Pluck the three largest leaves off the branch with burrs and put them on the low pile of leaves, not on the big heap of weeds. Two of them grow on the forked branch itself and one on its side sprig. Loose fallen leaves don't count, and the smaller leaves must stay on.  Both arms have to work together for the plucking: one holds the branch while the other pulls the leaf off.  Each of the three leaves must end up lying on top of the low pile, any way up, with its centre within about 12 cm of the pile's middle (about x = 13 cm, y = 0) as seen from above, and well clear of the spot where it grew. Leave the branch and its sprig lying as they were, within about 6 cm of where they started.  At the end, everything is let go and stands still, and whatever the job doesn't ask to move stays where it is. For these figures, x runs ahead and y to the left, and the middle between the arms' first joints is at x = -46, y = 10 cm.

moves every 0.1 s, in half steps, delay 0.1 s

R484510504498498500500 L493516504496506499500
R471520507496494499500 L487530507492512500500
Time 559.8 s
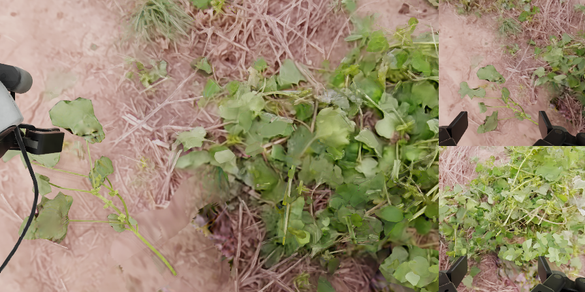C568 R600674285512587548597500475090e545633144 L426678328511588546598500478089e405632180

R436540516492488500500 L473564517483526498500
R407558526487484499500 L465590525475536498500
R377576535484478502500 L454620537467548498500
R358588542480476503500 L448638548461556500500
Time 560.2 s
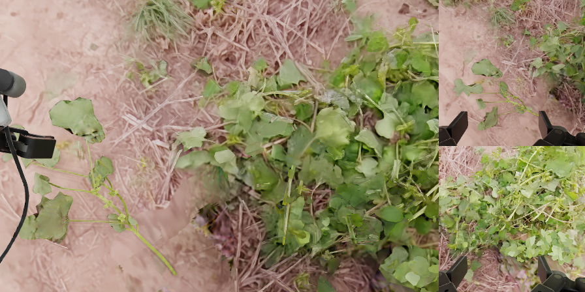C568 R590681287510590543599497484090e548632145 L421690329519592535593494464089e402626188

R347596547478476503500 L441644558459562500500
R344600550478476503500 L432646567457564503500
R344602550478476503500 L427648570456564505500
R345602550478474503500 L427648570454564506500
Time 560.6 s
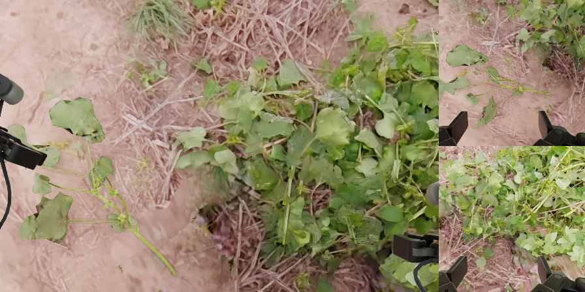C568 R567696292506594534600495498090e554625151 L412713333529595509577482439089e398614215

R345602548476474504500 L428646568454564506500
R341600549476474504500 L430640565456562505500
R384566540483484506500 L444604556467546508500
R380566541483484506500 L446614549467546508500
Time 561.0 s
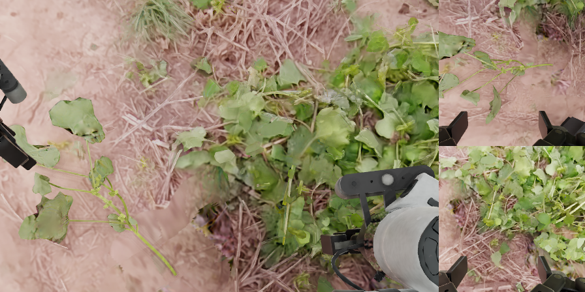C568 R545712298502597523599494515090e557614168 L402736340527594479555467424089e412610257

R372570541484480504500 L451628541467548506500
R349582538484476504500 L466638519471542501500
R332592539482474502500 L475648500475532500500
R326600536482472502500 L494632483485518498500
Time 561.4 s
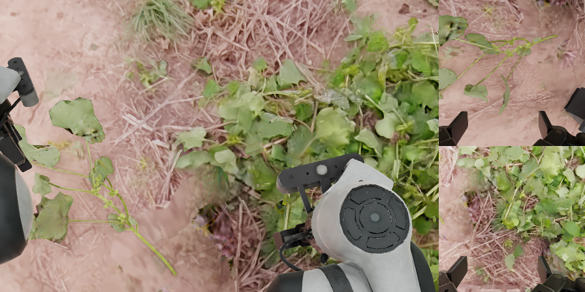C568 R526724301500599517596495529090e556608188 L398756341518590461541457420089e427619283

R328600538482470502500 L506606476493510496500
R333602540484468500500 L510572483501504496500
R335602540485468500500 L513546486505502495500
R334602538487468499500 L513524493505500495500
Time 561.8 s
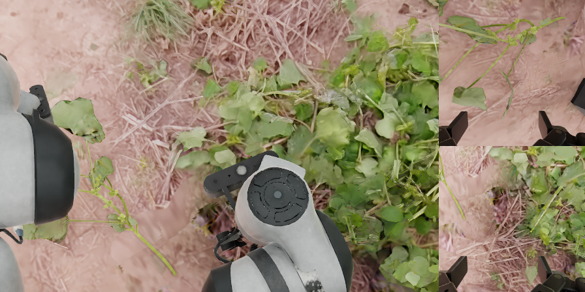C568 R502738304499600509589497546090e553608213 L398769338516589457539454420089e432627292

R332602537487468499500 L511510495504500493500
R329602535487468499500 L508502498504500493500
R329602535487468499500 L506502500505500495500
R331606535487468499500 L506502500505500495500
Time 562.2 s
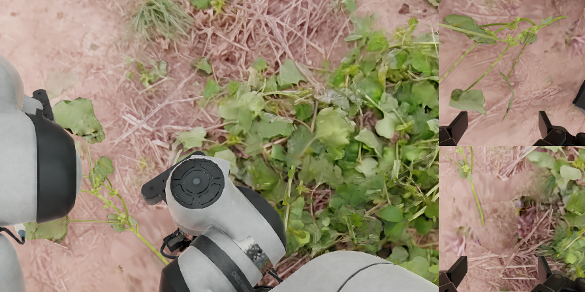C568 R481750306498600504580499561090e549615235 L398769338516589457539454420089e432627293

R340608535489468497500 L508502500505500495500
R367618536492474494500 L506500499505500495500
R391626534494480493500 L505500497
R433622529497488495500 L503498497
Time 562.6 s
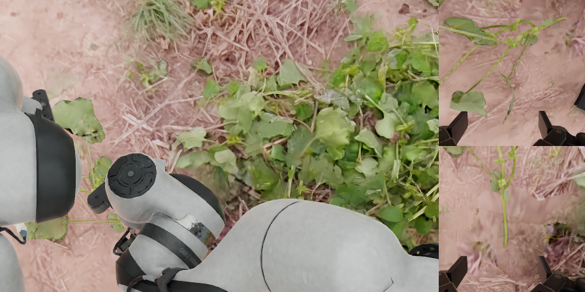C568 R459767308498600498569503573090e540629254 L399770338518589458538455419089e432627293

R463614526500494494500 L504494499
R486588524 L504494501
R493564522 L504492501
R492532518506502499500 L504494501
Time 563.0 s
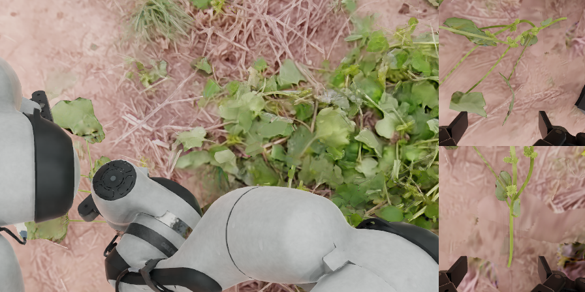C568 R456783309500600495566504575090e533641262 L399770338518589459537455419089e431627293

R494512516506502499500 L502496500
R494498516506502499500
R496496516506502499500
R497496513506502499500
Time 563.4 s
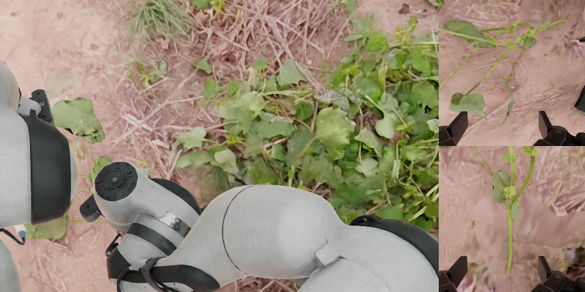C568 R455785310500600495566504575090e532644264 L399769338519589459537455419089e431626292

R499498511506502499500
R498498509
R497500505
hold
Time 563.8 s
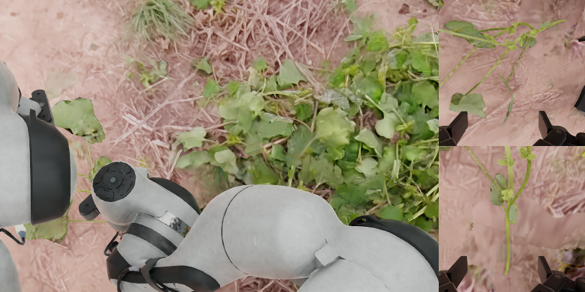C568 R455785311500600497567502574090e532644264 L399769338519589459537455419089e431626292

hold
hold
hold
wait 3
R502514501500500500476
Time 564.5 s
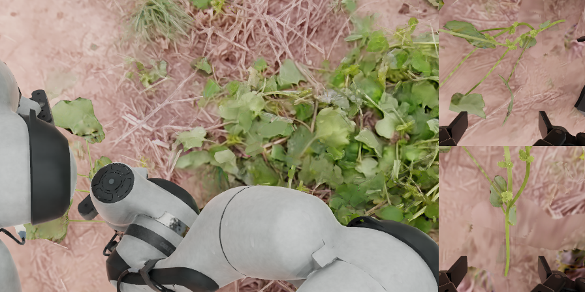C568 R455785311500600497567502574090e531644263 L399769338519589459537455419089e431626292

R500530502500500502476
R500554502502500501460
R499574502500498502467
R496582499500498502469
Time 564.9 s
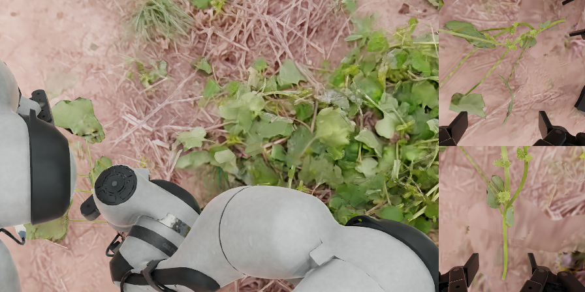C568 R456789312500600499567501574051e530647265 L399769338519589459537455419089e431626292

R494580501500500502484
R493572504 L500514494499500502476
R493562504 L503528489500500502476
R491548504 L507550480501498504460
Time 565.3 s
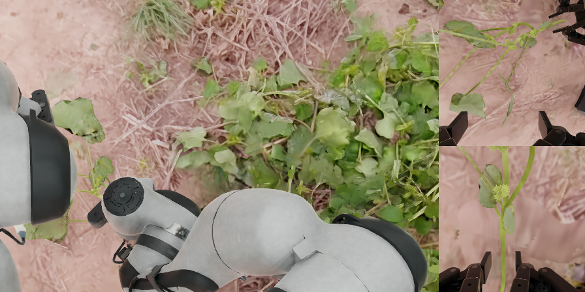C568 R456802311499600499566501575035e527653267 L400771337518590460537456418070e431627293

R493538504 L512566472501498504468
R493522506 L515572471500498502473
R495512505 L516570473500496500484
R495506505 L513564478
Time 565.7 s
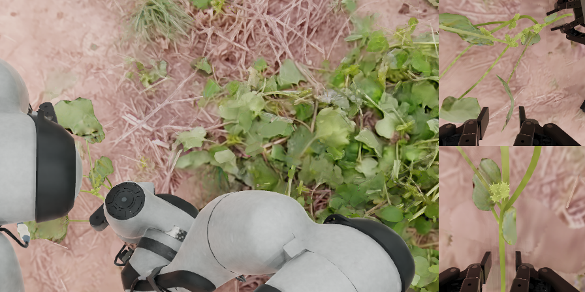C568 R455805312499600499567501575035e526656268 L401779333516590459538456419039e432629294

R497504503 L512558481
R499504502500500500465 L509546485
R498504500500500500465 L507538488
R500504500500500500467 L504524493
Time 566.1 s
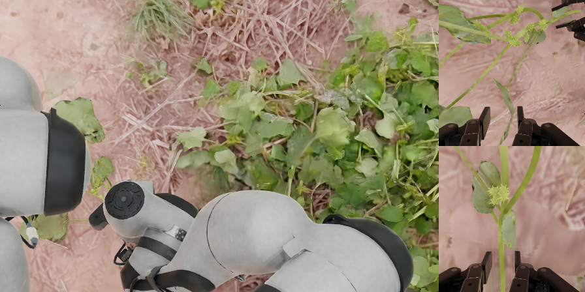C568 R455805312499600499567501575017e526657268 L402786330516590459540456419038e433632297

R500504500500500500483 L503514497
R500502500500500500494 L504508499503500495462
R500502500500500500494 L504508501503500495462
R500502500500500500494 L504508501503500495463
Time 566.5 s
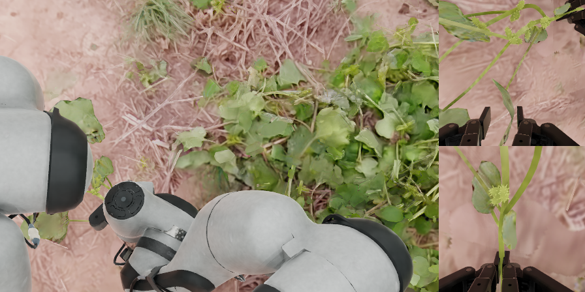C568 R455805312499600499567501575006e526657268 L403787330516590459540456419022e433633298

L502506500503500497478
L501506498501502498494
L501504498
L502504500
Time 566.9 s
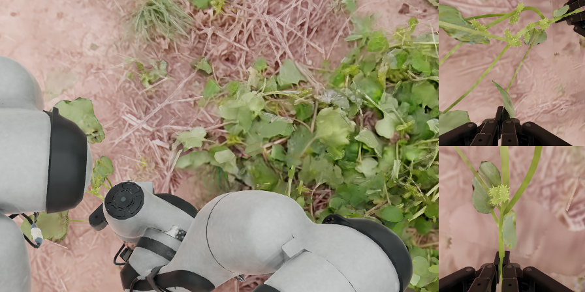C568 R455805312499600499566501575006e526657268 L403787330518590460538456419004e433633298

L502504500
L489502497
L476500496
L462482497
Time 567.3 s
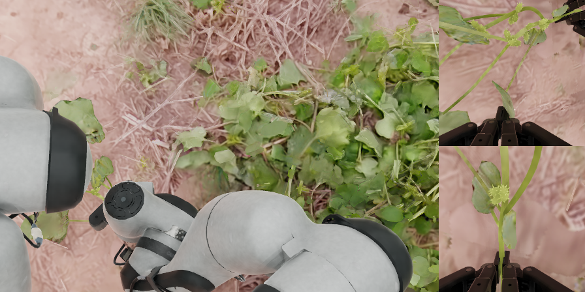C568 R455805312499600499566501575006e526657268 L403787330518590460538456418003e432633298

L447466501
L445430510
L450396521
L467368531
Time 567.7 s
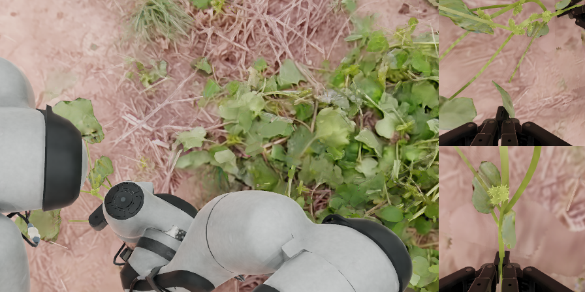C568 R455805312499600499566501575006e526657268 L396784331517590461539457418003e431631297

L482350535
L488358532
L490370525495498503497
L491396515493498506497
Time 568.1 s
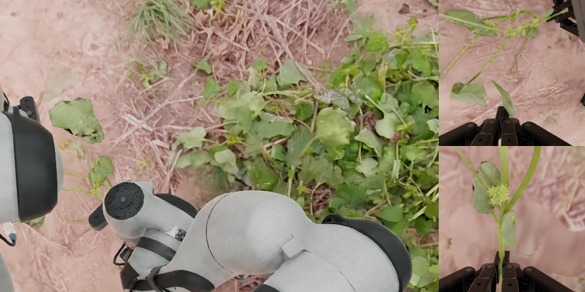C568 R455805312499600499566501575006e526657268 L394767337520591463537458417003e427624290

L490416509493498506497
L490440501492498508497
L489456497492498508497
L488464495492498508497
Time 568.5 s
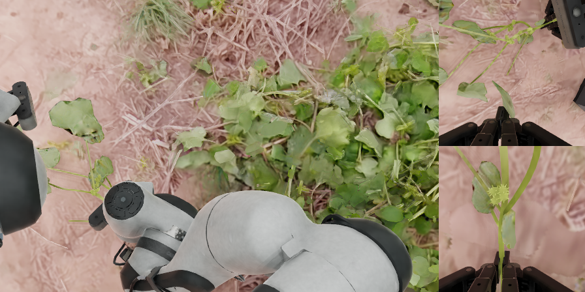C568 R455805312499600499566501575006e526657268 L394761338521591463537458417003e425621286

L488466495492498508497
L488466495492498508497
L488466495492498508497
L489470497494500508497
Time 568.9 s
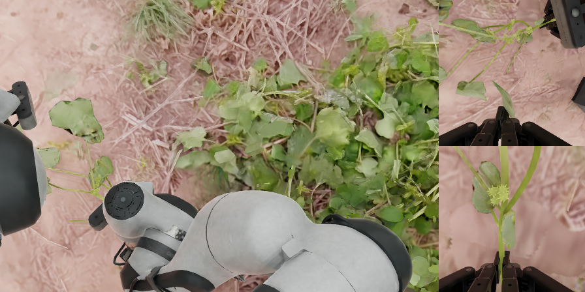C568 R455805312499600499566501575006e526657268 L393760338520590461538457418003e425620286

L491478498497500505497
L496488499
L497496497
L499502496
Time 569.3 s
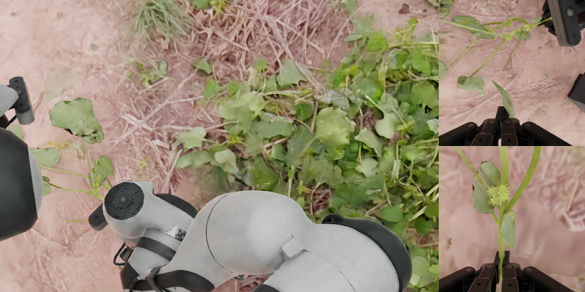C568 R455805312499600499566501575006e526657268 L393756338518590460539457419003e425619284

L499504496
L500506498
L500506498
L500506498
L500506498
L500504498
L500504498
L500504498
L500504500
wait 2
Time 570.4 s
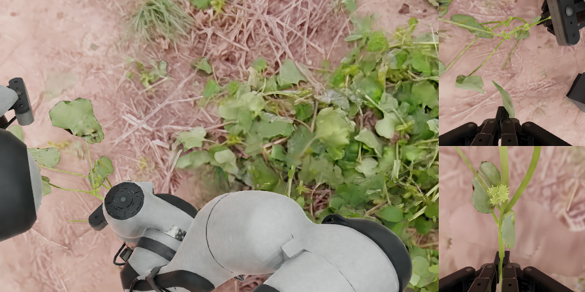C568 R455805312499600499566501575006e526657268 L393757337518590460539456419003e425619284

hold
L512498514498498499497
L523492525497494497497
L548480550492488492497
L569468575488484486497
L593458606483478482497
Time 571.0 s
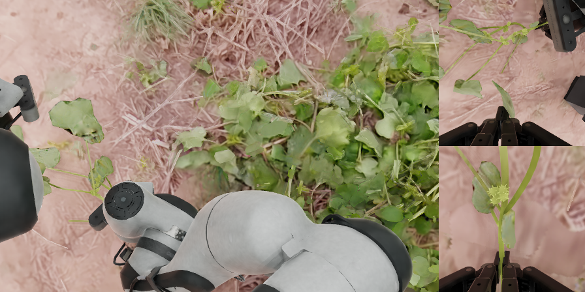C568 R455805312499600499566501575006e526657268 L400753342523588458540452422003e425621287

L608456625481474480497
L617458635478472479497
L622462638476472477497
L629468632476472477497
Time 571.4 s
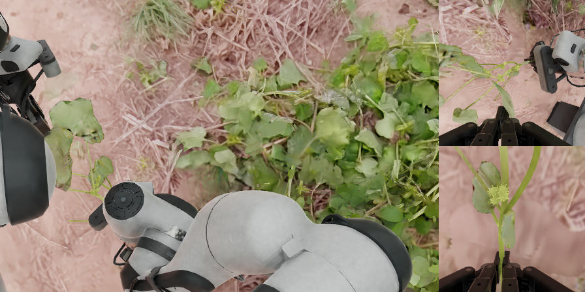C568 R455805312499600499567501575006e526657268 L416745356535581454545442432003e426627293

L633470627477474475497
L645476616478474477497
L653480606480476476497
L663486589480478476497
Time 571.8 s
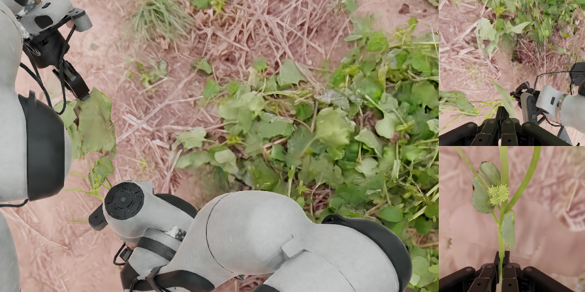C568 R455805312499600499567501575006e526657268 L440740373551571451547430447003e427638304

L670490574482480478497
L673498557482480478497
L676502544482482480497
L679508529485484481497
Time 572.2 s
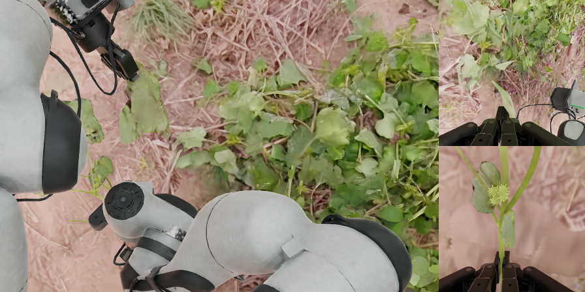C568 R455805312499600499567501575006e526657268 L465740380562561451545421458003e430645308

L679512523487484483497
L682518518490484484497
L683520515490484484497
L683522513490482484497
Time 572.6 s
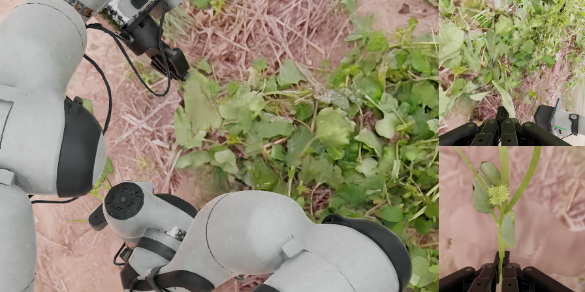C568 R455805312499600499567501575006e526657268 L489742380568555451542417465003e435649309

L683522513490482484497
L681524514488482486497
L681522516488484486497
L681522516488484485497
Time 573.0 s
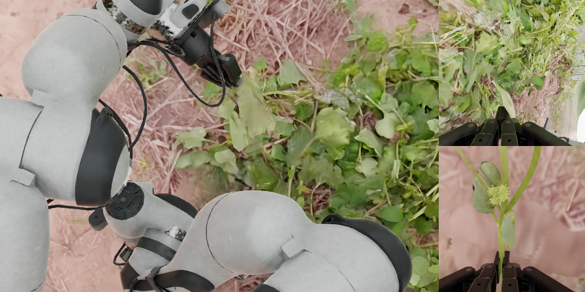C568 R455805312499600499567501575006e526657268 L519746378575548454540412474003e442654310

L682524518490484484497
L670532519490484484497
L657538518490484486497
L630552516493488487497
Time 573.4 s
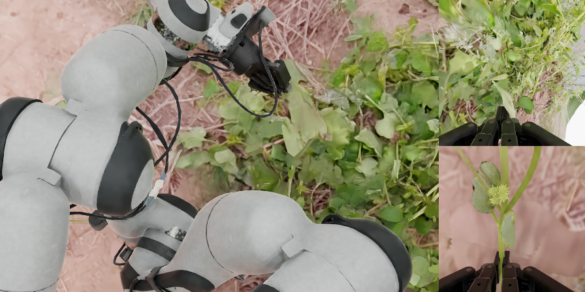C568 R455805312499600499567501575006e526657268 L540750377579543456538410479003e448662311

L608560518493490489497
L581568519496492491497
L565572519498492490497
L550562518498494492497
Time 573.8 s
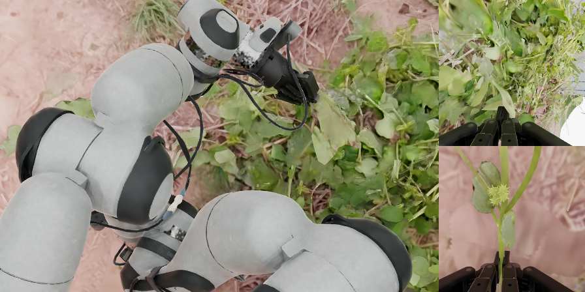C568 R455805312499600499567501575006e526657268 L553761376581541457537409482003e453674312

L542550518498494492497
L534526518498494492497
L527510518498494492497
L523498517499494494497
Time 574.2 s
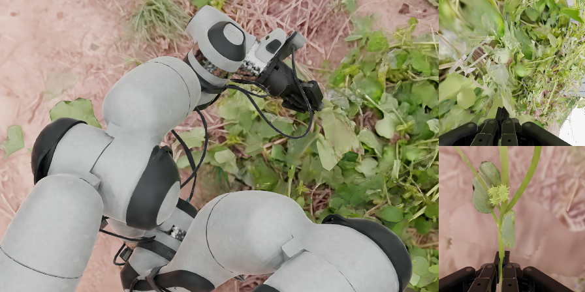C568 R455805312499600499567501575006e526657268 L555767377581540457536408482003e454681312

L520494515499494494497
L520494513499494494497
L518496512499494494497
L515500509499496496497
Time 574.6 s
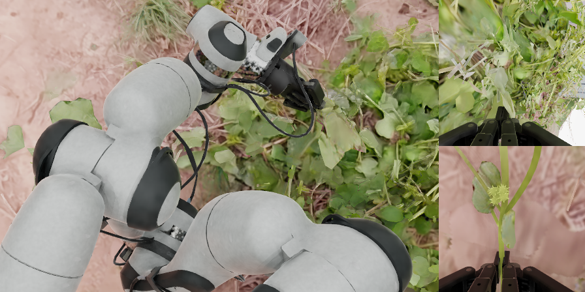C568 R455805312499600499567501575006e526657268 L557766378582539458535408483003e455682312

L510504506
L505504505
L503502503
hold
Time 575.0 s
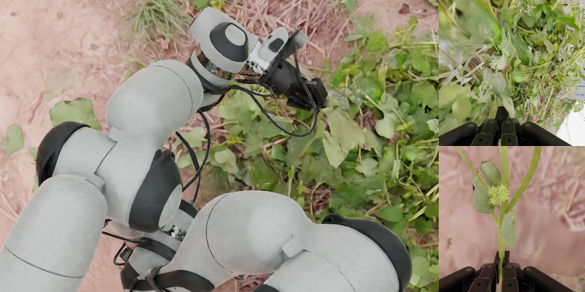C568 R455805312499600499567501575006e526657268 L558766378583538459534407484003e455684312

hold
hold
hold
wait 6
L498498499500500500527
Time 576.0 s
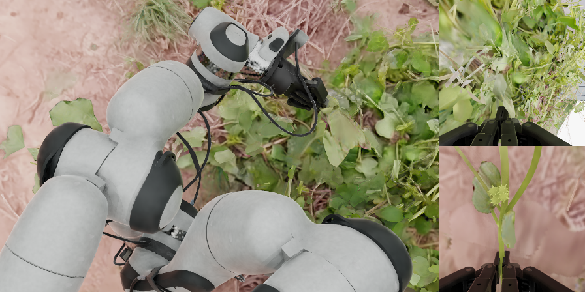C568 R455805312499600499567501575006e526657268 L558766379583538459534408483003e455684312

L498498499500500500527
L498498499500500500527
L498498499500500498515
L483498506
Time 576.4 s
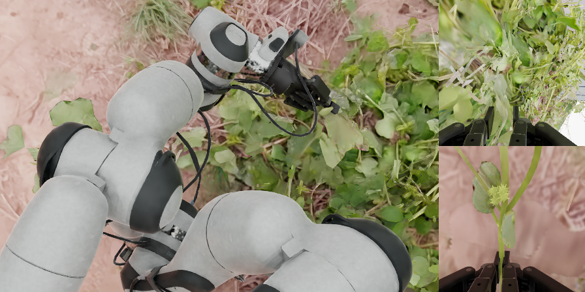C568 R455805312499600499567501575006e526657268 L558766379583538459535408483030e455684312

L468496512
L444494524
L427490531
L405484530503506497500
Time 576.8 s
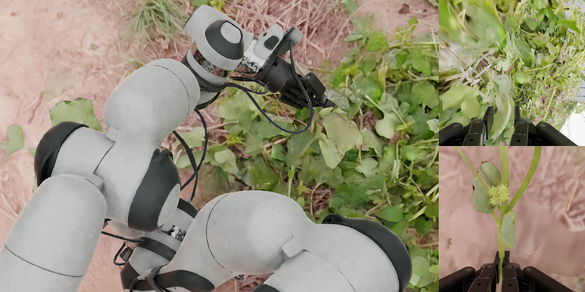C568 R455805312499600499567501575006e526657268 L553767382583538460535408484030e453684313

L390480528507510496500
L364472508521522493512
L342466489531532492512
L328460472539540490521
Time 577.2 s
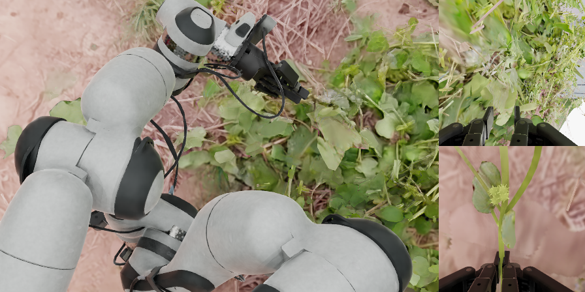C568 R455805312499600499567501575006e526657268 L536763387582538458531408477041e445681316

L320454459541542490510
L320450451543544489518
L321452446543544489509
L323454444543546489518
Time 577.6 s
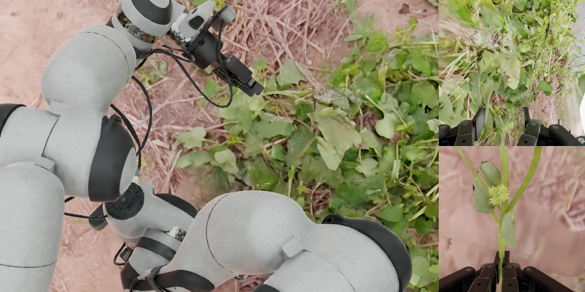C568 R455805312499600499567501575006e526657268 L509757386576544452520414452060e436670317

L323456444543546489510
L322464448545548489517
L322470450547548488509
L322480457548552486514
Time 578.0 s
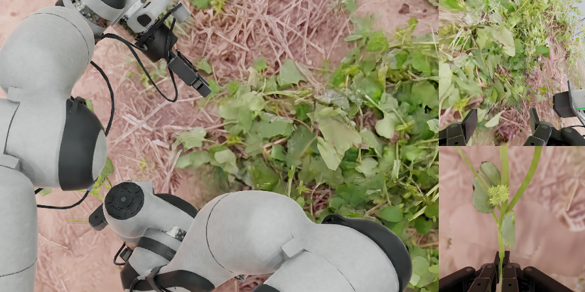C568 R455805312499600499567501575006e526657268 L482751382567552448503427431077e428659315

L321490461550554485507
L327504470552556485510
L331516477552556485500
L341530485552556485506
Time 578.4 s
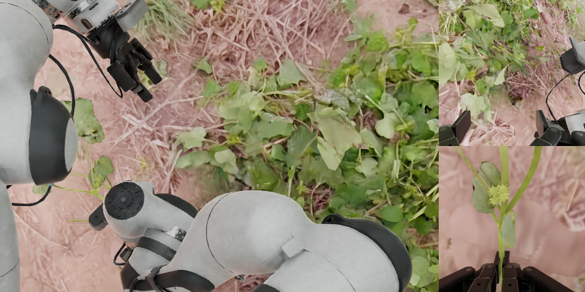C568 R455805312499600499567501575006e526657268 L455750380559562447480448417087e421652313

L348542495552556487500
L356556504554556486500
L362564508555558488500
L365570512555558488500
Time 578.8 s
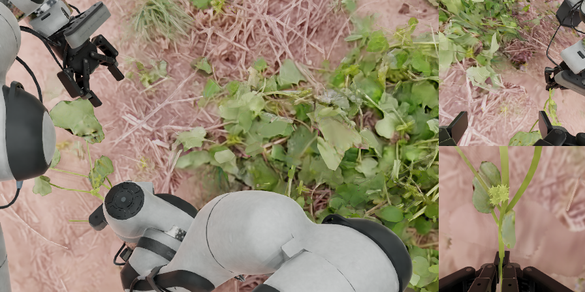C568 R455805312499600499567501575006e526657268 L432757382551572452456475414090e415651312

L367572513553558489500
L386584504548554488500
L402596498545552489500
L450600482531538492500
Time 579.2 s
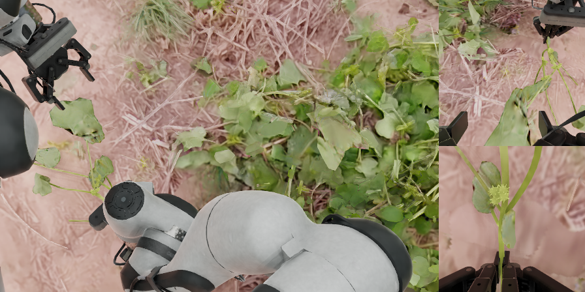C568 R455805312499600499567501575006e526657268 L413767386545581462436500424090e409652312

L490600469519528495500e461512500
L516582467510520498500e462510497
L526562471506516499500
L513536480504512499500
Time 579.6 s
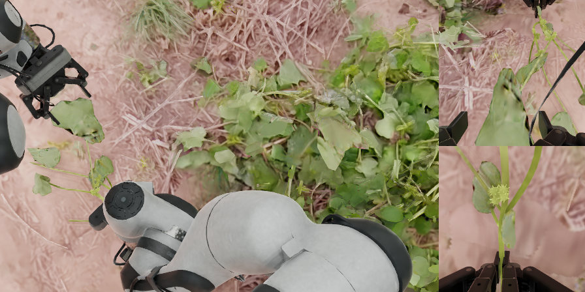C568 R455805312499600499567501575006e526657268 L413780382544582464430506429090e406653312

L501520487502510501500
L496510491502510501500
L494508493502510501500
L494508493502510501500
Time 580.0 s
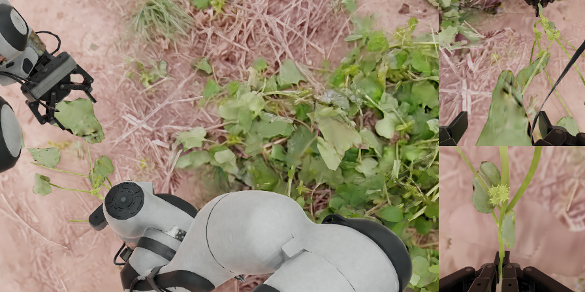C568 R455805312499600499567501575006e526657268 L414782381544582464429506430090e404653312

L494508493502510501500
L497506495502508500500
L497504497
L497504497
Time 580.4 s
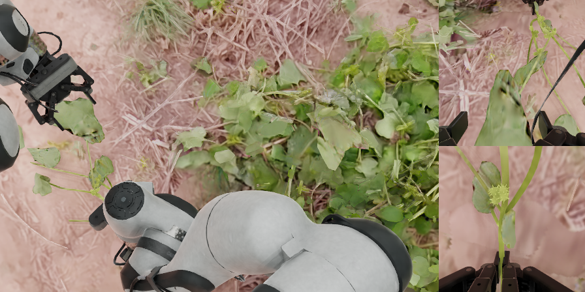C568 R455805312499600499567501575006e526657268 L413782381542583463427507432090e404653312

L498504499
hold
hold
hold
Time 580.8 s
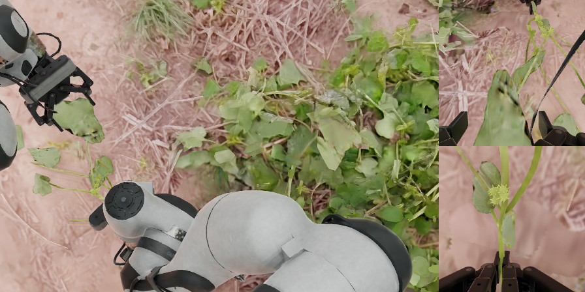C568 R455805312499600499567501575006e526657268 L413783380542583463427507432090e403654312

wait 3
L506512499
L511524495499500502500
L520540489
L524552481e484516504
L526552479e478514502
L526544479
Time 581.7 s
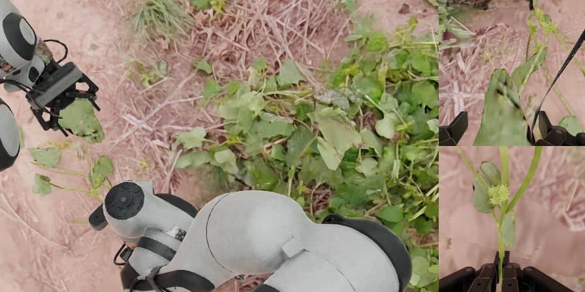C568 R455805312499600499567501575006e526657268 L416789379541583462425507434090e403656313

L516530483498494500500
L509520487497492503500
L506508490497494503500e478500495
L505502495497494503500e480498493
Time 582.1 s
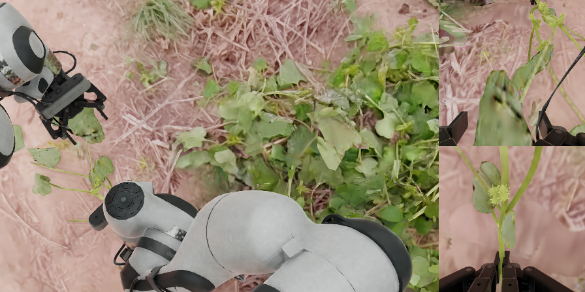C568 R455805312499600499567501575006e526657268 L418794377541583462425507435090e400658313

L503498497497492503460
L500498498497492503460
L499498496497494503460
L501500496497494503460e484498496
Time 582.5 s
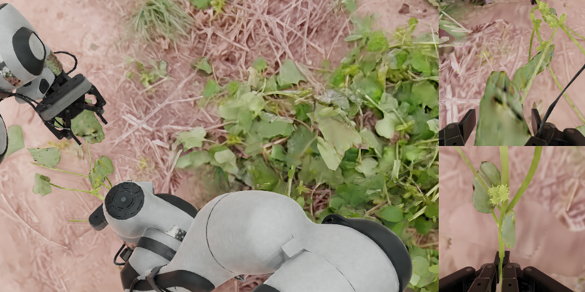C568 R455805312499600499567501575006e526657268 L418794377541583463425507434064e398658312

L503500495497494503460e486498495
L503498495496496501460
L502498493498496500460
L502498493
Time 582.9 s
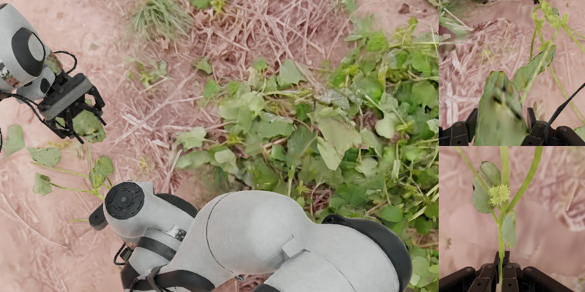C568 R455805312499600499567501575006e526657268 L419794377541583463427507432063e397658312

L494496501
L488494511
L482482525
L473470540e478522502
L473440548e476510496
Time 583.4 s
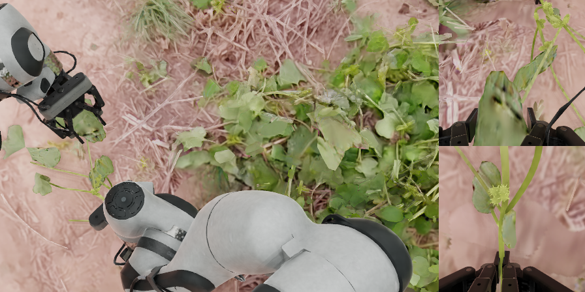C568 R455805312499600499567501575006e526657268 L418794377541583463427506432063e396658312

L475414556
L478404553
L486408543
L491426531
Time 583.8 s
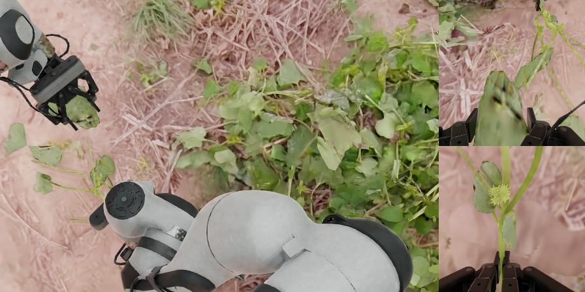C568 R455805312499600499567501575007e526657268 L416783383542583463428506431063e394657311

L496440524e492492494
L496462517e491500496
L495476514
L493486512
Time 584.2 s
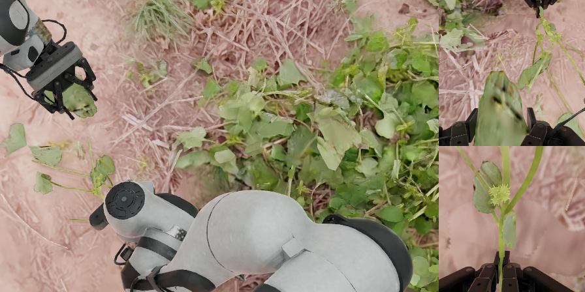C568 R455805312499600499567501575007e526657268 L416777385541583463428505431063e393655309

L490490511
L495490512
L495490512
L495492512
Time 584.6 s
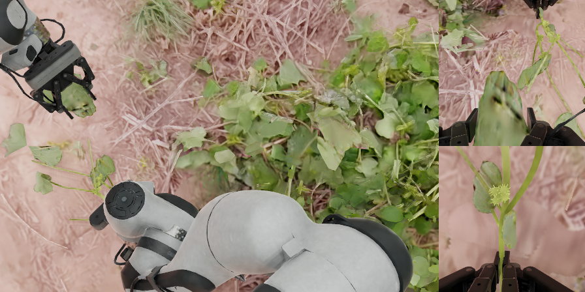C568 R455805312499600499567501575007e526657268 L416776385541583463428505431063e393654309

L496494509
L498500507
L499504504
L500506502
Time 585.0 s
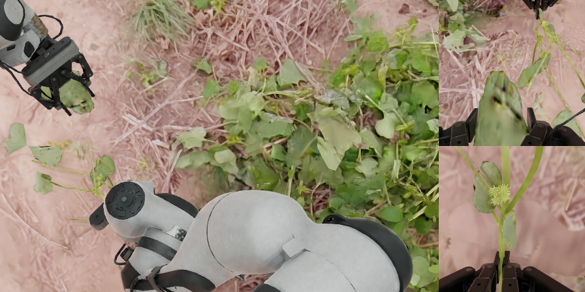C568 R455805312499600499567501575007e526657268 L415774386541583463428505431063e393655309

L502506501
L502506501
hold
hold
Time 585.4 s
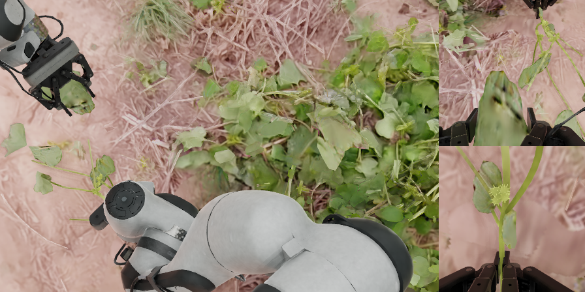C568 R455805312499600499567501575007e526657268 L415775386541583463427506432063e393655310

hold
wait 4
L514490497
L529482493498496500490
L563462486498492500490
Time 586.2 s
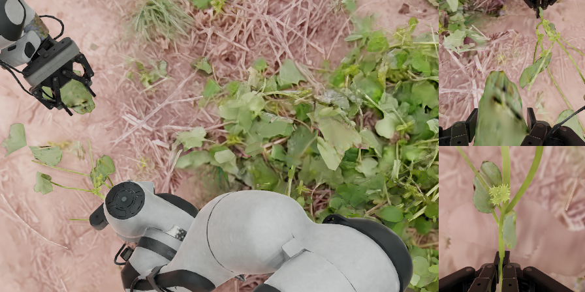C568 R455805312499600499567501575007e526657268 L416775387542583463427507432063e393655310

L589444477496486501490
L622422467494480501490
L642406458494474501490
L654406448495472503490
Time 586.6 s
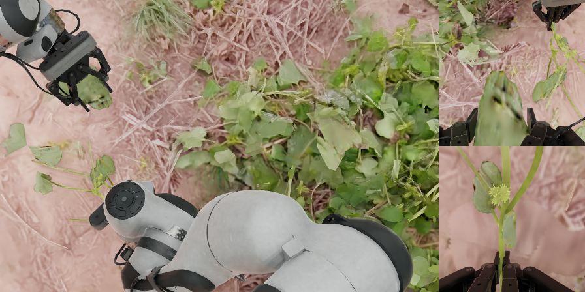C568 R455805312499600499567501575007e526657268 L432767386545581463430507429063e397650308

L656412440495472505490
L658430431495474505490
L659446427495474505490
L658464423495474503490
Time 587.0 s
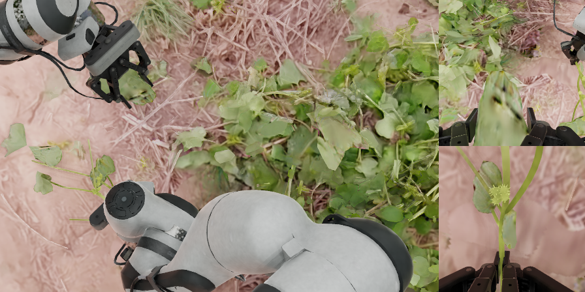C568 R455805312499600499567501575007e526657268 L461755379548581466436505423063e405639303

L655476421495474503490
L653488420495476503490
L651494420495476505490
L652502422497478505490
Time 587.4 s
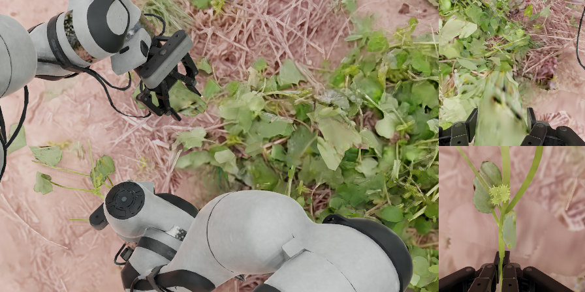C568 R455805312499600499567501575007e526657268 L484753371550580467441504420063e413634301

L650506423497478505490
L648508423497478505490
L646510424497478505490
L646510426497478503490
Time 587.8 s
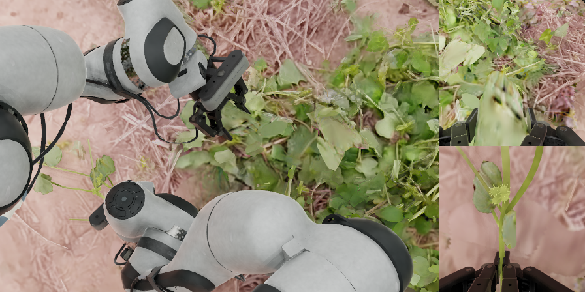C568 R455805312499600499567501575007e526657268 L510754360551580469445503417063e422633300

L647512430497480503490
L648516431497480503490
L651520435494478501490
L644530443494478500490
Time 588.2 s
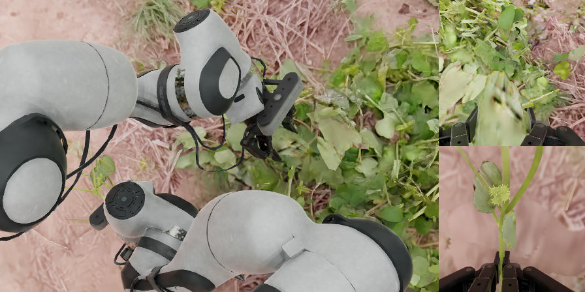C568 R455805312499600499567501575007e526657268 L534755349551581471448503415063e432634300

L637536453494480500490
L616550468494482500490
L596564482494482500490
L567578497496484499490
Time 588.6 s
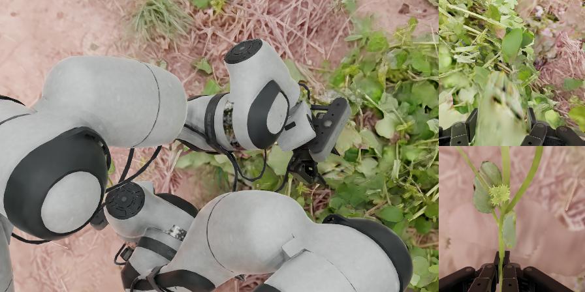C568 R455805312499600499567501575007e526657268 L554760339553580472451502413063e442640301

L549586504496486501490
L532578511496488501490
L524566513499488502490
L514542515500490502490
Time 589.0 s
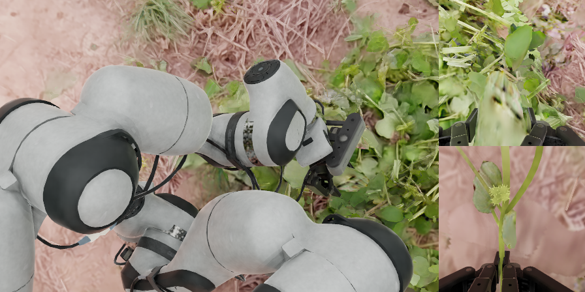C568 R455805312499600499567501575007e526657268 L561771338554579471453500412063e448648304

L506522515500492502490
L499510513500492502490
L495506514503492503490
L494506510501494504490
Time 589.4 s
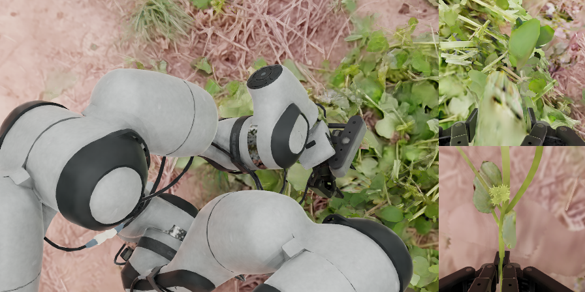C568 R455805312499600499567501575007e526657268 L562773339555579472454500411063e449651305

L494506508501494504490
L493506506501494504490
L497504503501494504490
hold
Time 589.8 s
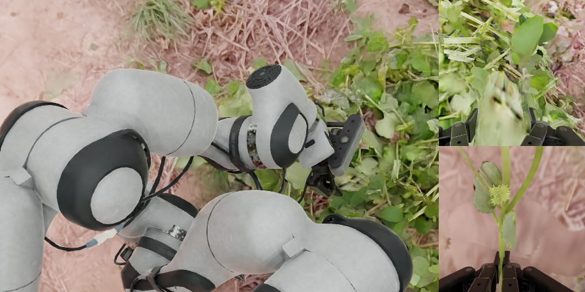C568 R455805312499600499567501575007e526657268 L562774340554580474456500410063e450651305

hold
L497498497
L496498499
L494498500
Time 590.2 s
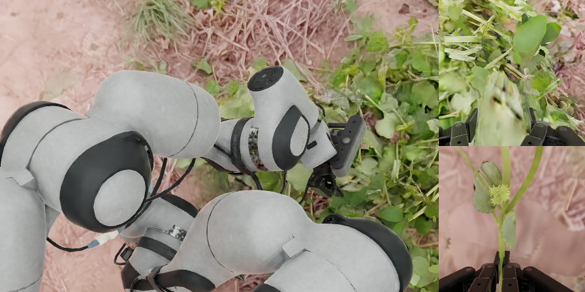C568 R455805312499600499567501575007e526657268 L562774340554580474456500410063e450651305

L494496500
L496496499
L496496499
L495496497
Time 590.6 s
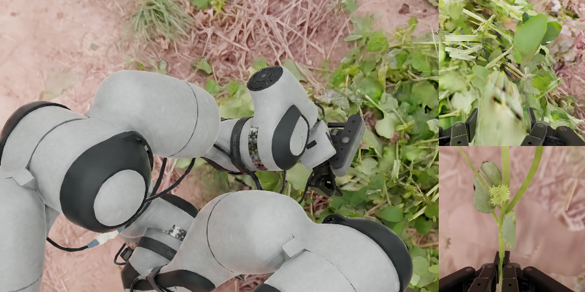C568 R455805312499600499567501575007e526657268 L562774340554580474457500410063e450651305

L495498497
L497500495
L497500495
L497500495
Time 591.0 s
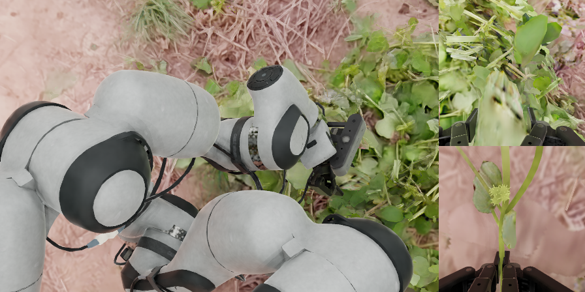C568 R455805312499600499567501575007e526657268 L562774340554580474456500410063e450651305

L497500497500500500522
L498500499500500500522
L498500500500500498522
L500500502500500498516
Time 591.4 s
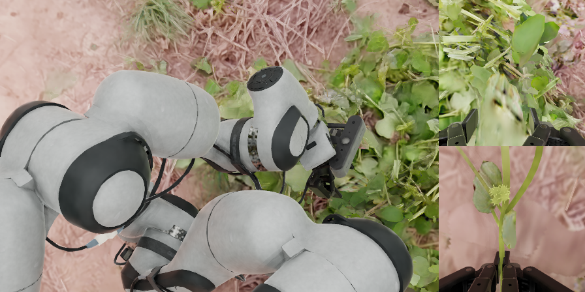C568 R455805312499600499567501575007e526657268 L561774339554580474456500410081e450650305

L495484505500500498505
L491466506
L476436510500500498505
L459410510
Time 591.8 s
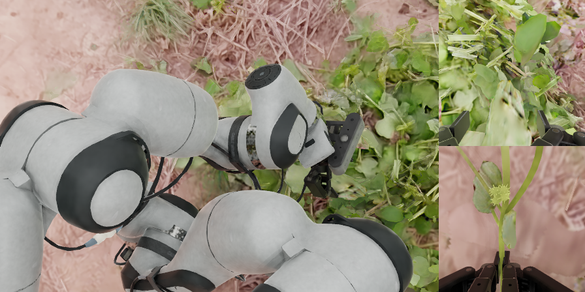C568 R455805312499600499567501575007e526657268 L560771342554580475457501410086e448647304

L418410519498500500500
L381420526
L349440530499500502500
L337454531
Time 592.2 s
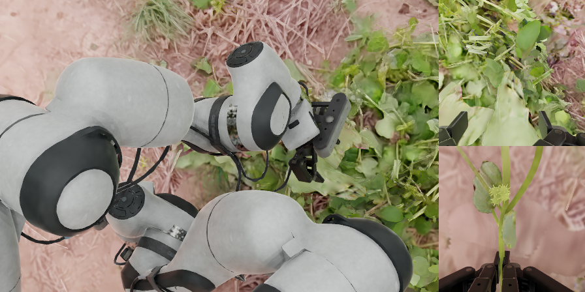C568 R455805312499600499567501575007e526657268 L542759349552582477458501409089e438637300

L334462530500502498500
L341464530
L347464531503502495500
L354460533503502495500
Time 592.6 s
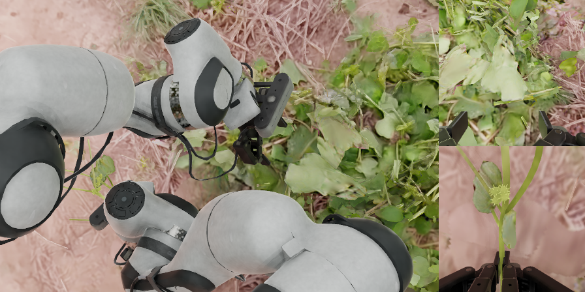C568 R455805312499600499567501575007e526657268 L517757355550583477459500409089e427630296

L356458535503502495500
L359456536503502495500
L355458539505502495500
L353462539505504495500
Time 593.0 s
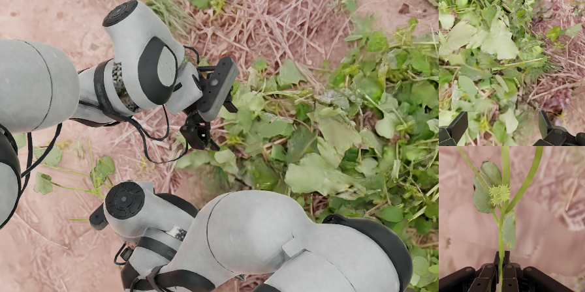C568 R455805312499600499567501575007e526657268 L492753361550584479461500408089e418625291

L353470537505504495500
L352476536507504494500
L349486532507504496500
L349496530507504496500
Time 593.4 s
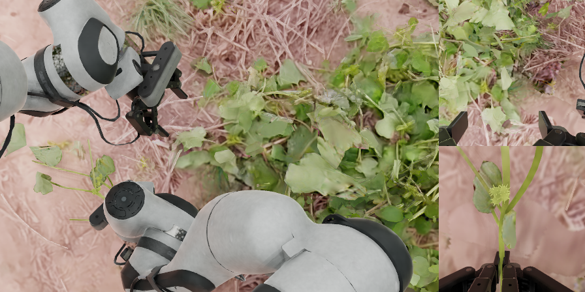C568 R455805312499600499567501575007e526657268 L466750367550585481463502407089e411622288

L347506524506506499500
L344514521506506499500
R500490500 L346522519506508500500
R500478500 L346528519508508498500
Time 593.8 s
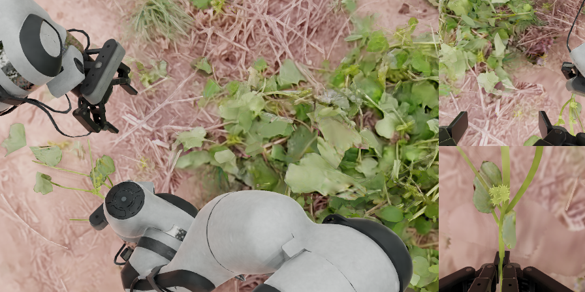C568 R455805312499600499567501575007e526657268 L440753369548586484465502406089e404622286

R498466500501500504494 L350538518508508498500
R498454500 L350548520507508496500
R498442500503500505494 L353558521505506497500
R500432500503500505494 L351564523505506497500
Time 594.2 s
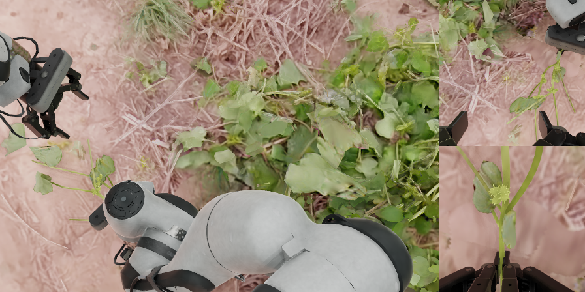C568 R454805312499600499566501575007e526656268 L411759367546588487466504406089e396624286

R502422500506500507494 L352568525507508496500
R505416503506500507494 L350570528507508496500
R507424502506500507494 L371582527507508494500
R509436502503502505494 L390592524505508495500
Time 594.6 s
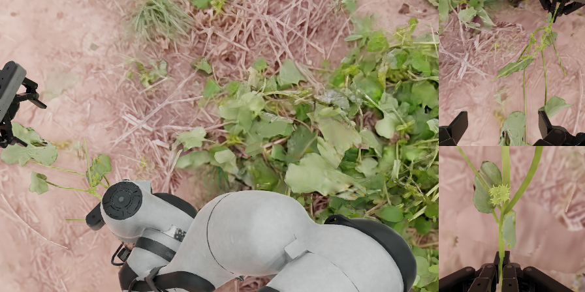C568 R454801312498600500566501575007e527655267 L390767367545589490467505406089e388629288

R509446502503502505494 L448600522505508495500
R507454502503502505494 L493602522503510495500
R505456503503502505494 L521590526505510497500
R503454503503502505494 L527574526505510497500e475556533
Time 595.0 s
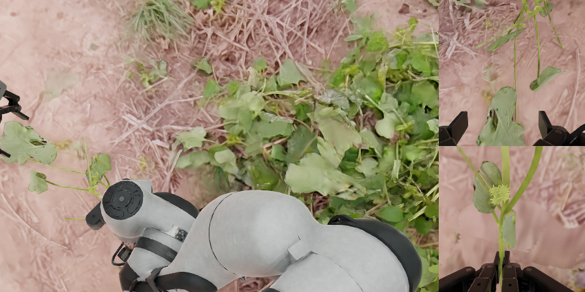C568 R454800312498600500566501575007e528652266 L384779365546588489468505405089e382636291

R503456505503502505494 L520548528506510499500e479542522
R503464503 L511528528506508499500
R502476501 L503516528505506497500
R500490498 L499510527505504497500
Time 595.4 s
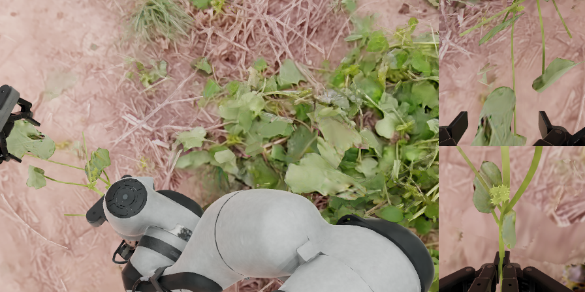C568 R455794313496600502566501575007e529649265 L387784365546588489465506406089e381640294

R497502497 L498512525503504497500
R493508498 L500512525
R494508501 L502512522
R493506504 L504512516
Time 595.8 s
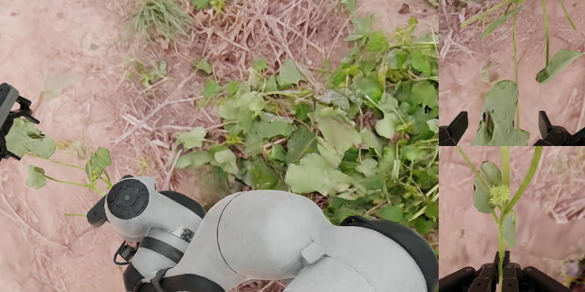C568 R456793312496600502566501575007e530647265 L386784368546588489464507407089e380641294

R493506504 L502508508
R493506504 L500504502
R493506504
R493506504 L501494496
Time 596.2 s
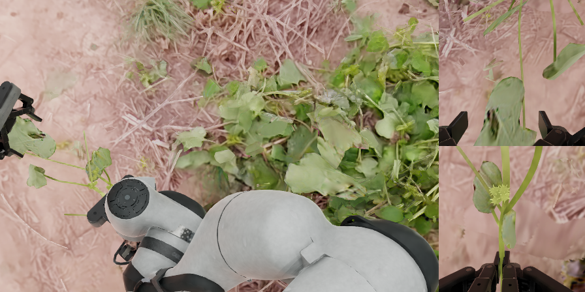C568 R456793312496600502567501575007e530647265 L386786369546588489464508407089e379643295

R495506503 L501492496
R495506503 L501494496
R495504503 L501494496
R497502503 L501494496
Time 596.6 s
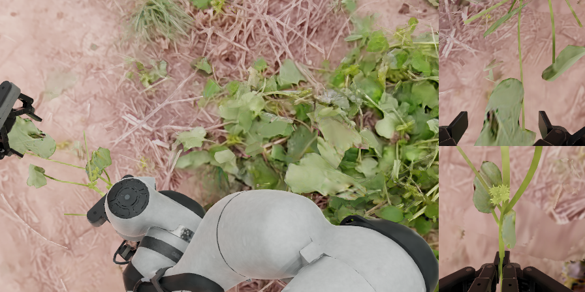C568 R455794312496600502567502575007e530648265 L386786369547588489464508407089e379643295

L501494496
L499494496
L499496496
L499496496
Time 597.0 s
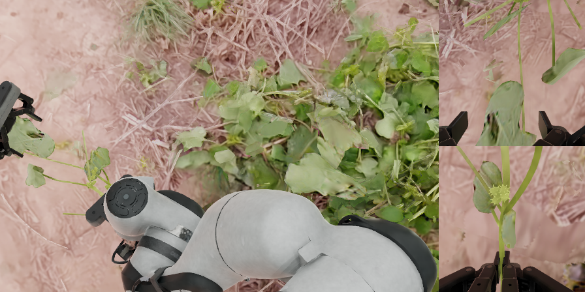C568 R454794312495600502567502575007e529648265 L386786369547588489464508407089e379643295

L501498496
L500498494
L500500494
L500500494
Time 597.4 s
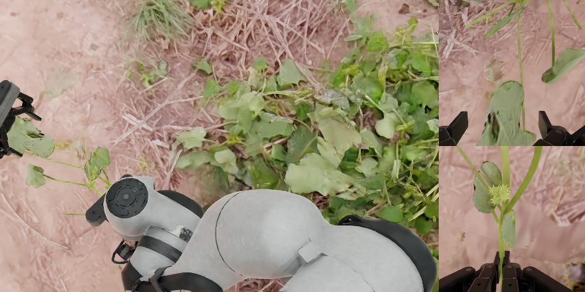C568 R454794312495600502567502575006e529648265 L386785369547588489464508407089e379643295

L500502494
L505516495
L507530494
L514550497
L516568500504498499500
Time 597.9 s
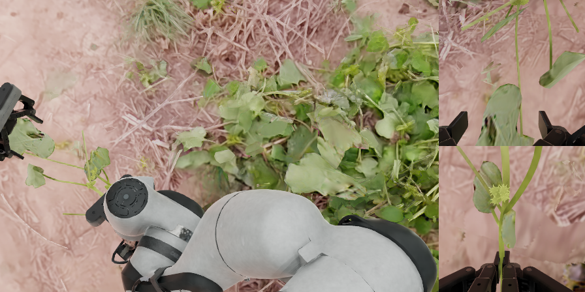C568 R454794312495600502567502575006e529648265 L388786367547587488463507407089e379643295

L521578503e478550520
L524578506
L523566511
L520552513
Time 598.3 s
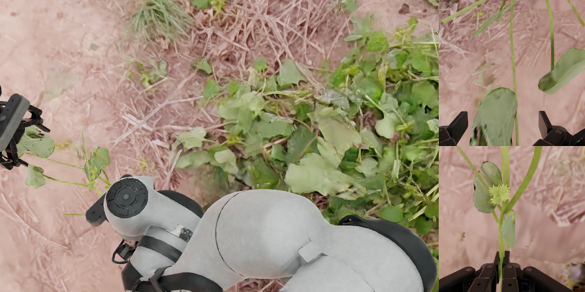C568 R455794312495600502566502575006e529648265 L391795365547587488463508407089e378646297

L510536516
L504524517
L502518518502498501460
L501518518502498501460
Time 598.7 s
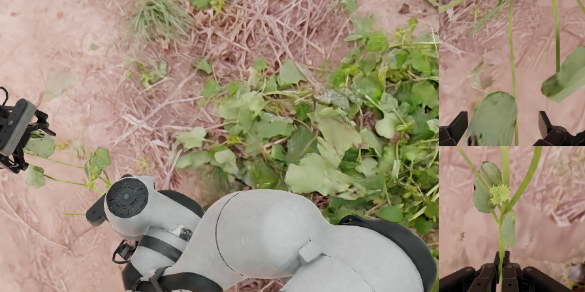C568 R455794312496600502566502575006e529648265 L392797365548587488463508407089e377649298

L501518518502498501460e484522502
L502518516502498500460e484522502
L503516512500496498460
L501512510500496498460
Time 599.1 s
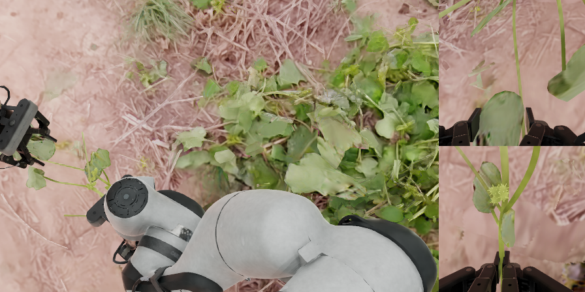C568 R455794312496600502566501575006e529648265 L392799366547588490463509408059e376650298

L498506509498496500460
L498502507
L486494510
L474492511
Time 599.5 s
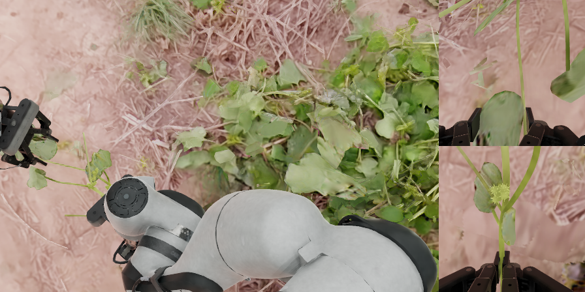C568 R455794312496600502566501575006e529648265 L392800367548587490464509407059e375652298

L463478516
L458468515
L468442512
R501504498 L480420511e503464479
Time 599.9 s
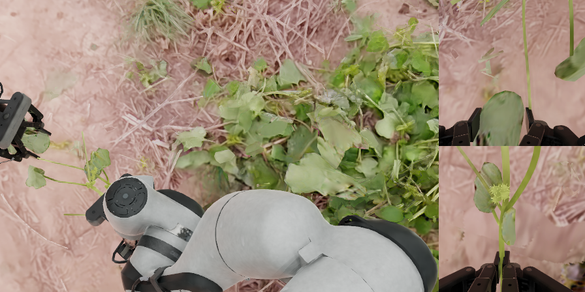C568 R455794313496600502566501575006e529648265 L387797371547588492465510407059e374651297

R501504496 L494410508e508452475
R501504496 L501404504
R501504496 L503416497
L504430491
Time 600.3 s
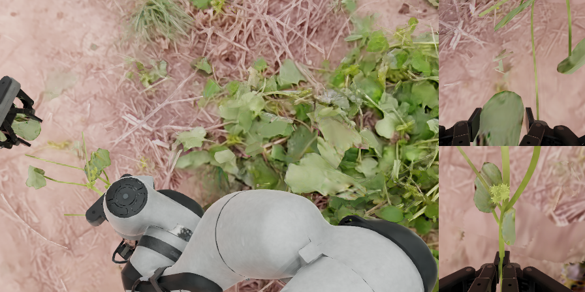C568 R455794312496600502566501575006e529648265 L385786376547588492466510407059e374648295

L507452486
L508470482
L509480479
L509484479
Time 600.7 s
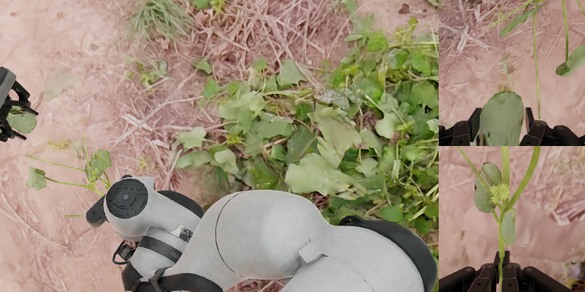C568 R455794312496600502566501575006e529648265 L385783376547588492465510407059e375646294

L509484479
L509484479
L508484482
L505484486
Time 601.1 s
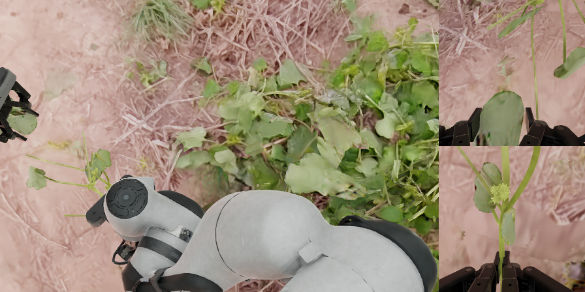C568 R455794312496600502566502575006e529648265 L385782375547587490465509407059e375645294

L503488489
L502494491
L503498495
hold
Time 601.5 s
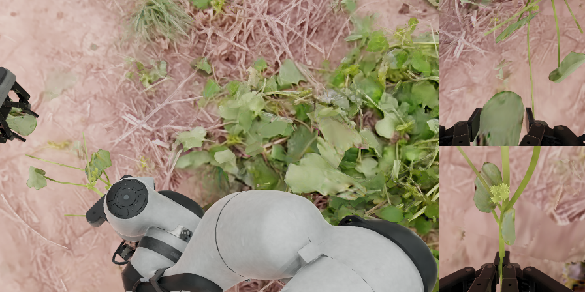C568 R455794312496600502567501575006e529648265 L386780374547588489464508407059e376644293

hold
L499504504
L497502505
L499502504
L500502506
L501502506
L501502506
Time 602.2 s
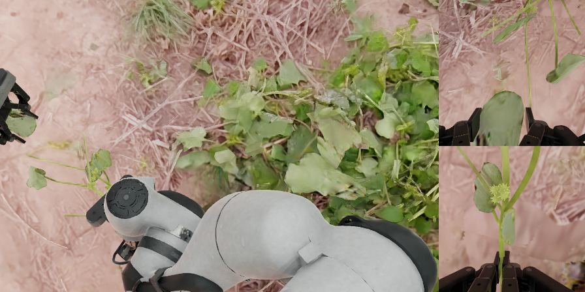C568 R455794312496600502567501575006e529648265 L386780373547588489464508407059e376643293

L500502506
L499502504
L499502504
L501504504
L500504502
R498514500498500499494 L515496502
R498528500 L531490500
R498544500495498497494 L564476500500504498490
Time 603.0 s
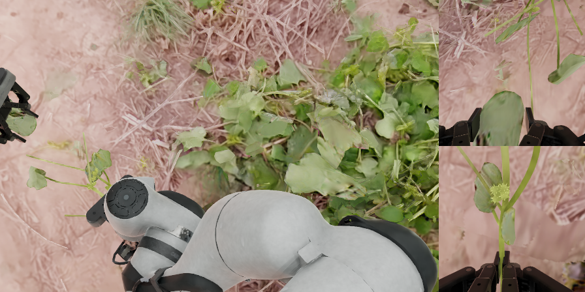C568 R455795312496600501566501575006e529649265 L386780374547587490465508407059e377643293

R495554503493498496494 L594460497
R491556506493498496494 L626442493496504499490
R490554509493498496494 L645428486494502500490
R490540511493498498494 L656420481492502502490
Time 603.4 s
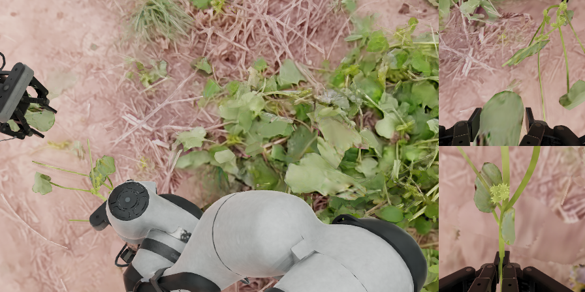C568 R456802311498600499567502574006e528653267 L403775375551585488462510408059e381640293

R492524510495496497494 L658418478492500502490
R494510510497496497528 L655422477493500504490
R496504509497496497528 L653426476493500504490
R498504507497496497528 L653436476493498504490
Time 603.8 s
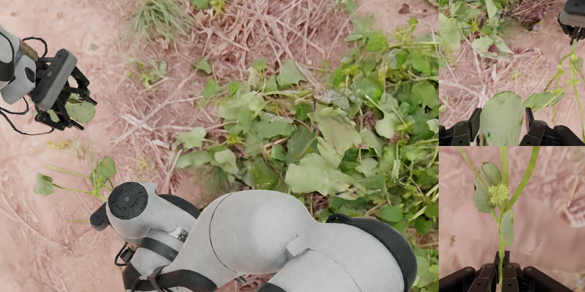C568 R455804311498600498567503574019e527656268 L428764375552584485460508409059e390633293

R498504507497496497515 L653442478492498502490
R497492503498496499506 L656452479492498502490
R496478501 L658458478494498501490
R498448499498498500511 L660466480495498503490
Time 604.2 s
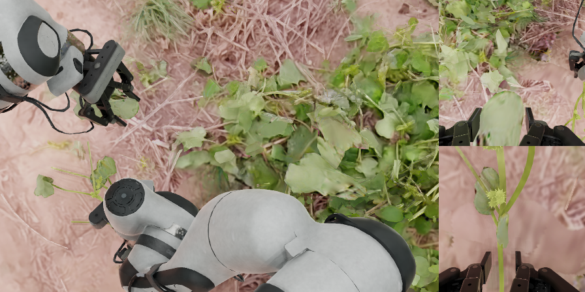C568 R455804312499600498566502575038e527656268 L453756373553583482459506409059e399629292

R500420494498498500508 L662472479495498503490
R514386482498498500511 L664482479495498503490
R527362468 L664488481494498501490
R545360451 L667498482
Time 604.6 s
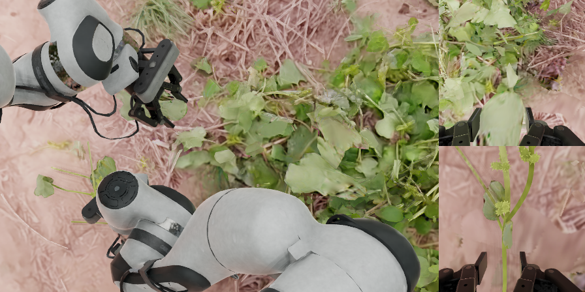C568 R452793313498600498566503575049e528650265 L479753369552583479457504410059e407629295

R561366439 L670506486493498498490
R567386438 L673512491493498496490
R565404440 L677514498493498496490
R557426448 L680518502493498496490
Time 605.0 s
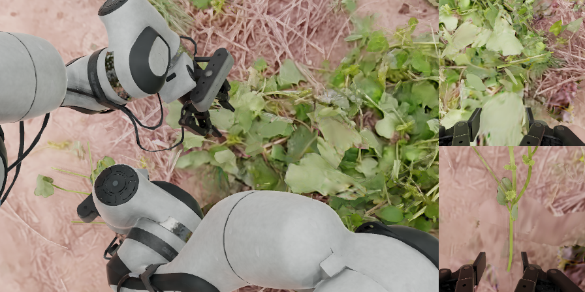C568 R457775307498600498566503575049e534636259 L507754364552582477456503410059e418632299

R549442457 L680520504495498495490
R537462468 L675524505495498497490
R529476476 L669528507
R524484481 L655536508496500501490
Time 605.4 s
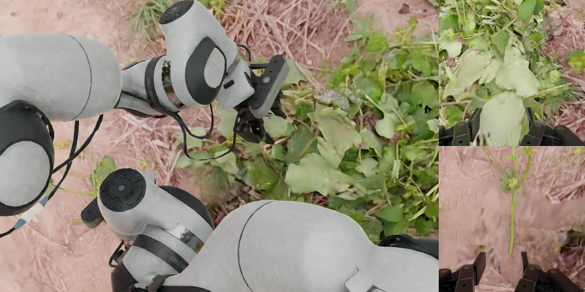C568 R460771304498600498566503575049e537631255 L531756361554580475456502410059e428639304

R521488484 L645544511
R519486487 L619558513496498501490
R518486489 L597570515
R513486493 L570580515
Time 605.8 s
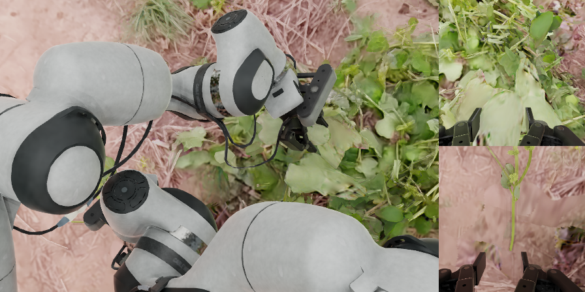C568 R462770303498600497566504575049e538629254 L551764358555579474455501411059e440650308

R507490496 L552584518
R501496498 L537572517
L531558517
R496504501 L521536517
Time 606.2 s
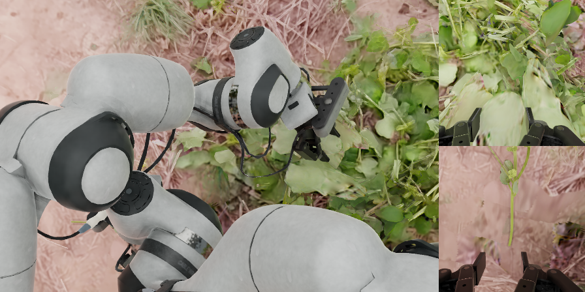C568 R463769302499600497566503575049e539628253 L556773358555579473455501410059e444657311

R495504503 L515518517
R495504503 L509508518
R495504503 L506504517
R495504503 L506504515
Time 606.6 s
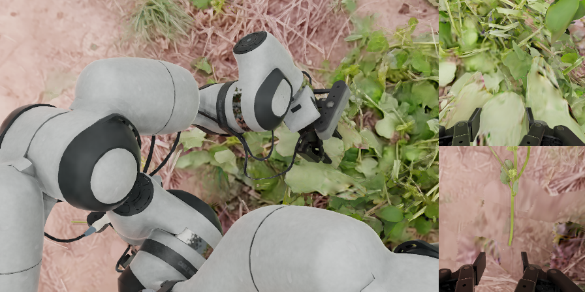C568 R463769302499600497566503575049e540628253 L557775359555579474456501410059e446661311

R495504503 L504506509
R495504503 L505506503
R495504503 L504504499
R495504503
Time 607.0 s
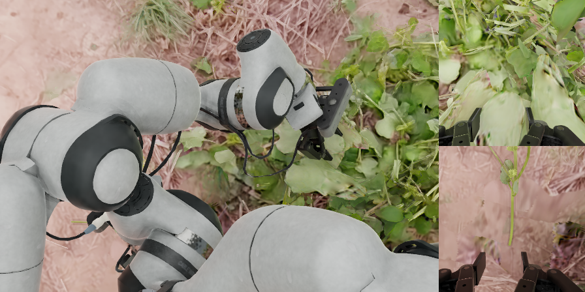C568 R463769302499600497566503575049e540628253 L558776361554580475457501410059e446661312

R495504503
R497504503 L500496498
R497504503 L498496499
R497504503 L498496499
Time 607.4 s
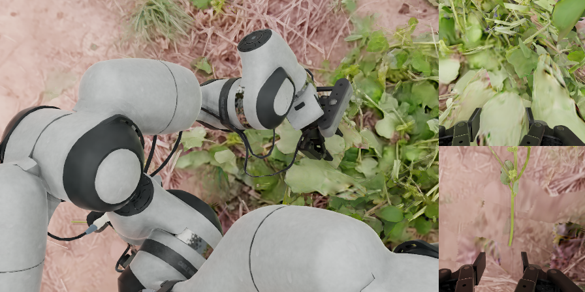C568 R463769302498600497566503575049e539628253 L558776361554580474457500410059e446662312

R496504501
hold
hold
hold
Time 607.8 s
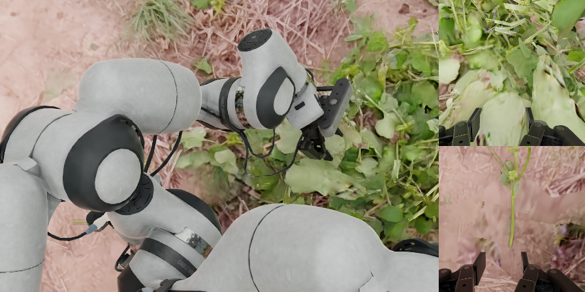C568 R462770302498600497566504575049e539628254 L558776361554580474457500410059e446662312

hold
hold
L498498499500500500522
L498500499500500500522
L498500499500500500522
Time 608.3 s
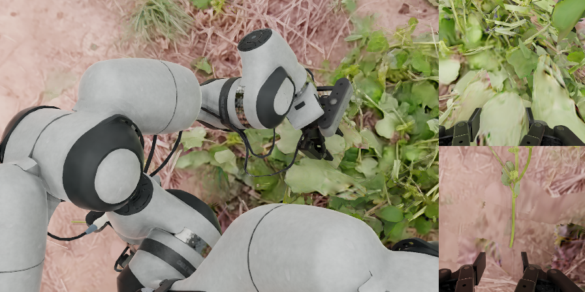C568 R462770302498600497566504575049e539629254 L558776361554580474457500410064e446662312

L497500497500502500516
L494484500500502500506
L488468503
L475436508500500500508
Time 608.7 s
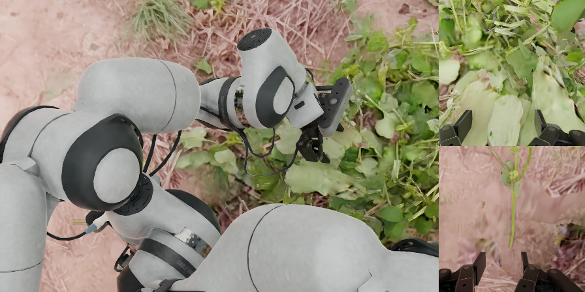C568 R462770302498600497566504575049e539629254 L558775361554580474456500410083e445661312

L460406514500500502505
L431384522500500502506
L405374524
L388382522
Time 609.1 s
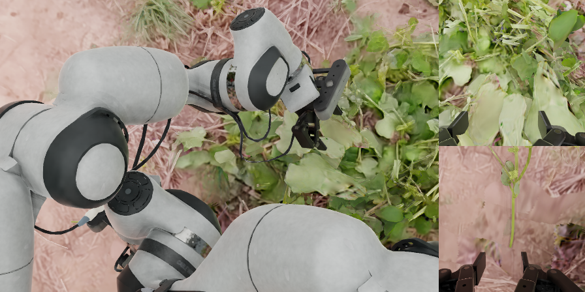C568 R462770302498600497566504575049e539629254 L552760366555579474456501410089e440654310

L383392519
L400410511
L417424507
L444444500
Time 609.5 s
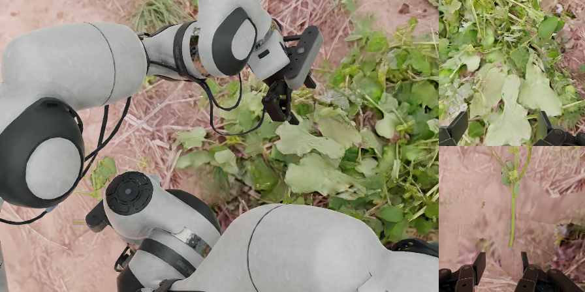C568 R462770302498600497566504575049e539629254 L535745372553581474457499410089e431643307

L464456495
L483472490500502494500
L497484486500502494500
L503490487500502494500
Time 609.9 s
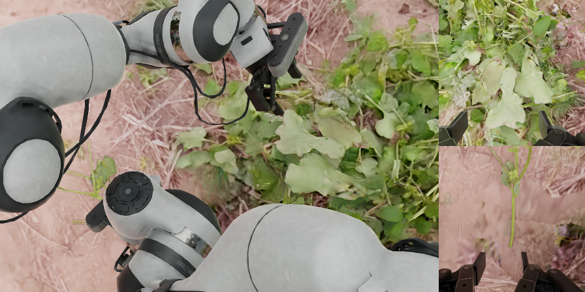C568 R462770302498600497566504575049e539629254 L530741373552581474457499410089e427639305

L505492488500502494500
L506490490502502493500
L504490491502502493500
L502490493
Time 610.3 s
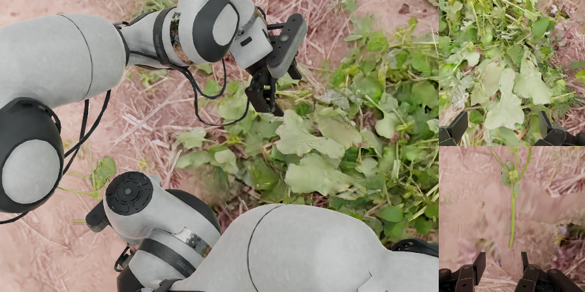C568 R462770302498600497566504575049e539629254 L531740371553580473456499410089e427639304

L500494498
L497498503
L497502505
L499502504
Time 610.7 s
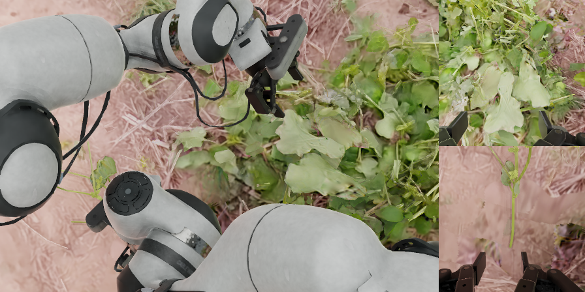C568 R462770302498600497566504575049e539629253 L530739371554580474456500410089e427638303

L500502502
L502502501
hold
hold
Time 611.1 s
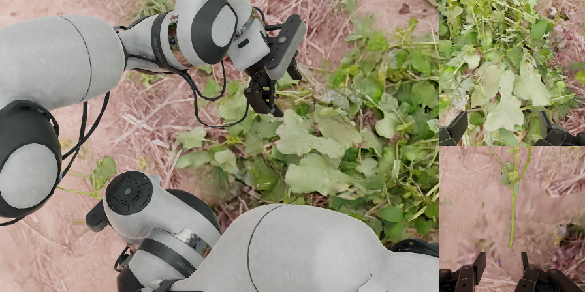C568 R462769302498600497566503575049e539628253 L530739371554580474456501410089e427637303

hold
hold
hold
hold
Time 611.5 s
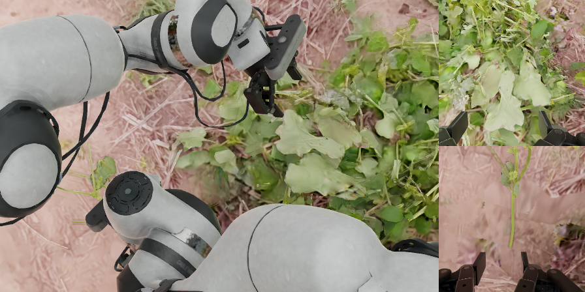C568 R462769302498600497566503575049e539628253 L530739371554580474456501410089e427637303

hold
hold
hold
hold
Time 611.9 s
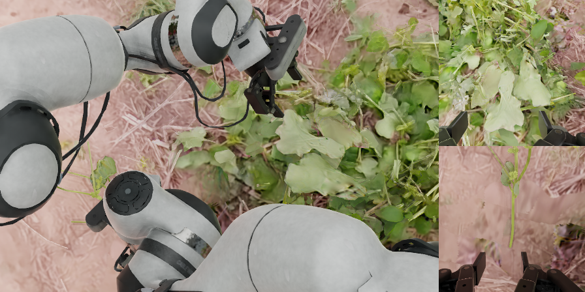C568 R462769302498600497566503575049e539628253 L530739371554580474456501410089e427637303

hold
hold
hold
hold
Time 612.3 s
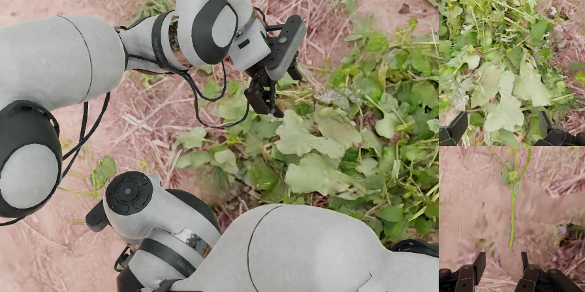C568 R462769302498600497566503575049e539628253 L530739371554580474456501410089e427637303

done
